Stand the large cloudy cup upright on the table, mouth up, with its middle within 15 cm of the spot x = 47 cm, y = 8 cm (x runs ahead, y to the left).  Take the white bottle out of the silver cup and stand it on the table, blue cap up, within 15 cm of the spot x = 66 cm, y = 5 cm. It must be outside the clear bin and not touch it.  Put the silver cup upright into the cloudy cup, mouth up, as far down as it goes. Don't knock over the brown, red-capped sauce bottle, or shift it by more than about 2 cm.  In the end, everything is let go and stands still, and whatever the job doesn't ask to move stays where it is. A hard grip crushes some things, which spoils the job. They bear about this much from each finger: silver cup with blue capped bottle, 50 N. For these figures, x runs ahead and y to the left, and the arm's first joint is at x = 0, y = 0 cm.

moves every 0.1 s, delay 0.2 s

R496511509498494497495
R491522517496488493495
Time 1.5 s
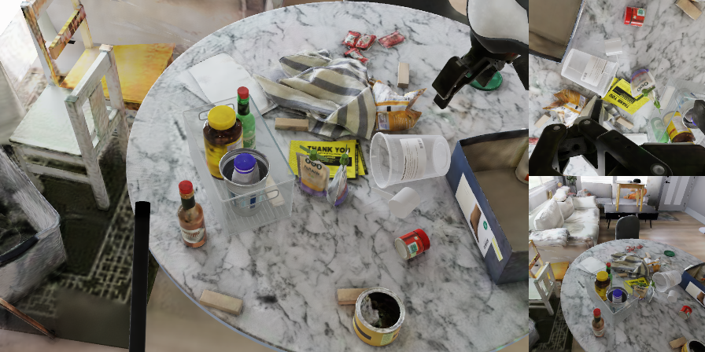C551 R573672426485598515418496442088e606598300

R485539532493479487489
R481552546491472483493
R478560556490467480487
R477564561489465478492
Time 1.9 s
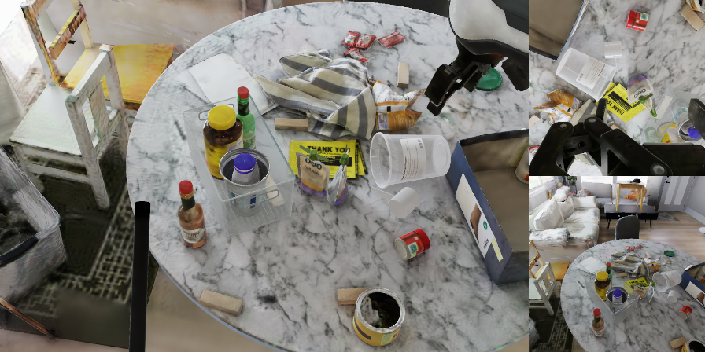C551 R570680430492599508428500430076e601597310

R477564563489464478486
R477562563489464478492
R478560562488464478487
R478558561488464478493
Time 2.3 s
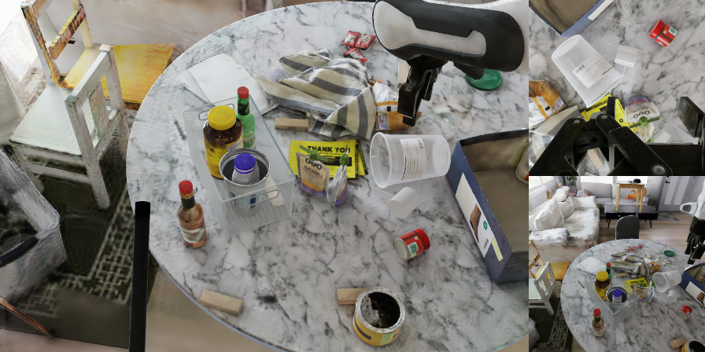C551 R562699444512599498458504410060e588600335

R479560558487466478486
R480562557488467479492
R483567553489472482485
R486571549490476484492
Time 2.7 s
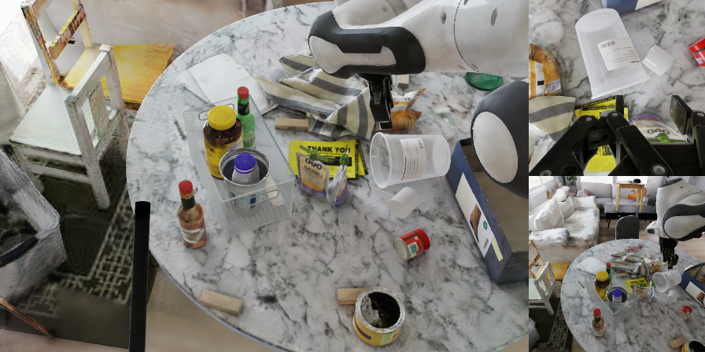C551 R555718460534594497492500400044e573612357

R492563538492483488489
R496554530494488491500
R499530520497493495500
R500511514498496497500
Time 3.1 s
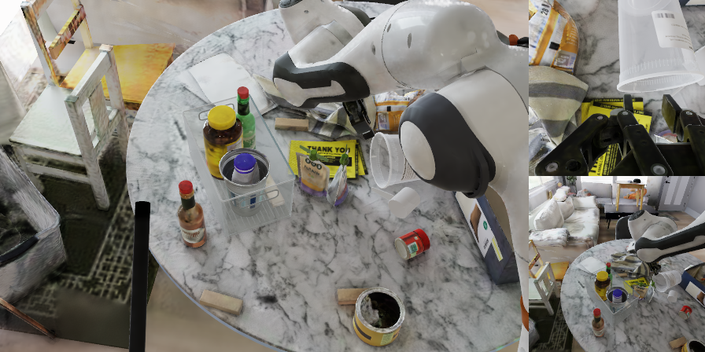C551 R551740471546589498512492401031e562627371

R501497509499497499500
R502492506
R503492502
R505494500
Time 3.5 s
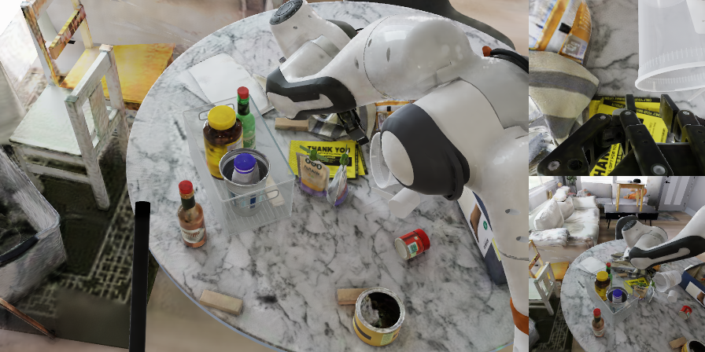C551 R550745474548588499514491401031e560633375

R504496499
R503497498
R501498498
R499499498
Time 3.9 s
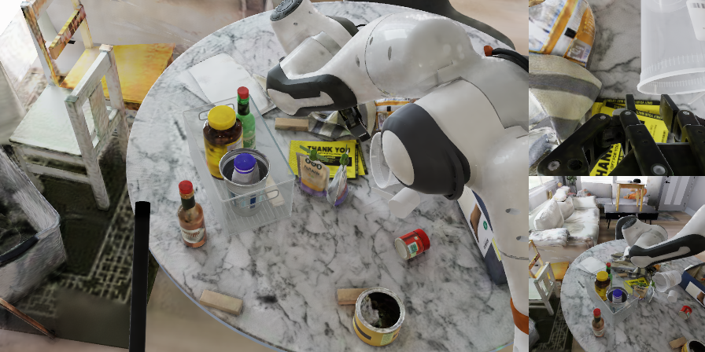C551 R552743475548587499515490402031e560633376

R499499498
R499499498
hold
hold
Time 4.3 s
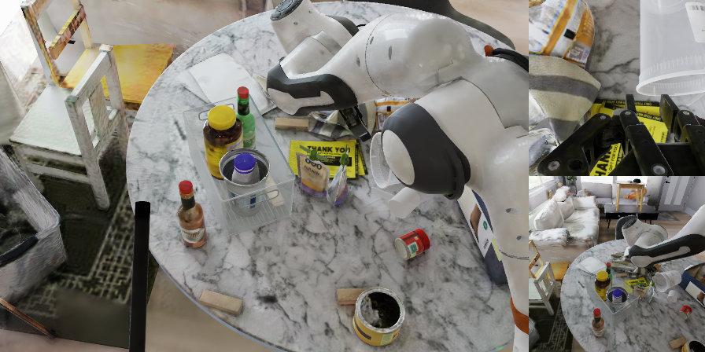C551 R551743474549587498516489402031e560633376

hold
hold
hold
hold
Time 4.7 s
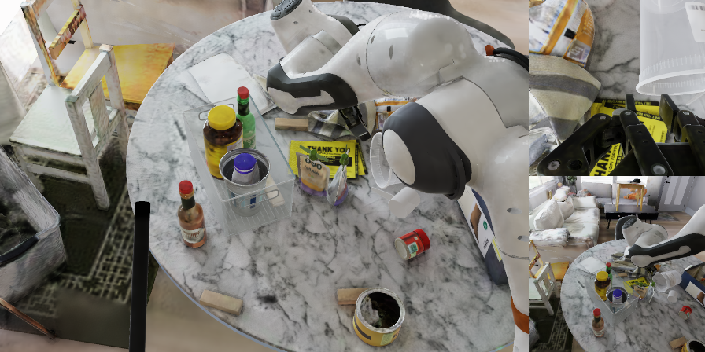C551 R551743474548588498516490402031e560633376

hold
R506511501
R512520502
R517529505
R518535509
R513532510
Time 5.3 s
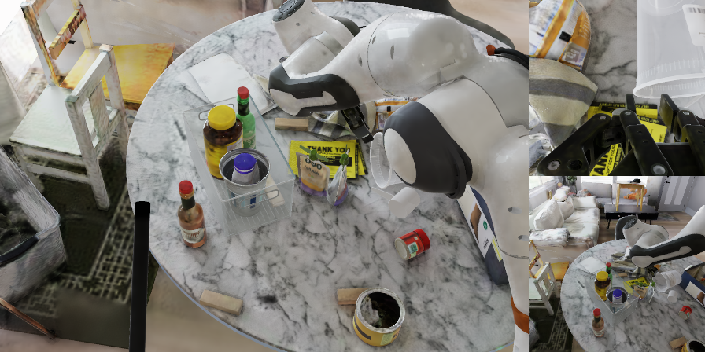C551 R555746473549587496514488402031e561634377

R508527510
R503521509
R501516509503499501500
R499512509503499501468
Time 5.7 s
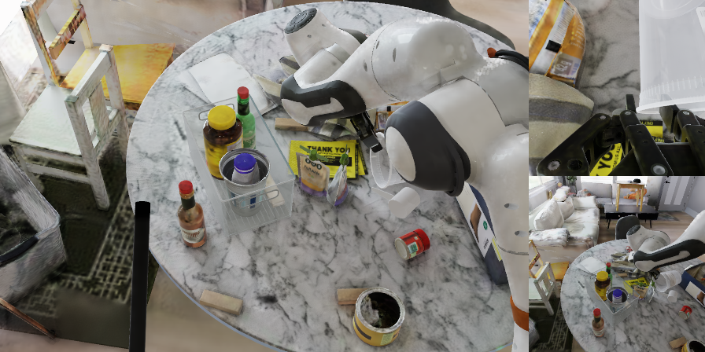C551 R559752473549587496514487402031e562635378

R499510509503499501468
R499509509503499501471
R499509508503499501482
R499507506503499501492
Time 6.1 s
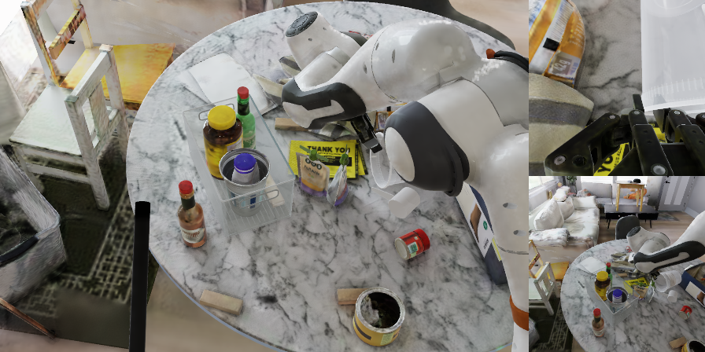C551 R559753473549587496514487402008e562636378

R498505504503499501494
R495491501502500501494
R492478498502500502494
R486453492502500503494
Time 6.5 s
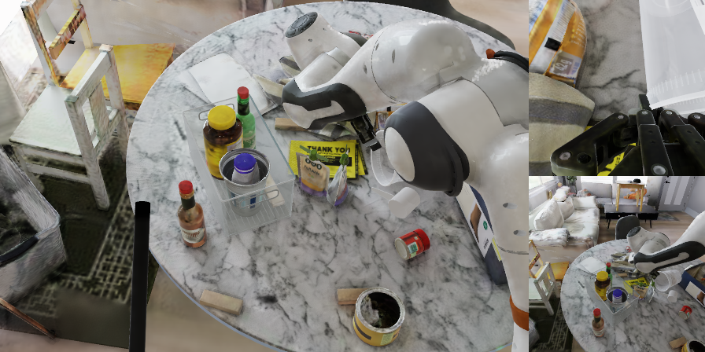C551 R559753474549587496515488402006e562635378

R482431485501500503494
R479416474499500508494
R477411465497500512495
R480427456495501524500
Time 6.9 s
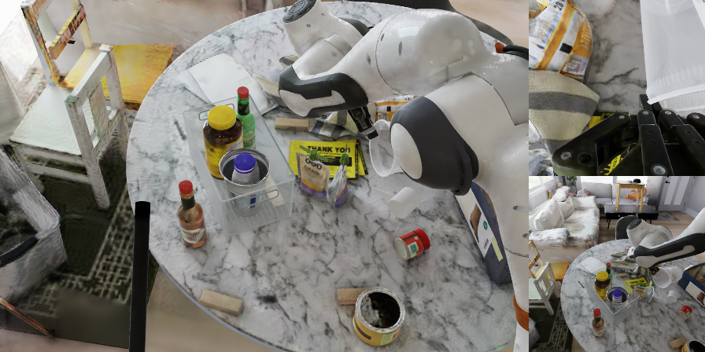C551 R554738474547588499516491402000e564628373

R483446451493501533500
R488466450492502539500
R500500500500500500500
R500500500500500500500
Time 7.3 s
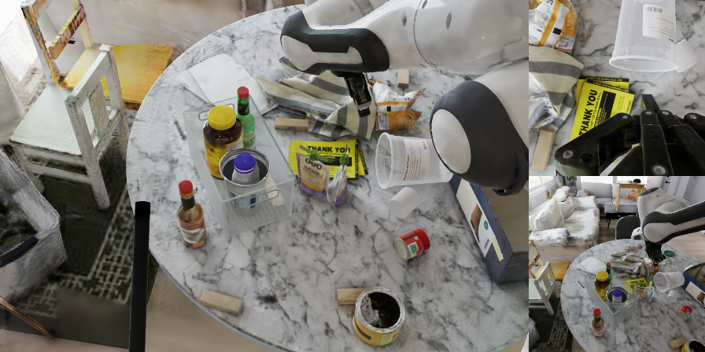C551 R547718462521597492517489402000e571615363

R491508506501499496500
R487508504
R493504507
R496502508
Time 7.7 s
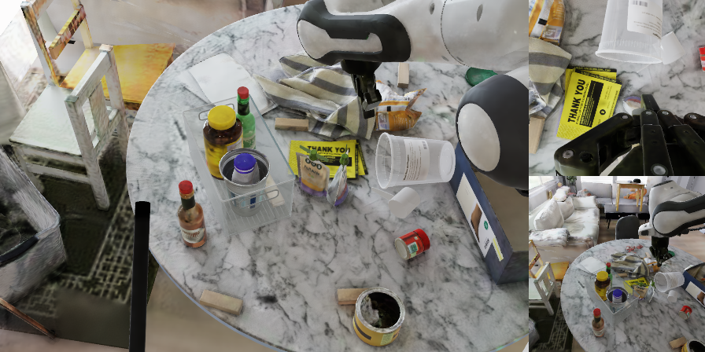C551 R548717460521597492520488403000e574612360

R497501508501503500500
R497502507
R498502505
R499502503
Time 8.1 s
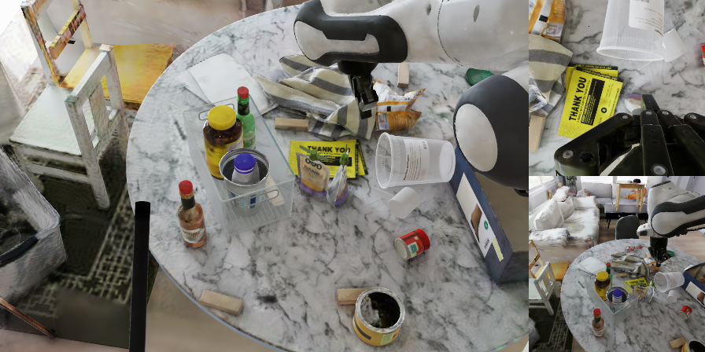C551 R547717462521598493518489402000e574612361

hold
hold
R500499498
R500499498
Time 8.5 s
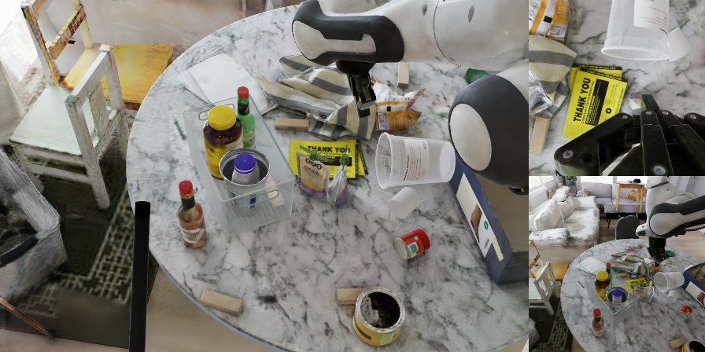C551 R547718463521597493517489402000e573613362

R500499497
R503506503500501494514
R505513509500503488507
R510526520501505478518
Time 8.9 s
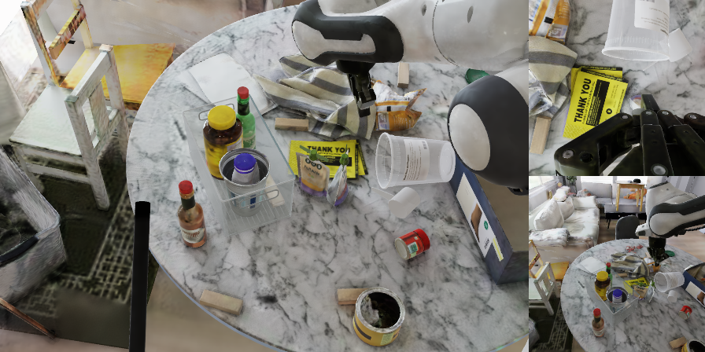C551 R547718463522597493517489402002e572615363

R513538531502506470509
R514553538503506467521
R513564543503506467511
R511562538503504475511
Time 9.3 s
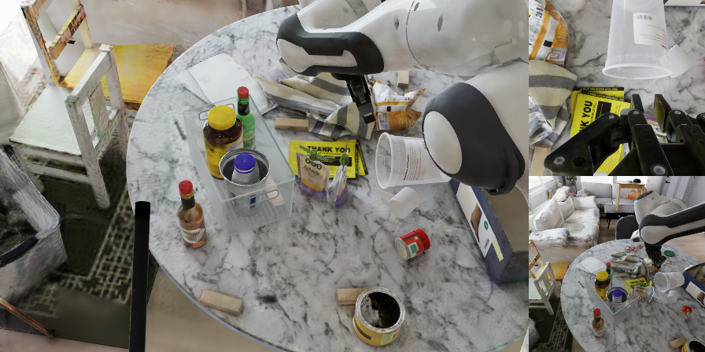C551 R552728468547588492507487401025e564627371

R508555532502503483500
R506533523502501491500
R505512517502501495500
R504498511502500497500
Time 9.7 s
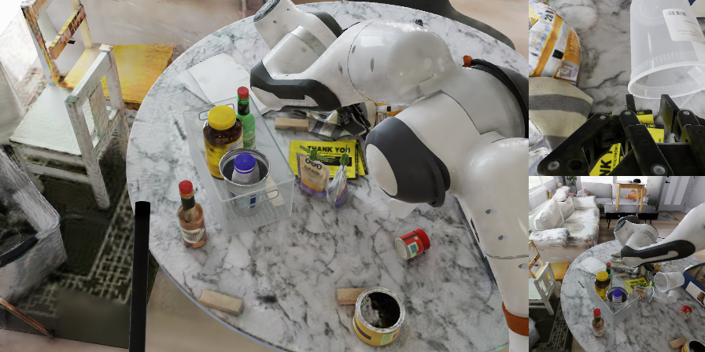C551 R553744474561579491502487401032e556642379

R503493507
R503494504
R504497501
R503500500
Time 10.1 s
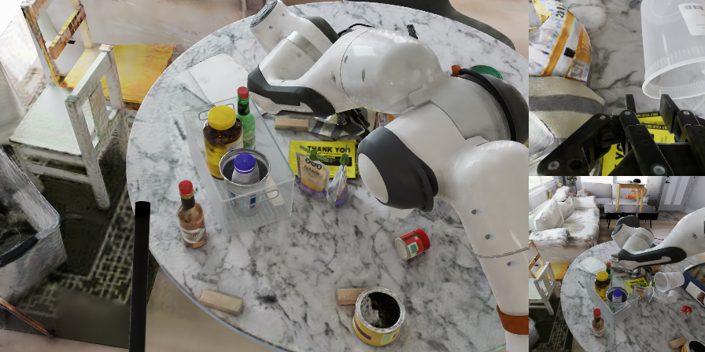C551 R553744477562578492501489401032e555646381

R502501499
R501502499
R501502499
R500502499
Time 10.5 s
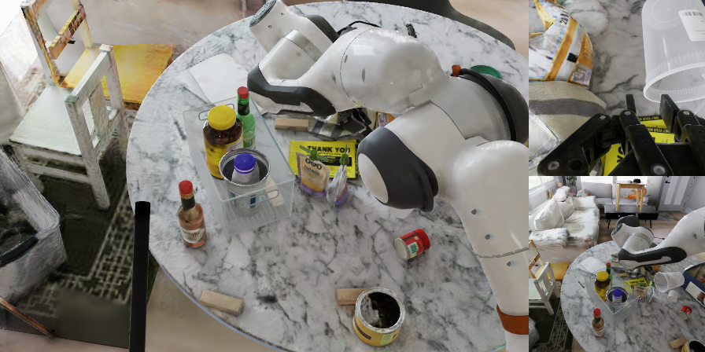C551 R554743477563577493501489401032e555646381

R500502499
hold
hold
hold
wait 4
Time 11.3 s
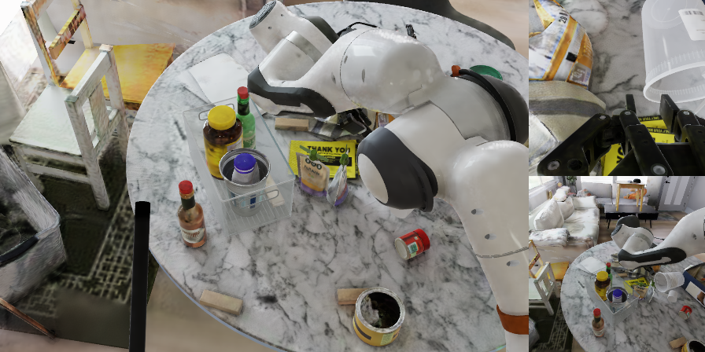C551 R554744477563577492501489401032e555647381

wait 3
R507508496499499501500
R515517492
R521525493499498502500
R524529495
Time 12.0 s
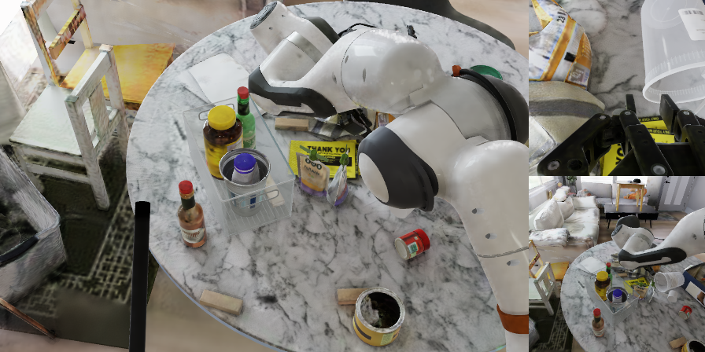C551 R555746476563577491501488401032e556647381

R519522497
R513514498
R507508499
R504505500
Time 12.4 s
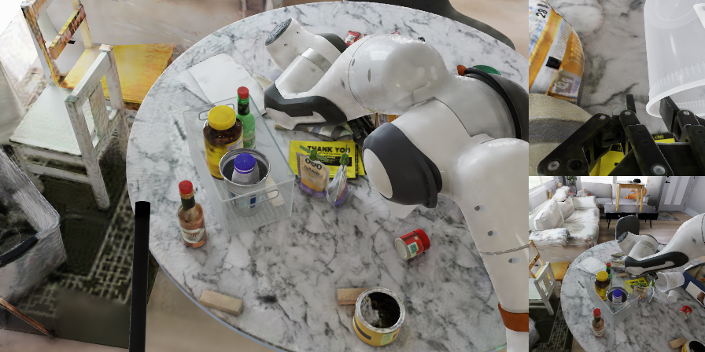C551 R562754475563577491502486401032e557647382

R502502501501499502468
R502499501501499502468
R501498502501499502471
R500498502502499502481
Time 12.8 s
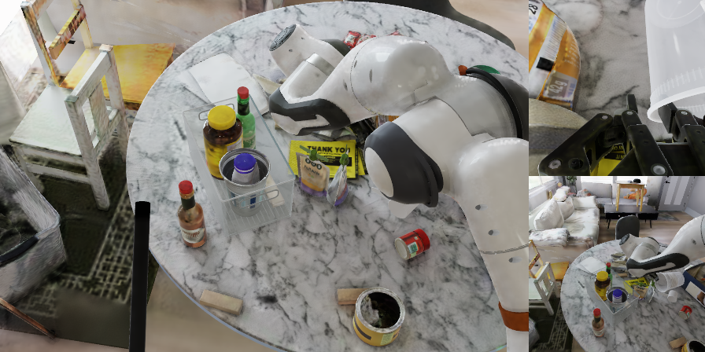C551 R563756474563577491502486401013e557646382

R499496500502499502491
R499498498501499501493
R499499498501499501494
R499499499501499501494
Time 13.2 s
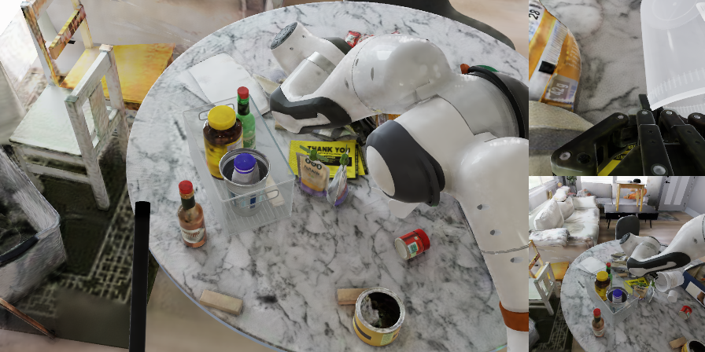C551 R563755474563577491502487401006e558646382

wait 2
R497491499
R494483499
R490472495501500502494
R488464490
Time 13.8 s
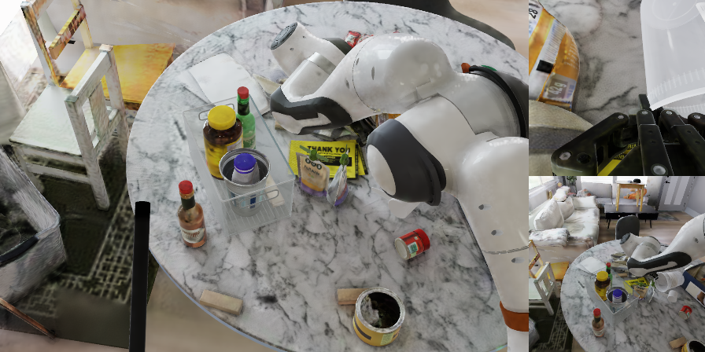C551 R563754474562578491503487401006e558644381

R485452480500500503494
R483442470499501504494
R481436461498501507494
R480433455497502511494
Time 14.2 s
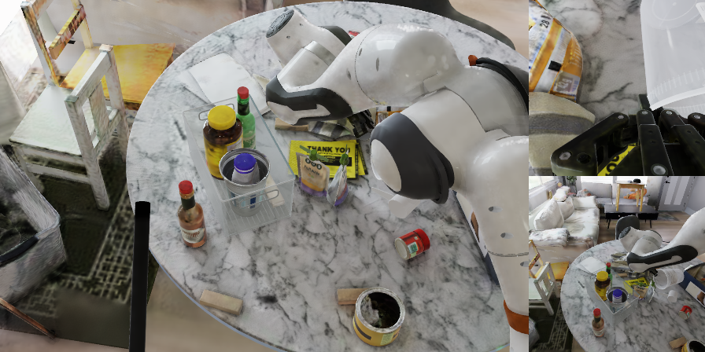C551 R558743472560580494505489401006e559636376

R481441450496502521494
R483449448495502530494
R487462451494501537494
R491471456495500542494
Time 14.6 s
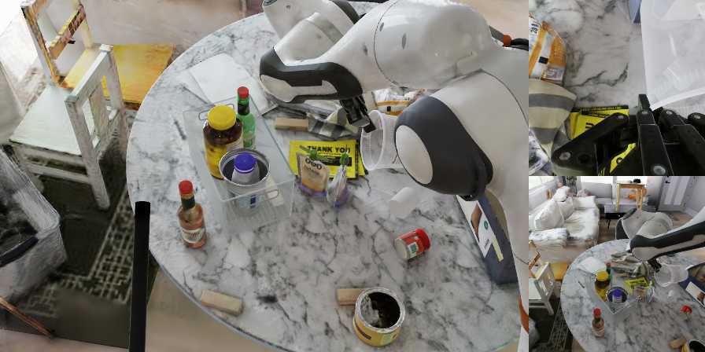C551 R550726461547588492504489401006e565621366

R493478460496499543494
R492482463497499544494
R490483465498499544494
R488482467499499544494
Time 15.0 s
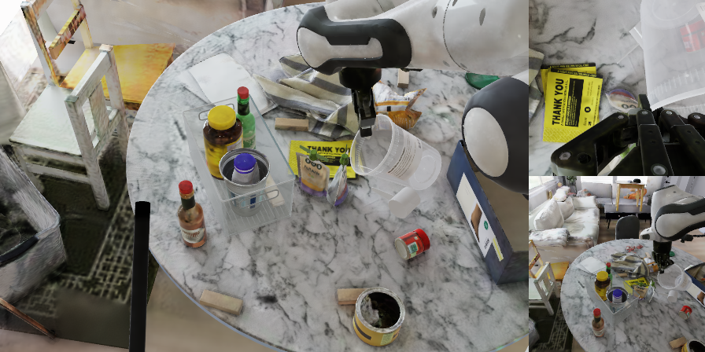C551 R546718449507599485507484401006e577608354

R487483469501499544494
R487483470502499543494
R488496466502500542494
R488508461502500541494
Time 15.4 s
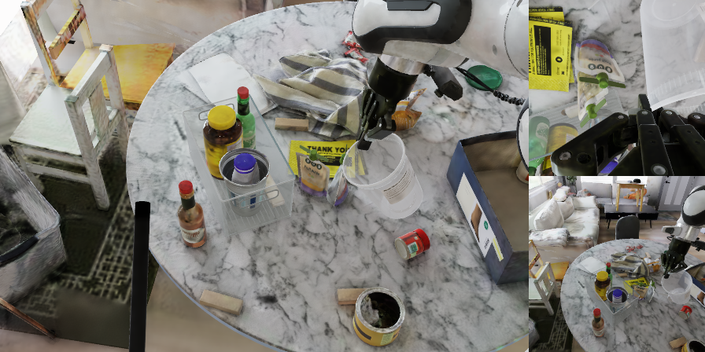C551 R542715437464591480513484402006e585602346

R492525462502500533494
R496535466503499525494
R497532480503499516494
R498527495504500511494
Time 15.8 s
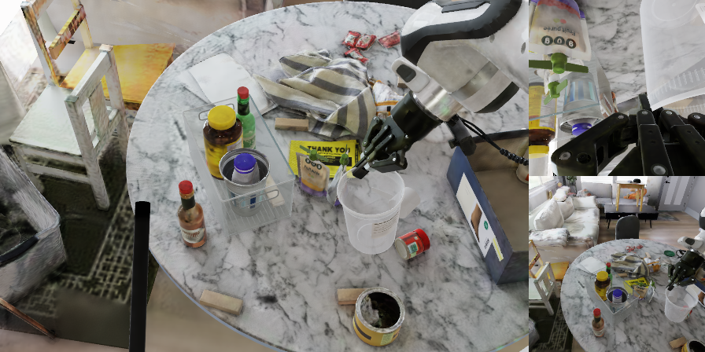C551 R539724421435573478517486402006e588601343

R498515509505500507494
R499505517506500505494
R500499520506501504494
R500495521506501504494
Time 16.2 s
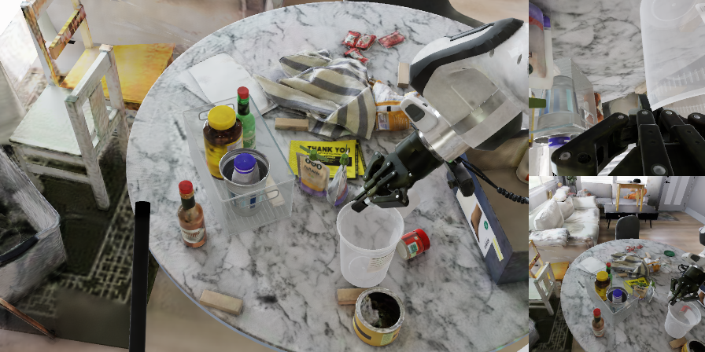C551 R539731416432569477518486403006e588601345

R500495521506501504494
R500495520505501503494
R500496518504500503494
R500498514503500502494
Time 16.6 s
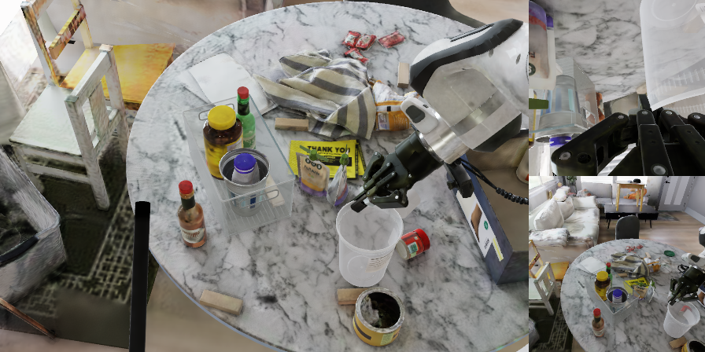C551 R539730418430569479518489402006e588602346

R500500509
R499501503
hold
R498500498
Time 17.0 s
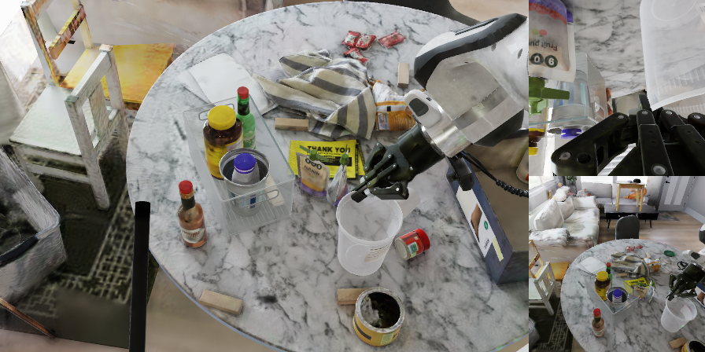C551 R539730422429568482517492402006e588602346

R498499498
R498498498
R498498498
R498498498
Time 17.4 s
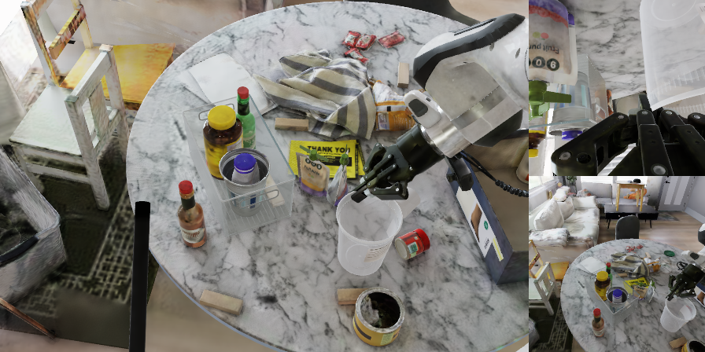C551 R539730422429568482518492402006e588602347

R499498498
R499498498
R500498499
R500498499
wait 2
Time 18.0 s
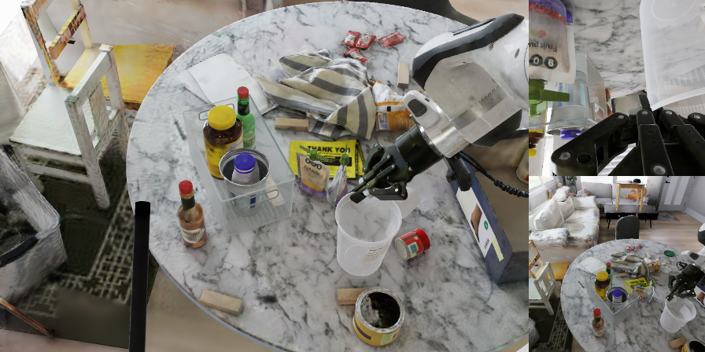C551 R539730422429568481518491402006e588603348

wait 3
R501504499
R501508499
R500513499
R500518499
R501517499
R501515499
R501509500501500499528
R501504501501500499528
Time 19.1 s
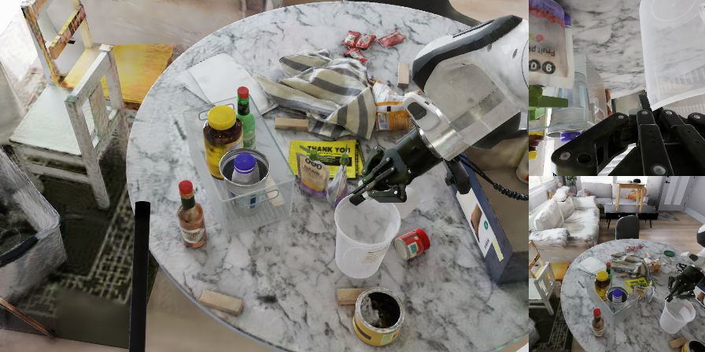C551 R538732421429567481518490402006e588603349

R501492502501500499527
R501481502501500499517
R488469508501504492511
R476461512499509486500
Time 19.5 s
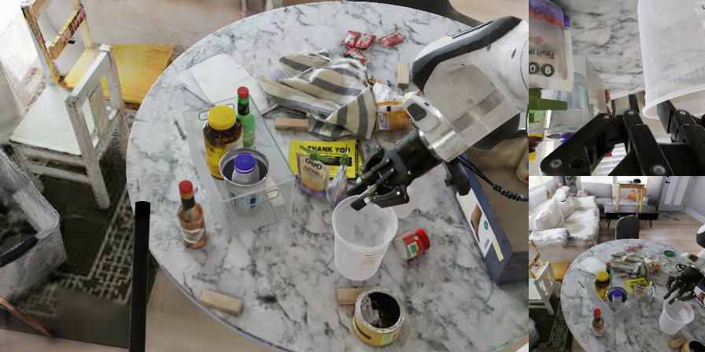C551 R538730422428567482517491402034e587602346

R459465517499515477508
R447473522499519470505
R440483524499521467508
R440490526500522467500
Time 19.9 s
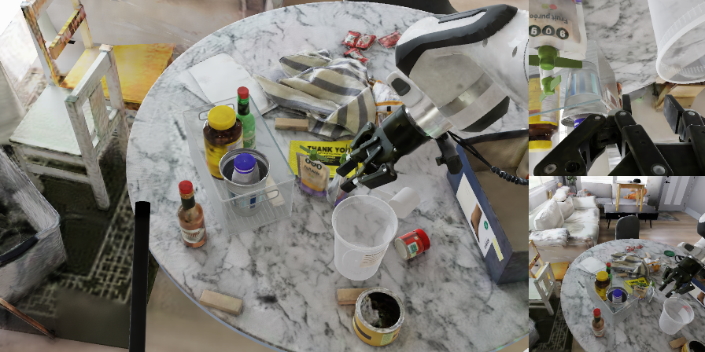C551 R529720426438578487505487401043e586600341

R458497523501517477500
R461501526501517478505
R477506525501513485505
R467506530501516480500
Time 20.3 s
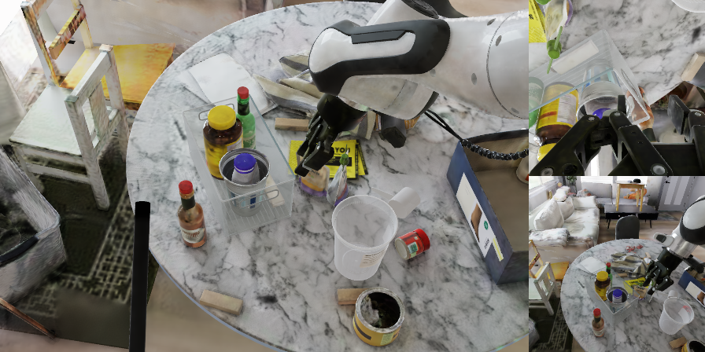C551 R513715429461592494484487402048e582600338

R454508532501518477505
R440509533500521472505
R438513528499518475506
R444518527499516479500
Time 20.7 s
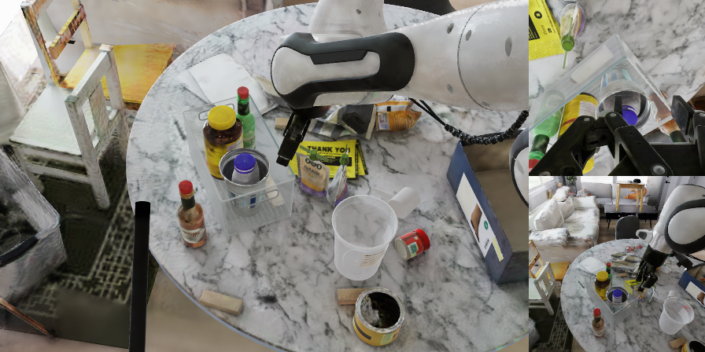C551 R504714435482598499466493406057e576603343

R464519523500511487500
R481516520500507492500
R493512516500504495500
R498507511501502497500
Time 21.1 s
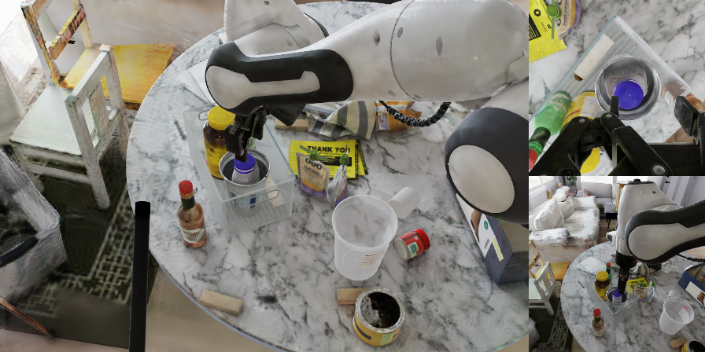C551 R491717439497600499454498411059e566610352

R498504507501501497500
R498504504
R497505502
R497505501
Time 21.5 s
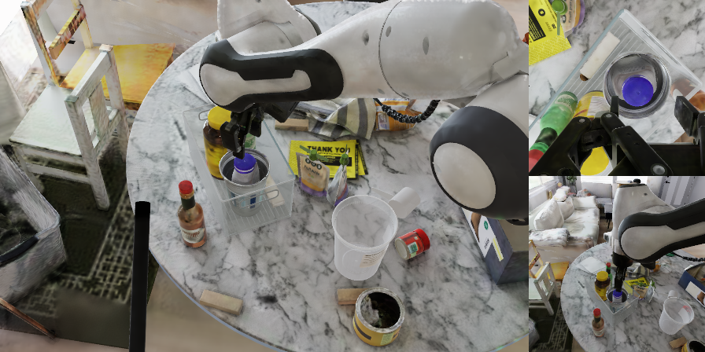C551 R491717441499600500453499412059e564612354

R497504500
R498502500
hold
hold
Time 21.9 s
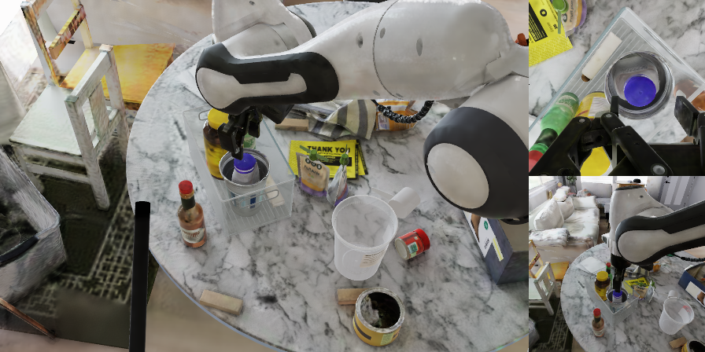C551 R490719442500600500453500412059e563613355

R500498499
R501499499
hold
R501499499
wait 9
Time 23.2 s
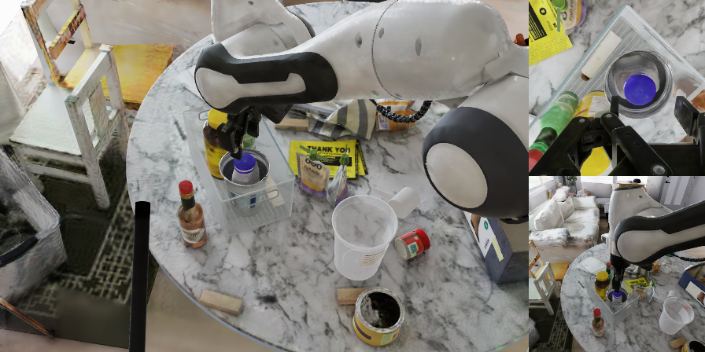C551 R490719442500600500453500412059e563613356

R499511500
R498523502
R496535504
R493544507
R492540508
R492532508502500502500
R493522507503500502500
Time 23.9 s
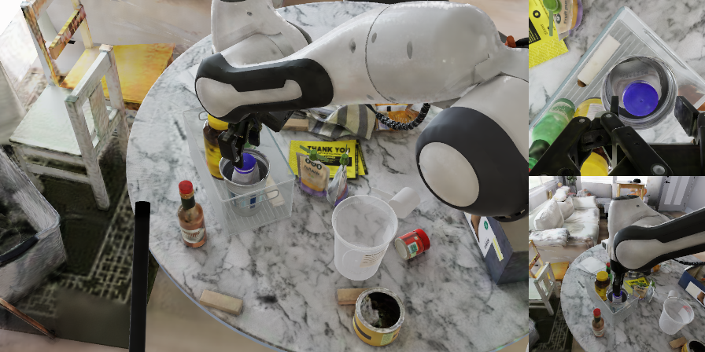C551 R490727441502600498453499412059e561615357

R494516507503500502500
R495511506503500502460
R495509505503500502460
R496508505503500502460
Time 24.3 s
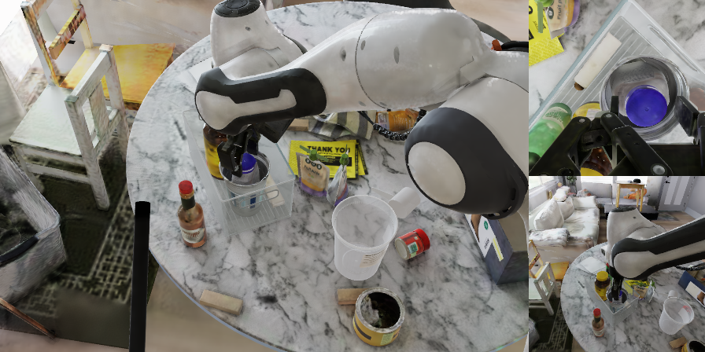C551 R490731442501600498453499412056e560617359

R496507505502500502460
R497506503502500502460
R499504501502500502460
R499494500502500501460
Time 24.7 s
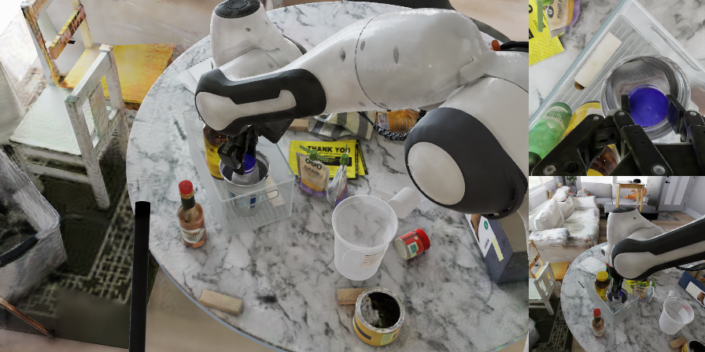C551 R490731442501600499453499412041e560617359

R499484498501500501490
R499464498
R499444498500500502490
R501423497
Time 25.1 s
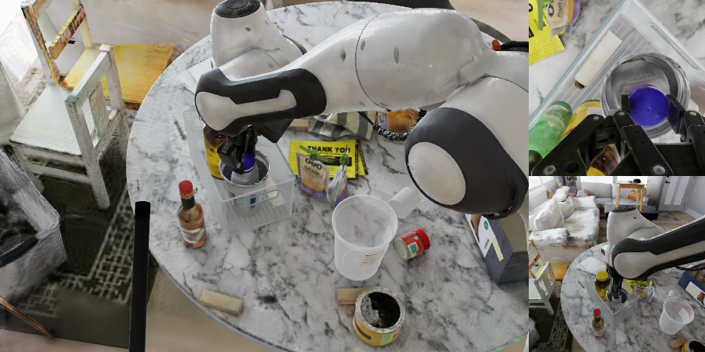C551 R489730442500600499453500412041e561616358

R501409496
R505403494499498501490
R508404493499496501490
R530423487499486501490
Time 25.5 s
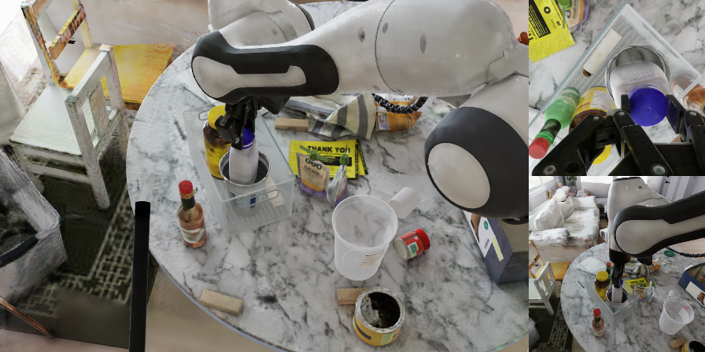C551 R490703442500600500453500412041e566610352

R550442483499477501490
R570468478499470501490
R582486473499466501490
R578508469499467501490
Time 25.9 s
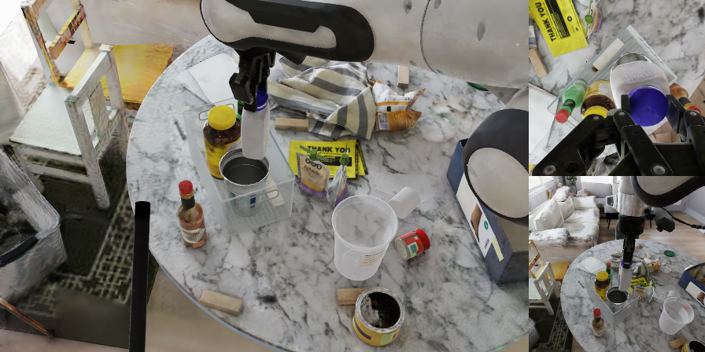C551 R501686441501600501468501405041e572605345

R570523468499469502490
R545541476501478504490
R524553483501486505490
R508560490502492505490
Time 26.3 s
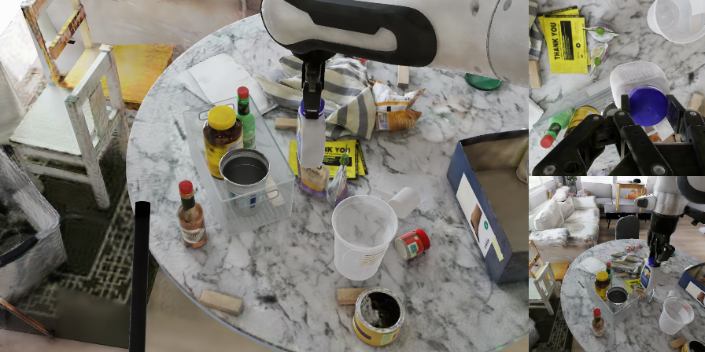C551 R524692433503600499497499400041e581599336

R500562495501495504490
R497561500501496504490
R495560503501497504490
R494553505501497504490
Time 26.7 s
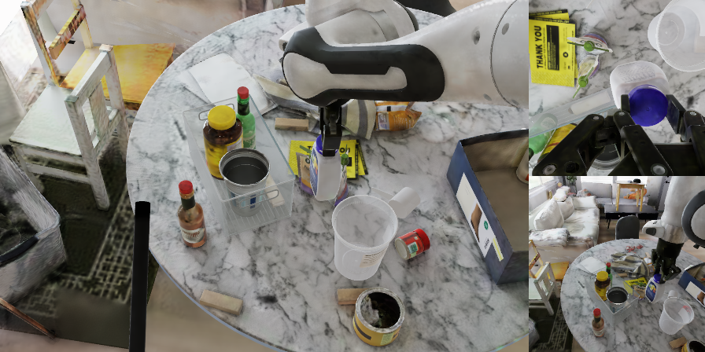C551 R527709430503600499501499400041e582599335

R494547506501498504490
R493539507501498504490
R493533507502498504490
R494521507502498504490
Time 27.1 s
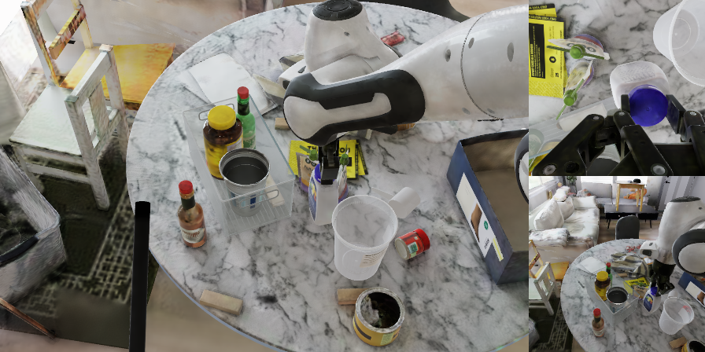C551 R527726429503600499502499400041e579601341

R494510507502498504490
R494501507501498504490
R494497507501499504490
R495496507501499504490
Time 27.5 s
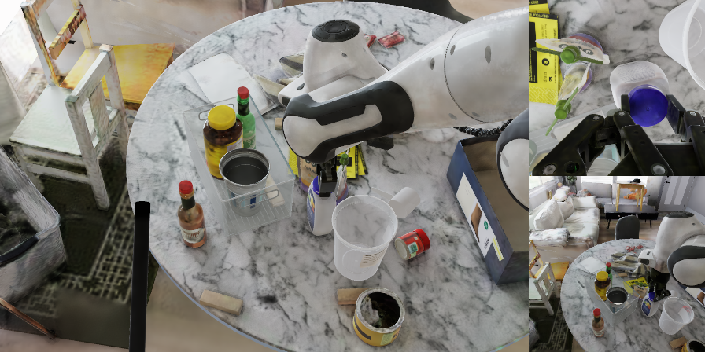C551 R527732430502600499502499400041e577603344

R495496507501499503490
R496496506501499503490
R498497505
R498498503
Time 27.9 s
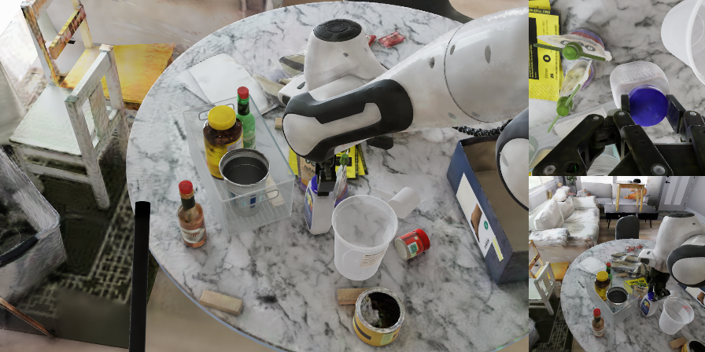C551 R526731431500600500502500400041e577603344

hold
hold
hold
hold
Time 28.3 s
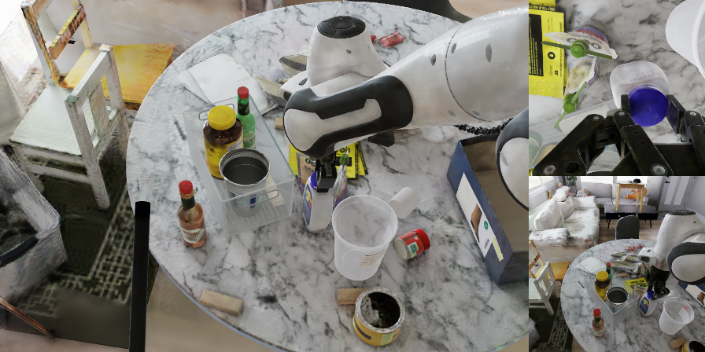C551 R525731431499600500503500400041e577603344

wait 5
R500505500
R500509500
R499513501
R499516501
R499514501
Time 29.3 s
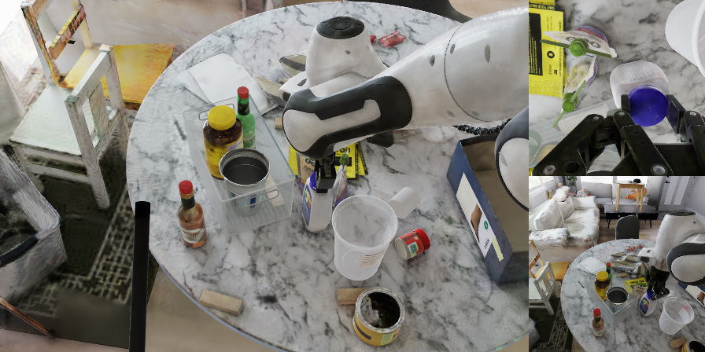C551 R525732431499600500503500400041e577603344

R499510501
R500506499500500499517
R501504498500500499517
R501491498500500499517
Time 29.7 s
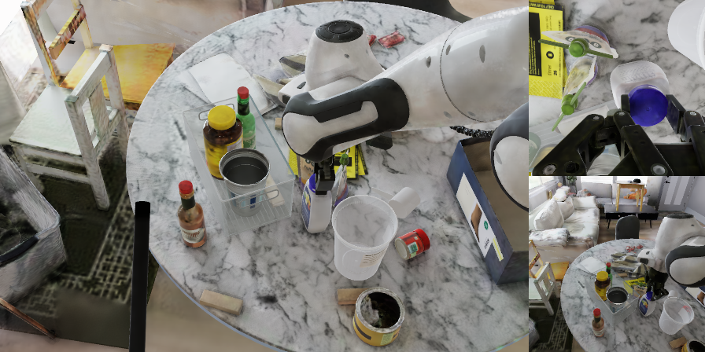C551 R525733432499600500503500400041e576603345

R501479498500500499511
R492464501
R484453501
R462464507499500498491
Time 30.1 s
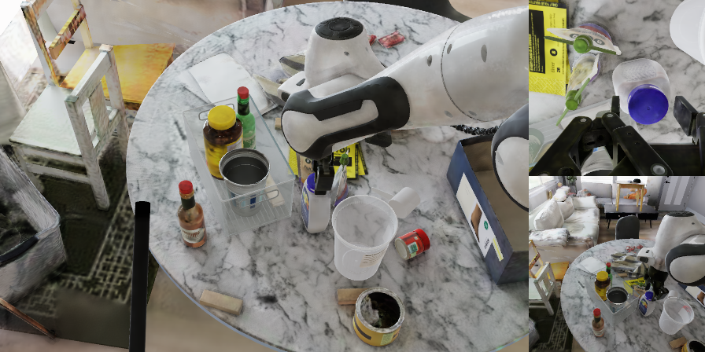C551 R524729433498600501503501400058e576603344

R443480512498501498491
R429497516498502497488
R422510521497502497495
R432516523497502496492
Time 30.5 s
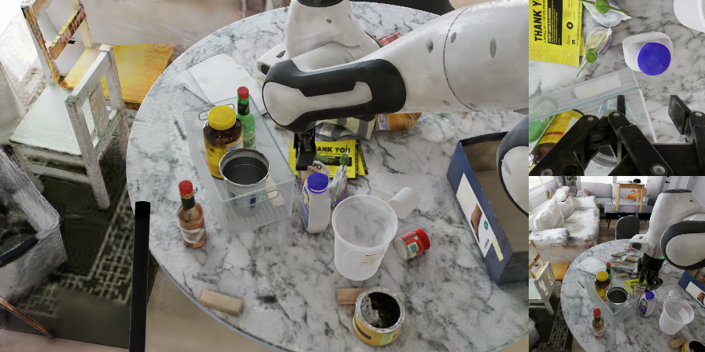C551 R506717436496600503505503400045e572605346

R444517523497502496500
R468515518498502495500
R486511512498502495500
R498507507498502495500
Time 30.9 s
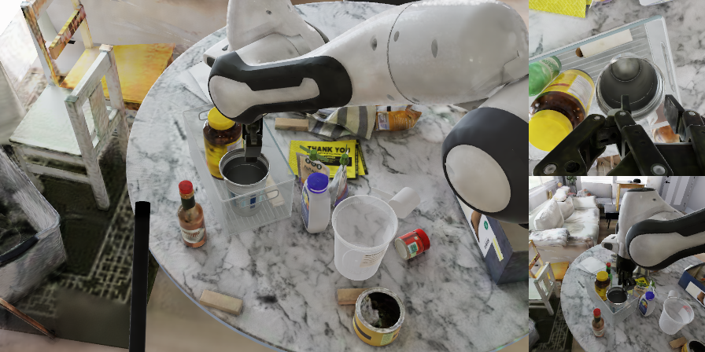C551 R490720440495600502505502400039e565610352

R503504503498503496500
R505504500499503496500
R506505499499502496500
R504505499499502497500
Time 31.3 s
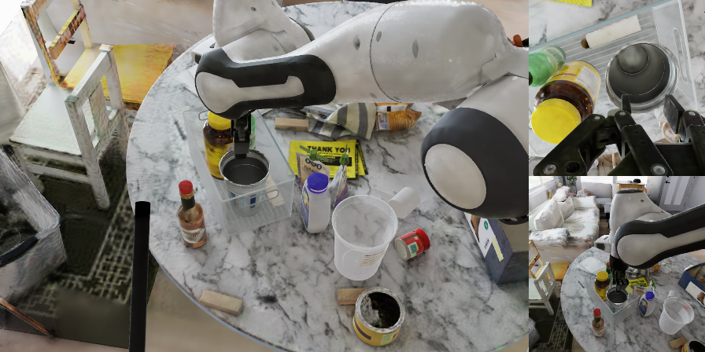C551 R488720442497600501505502400039e562613355

R502504499
R500503500
hold
hold
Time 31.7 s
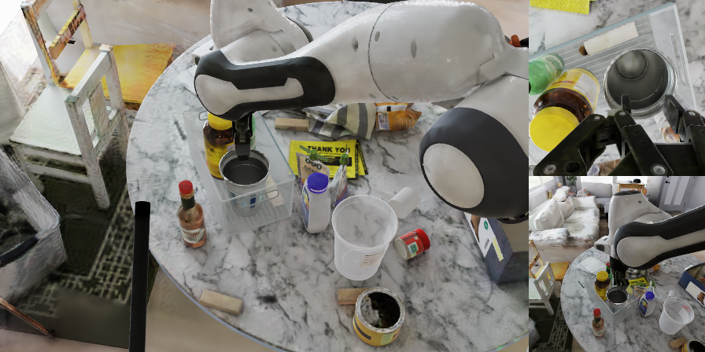C551 R489721442499600501503501400039e562614356

hold
hold
hold
R501510500
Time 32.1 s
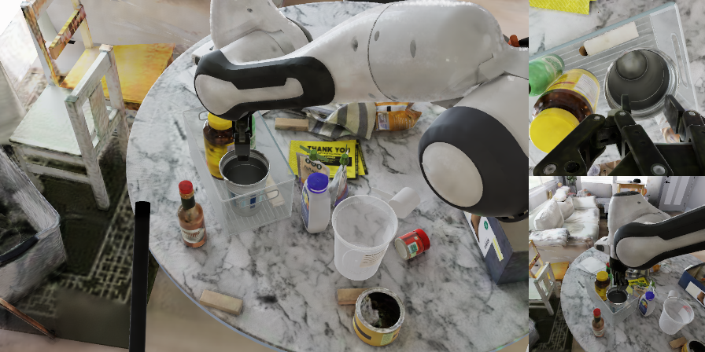C551 R489722442499600500503500400039e562615357

R501521500
R501532501
R500541503
R499541504
R499538504
R499527504
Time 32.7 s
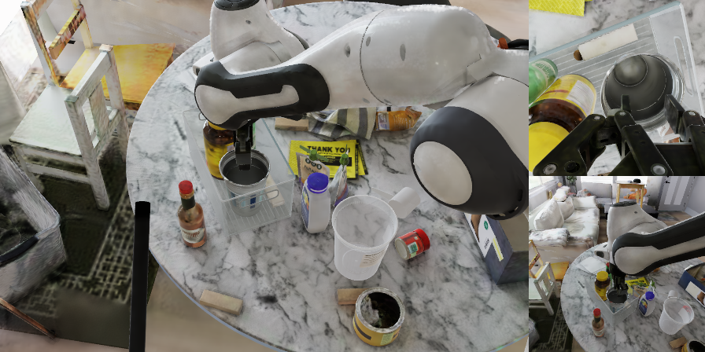C551 R490732442501600498503498400039e560617359

R499518503
R499511503
R499508502503499501500
R499506502503499501540
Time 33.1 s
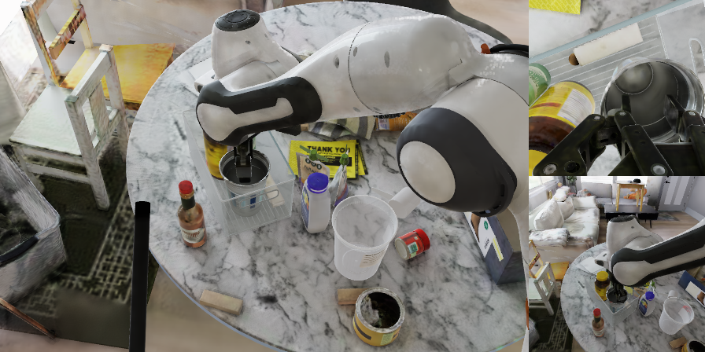C551 R490738442501600498503498400039e558620361

R499505502502499502540
R499503501502500502540
R499503502502500502536
R500501500502500502529
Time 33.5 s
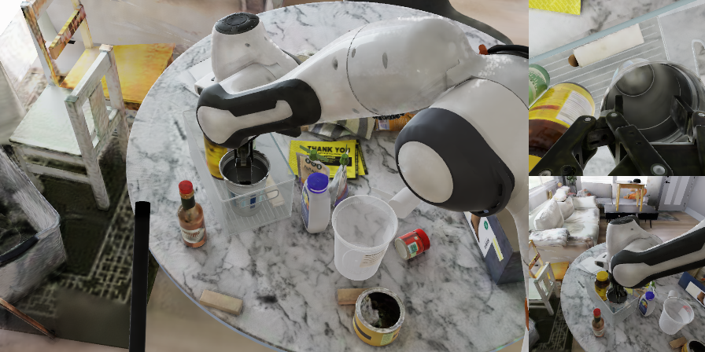C551 R490739442501600498503498400059e558620362

R501500499502500502529
R502489497502500502529
R502478496501500502529
R502456495501500502529
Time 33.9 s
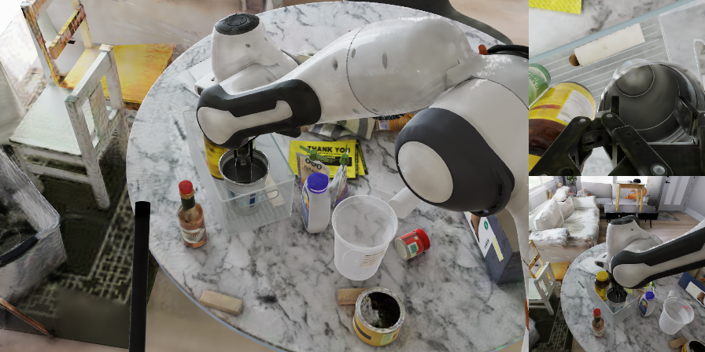C551 R490739443501600499503499400059e559619361

R502438494500500502529
R504420492499499501529
R504409491498499501529
R511407488498499501529
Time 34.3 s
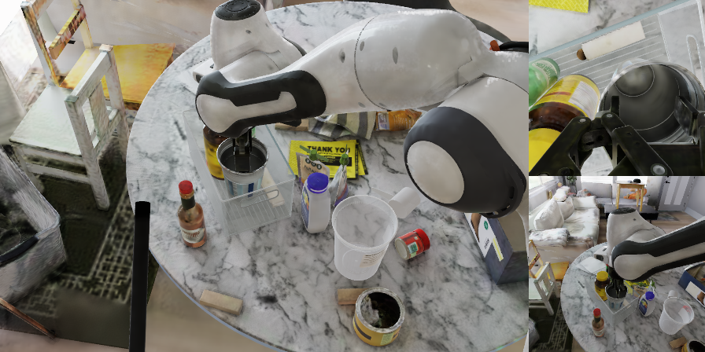C551 R489726443500600500503500400059e561616358

R518410485498499501529
R537434473499499501529
R553457463499499502529
R569481451499499502529
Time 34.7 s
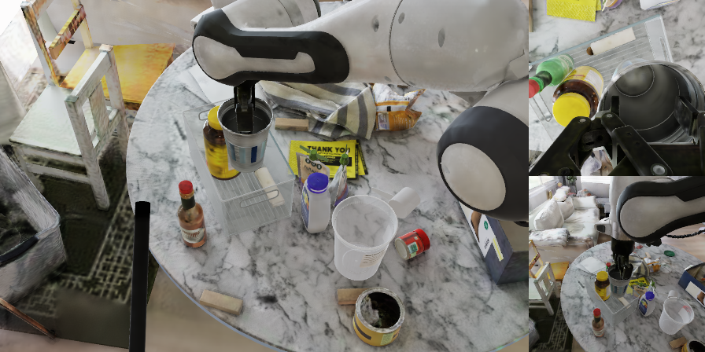C551 R493699442501600501502501400059e568608350

R580495442498498501529
R584501438499498502529
R583501438500498503529
R581505439501498505529
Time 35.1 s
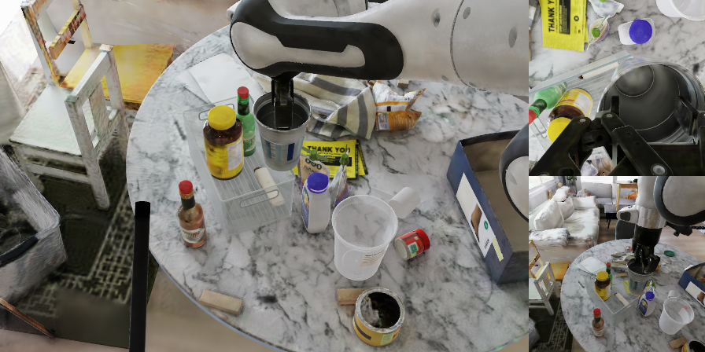C551 R513694431504600500501500400059e579601336

R579509441501498505529
R566514449502497506529
R553516457502497506529
R532512471503497506529
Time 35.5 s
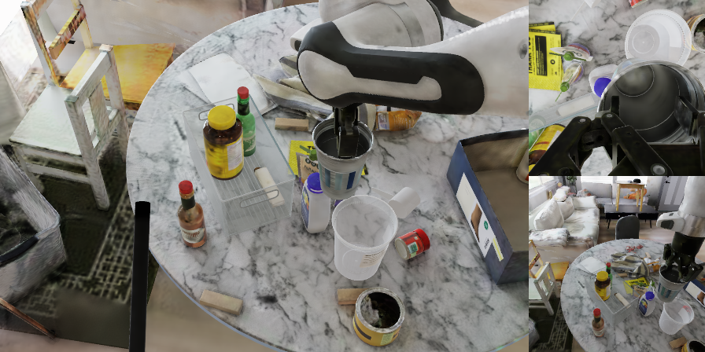C551 R539697415504600498501498400059e592596319

R516507482503497505529
R505502491503497504529
R501500497502497504529
R500500499502497504529
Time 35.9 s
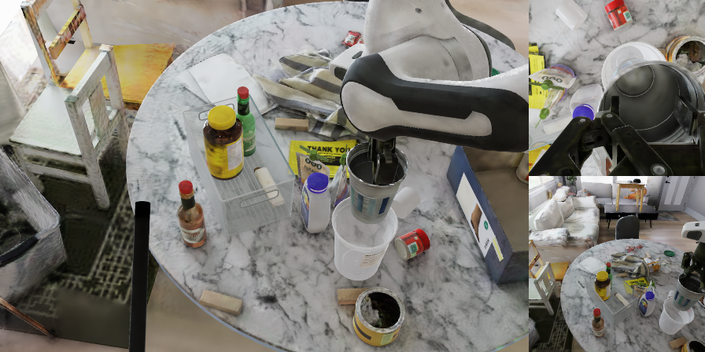C551 R545699410503600499501499400059e597596311

R499500500502497504529
R500499499501498503529
R500499498500499503529
R498498498500500502529
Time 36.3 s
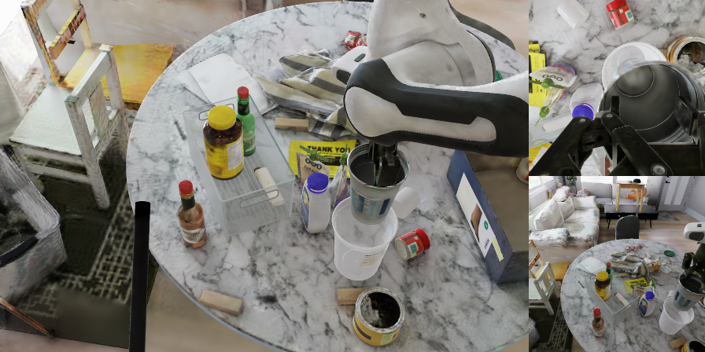C551 R545700410501600501503501400059e598596309

R497499498500500502529
R497500499500500501529
R498501499499500500529
R499501500499500500529
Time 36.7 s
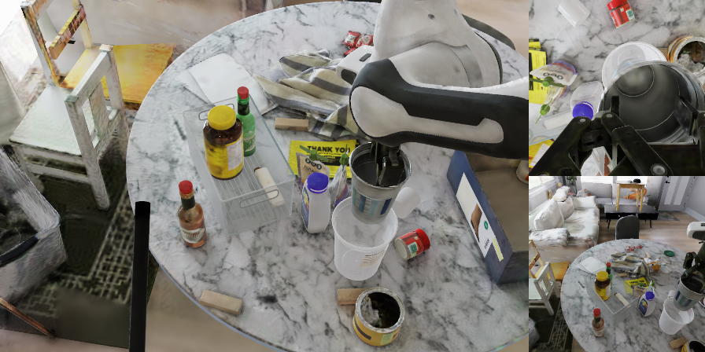C551 R545699410500600501503501400059e599596308

R499501500499500500529
R499501501500500500529
R500501501500500500529
R500501501500500500529
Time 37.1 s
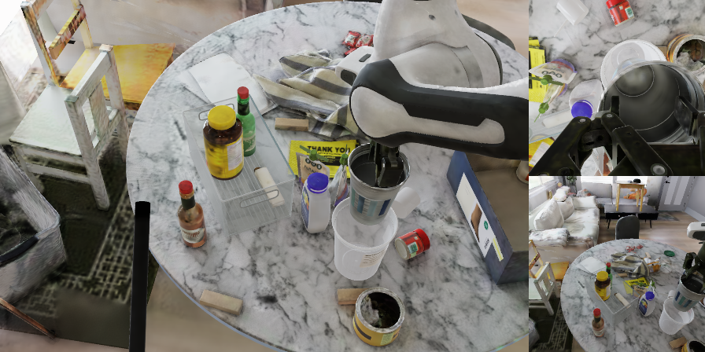C551 R545699409499600501503501400059e599596309

R499514500499500499529
R497527500499500498529
R496543500499500497529
R495553501499500496529
R496560502499501496529
R497562503499501497529
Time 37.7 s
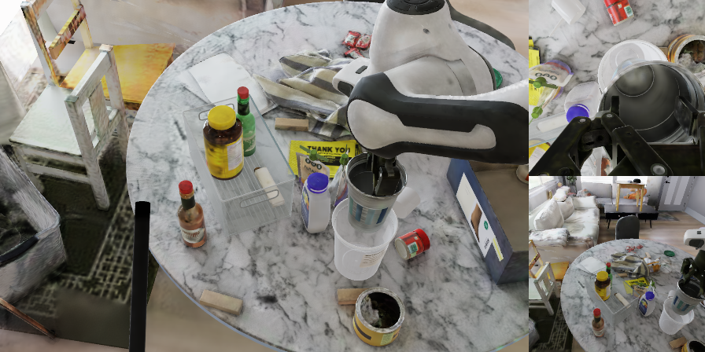C551 R544710408500600499504499400059e596596314

R498559503500501497529
R498555503500501498529
R498547503501501498529
R498541503501501498529
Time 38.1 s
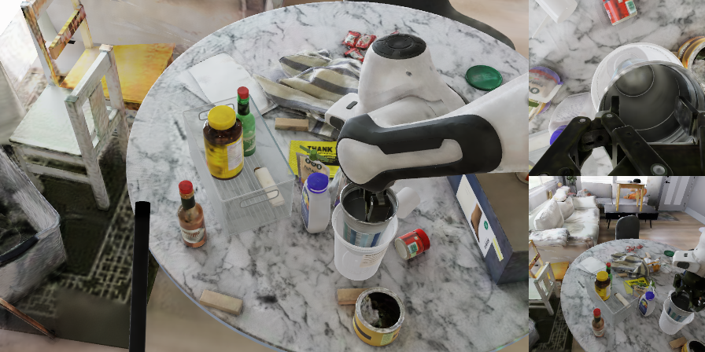C551 R544726409501600498505498400059e591596322

R498530503501501498529
R498522502501501499529
R498516502501501499529
R498512501501501499529
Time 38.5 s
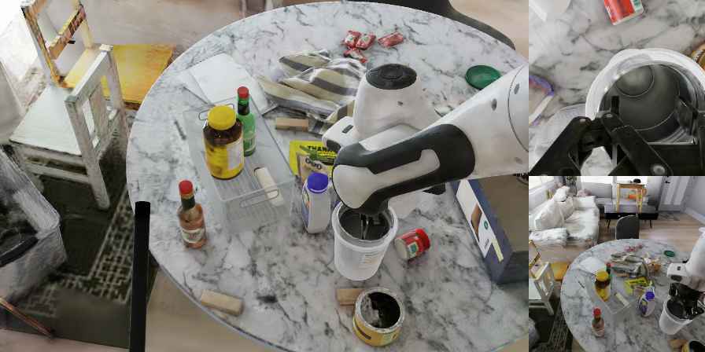C551 R544737409502600499505498400059e587597329

R498508501501501499529
R498505500500501499529
R499500499500501499481
R500498498500501499481
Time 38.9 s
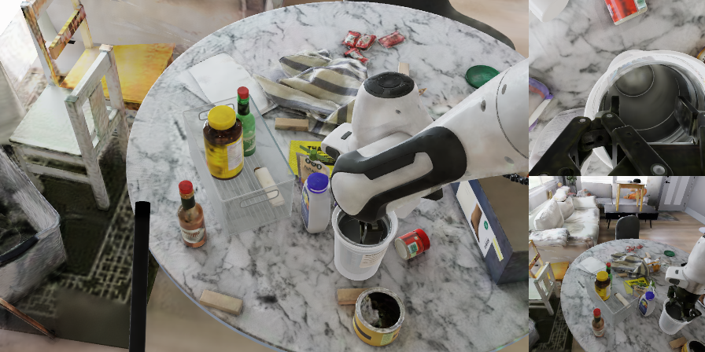C551 R544739409502600499505499400059e586598331

R500498498500501499481
R500498498
R500498498
R500498498500501499485
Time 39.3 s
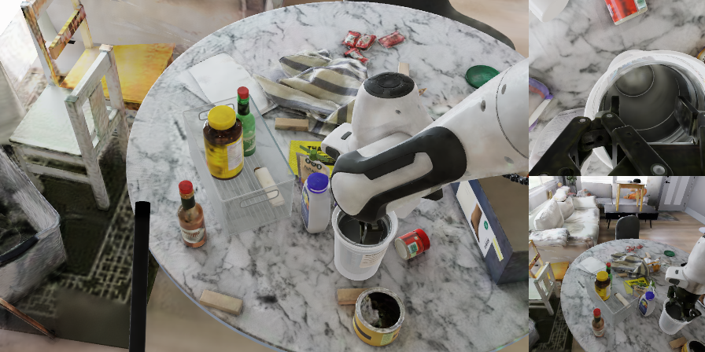C551 R544739409502600499505499400055e586598331

R500498498
R500498498
R500500500500500500500
hold
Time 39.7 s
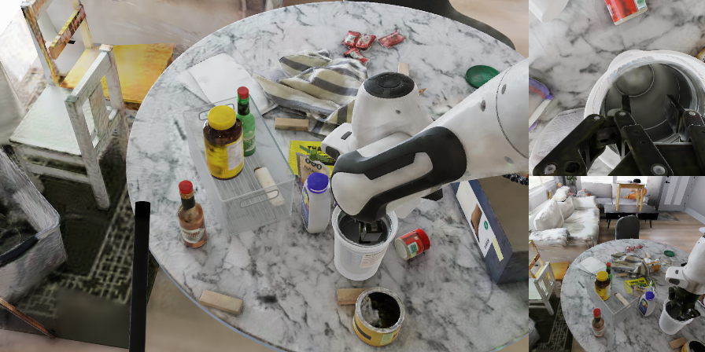C551 R544739409502600499504499400040e586598331

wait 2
R500490500
R500479500
R501461500
R501447499
R501433500500500500531
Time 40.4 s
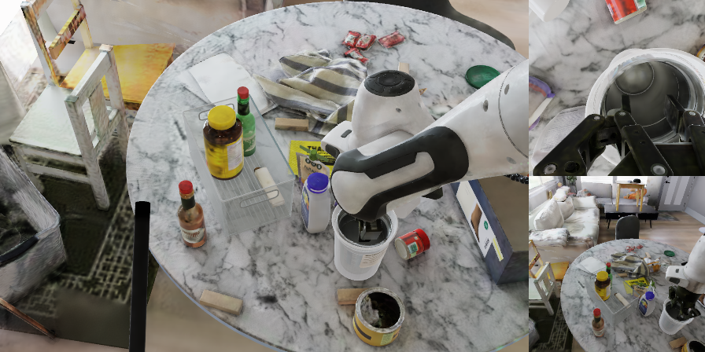C551 R543736409501600499504499400040e588597328

R502426499500500500531
R502433499500500499540
R502444499500500499536
R502466499499500499526
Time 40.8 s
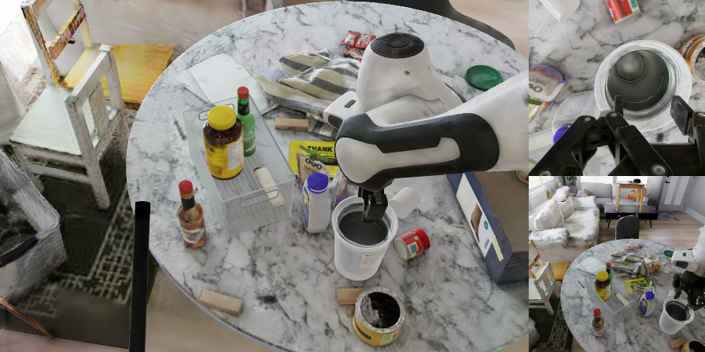C551 R543716409500600499504499400062e593596318

R502484500499500498517
R502496500499500498507
hold
hold
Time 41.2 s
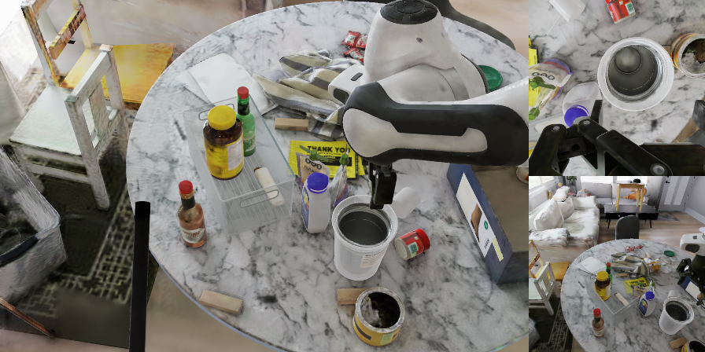C551 R544707409500600500504500400088e597596312

hold
hold
R500501503
R499500503
R499500503
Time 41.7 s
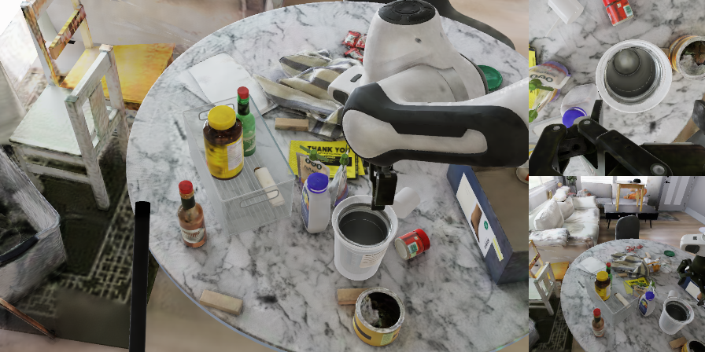C551 R544708408501600500504500400088e597596312

R500500502
hold
hold
hold
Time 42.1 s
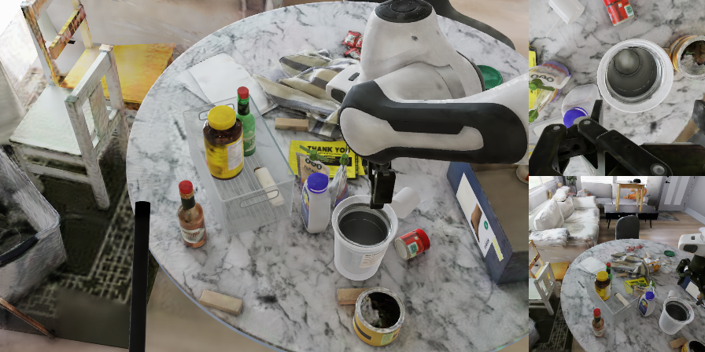C551 R543708409502600499504499400088e596596313

hold
hold
hold
hold
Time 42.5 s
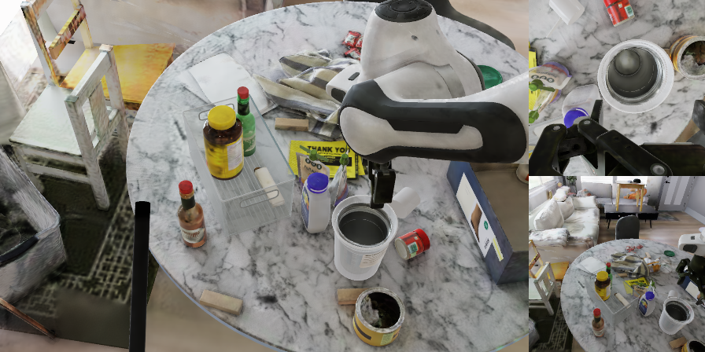C551 R544708409502600499504499400088e596596313

hold
hold
hold
hold
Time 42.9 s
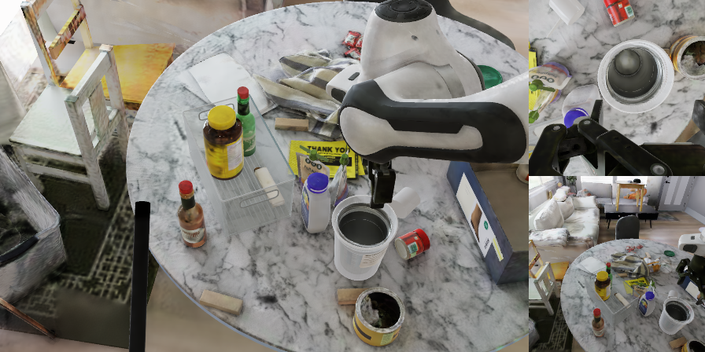C551 R544708409502600499504499400088e596596313

hold
hold
hold
hold
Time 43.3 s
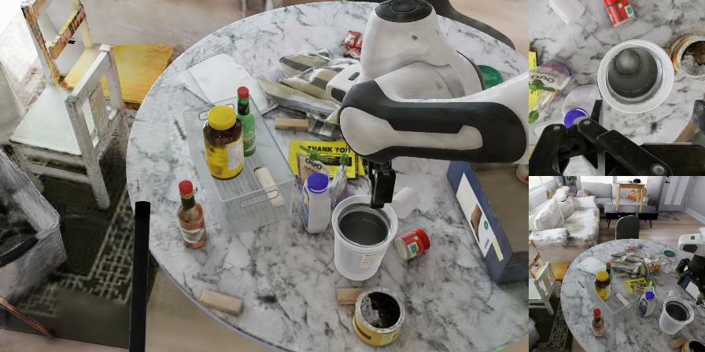C551 R544708409502600499504499400088e596596313

done
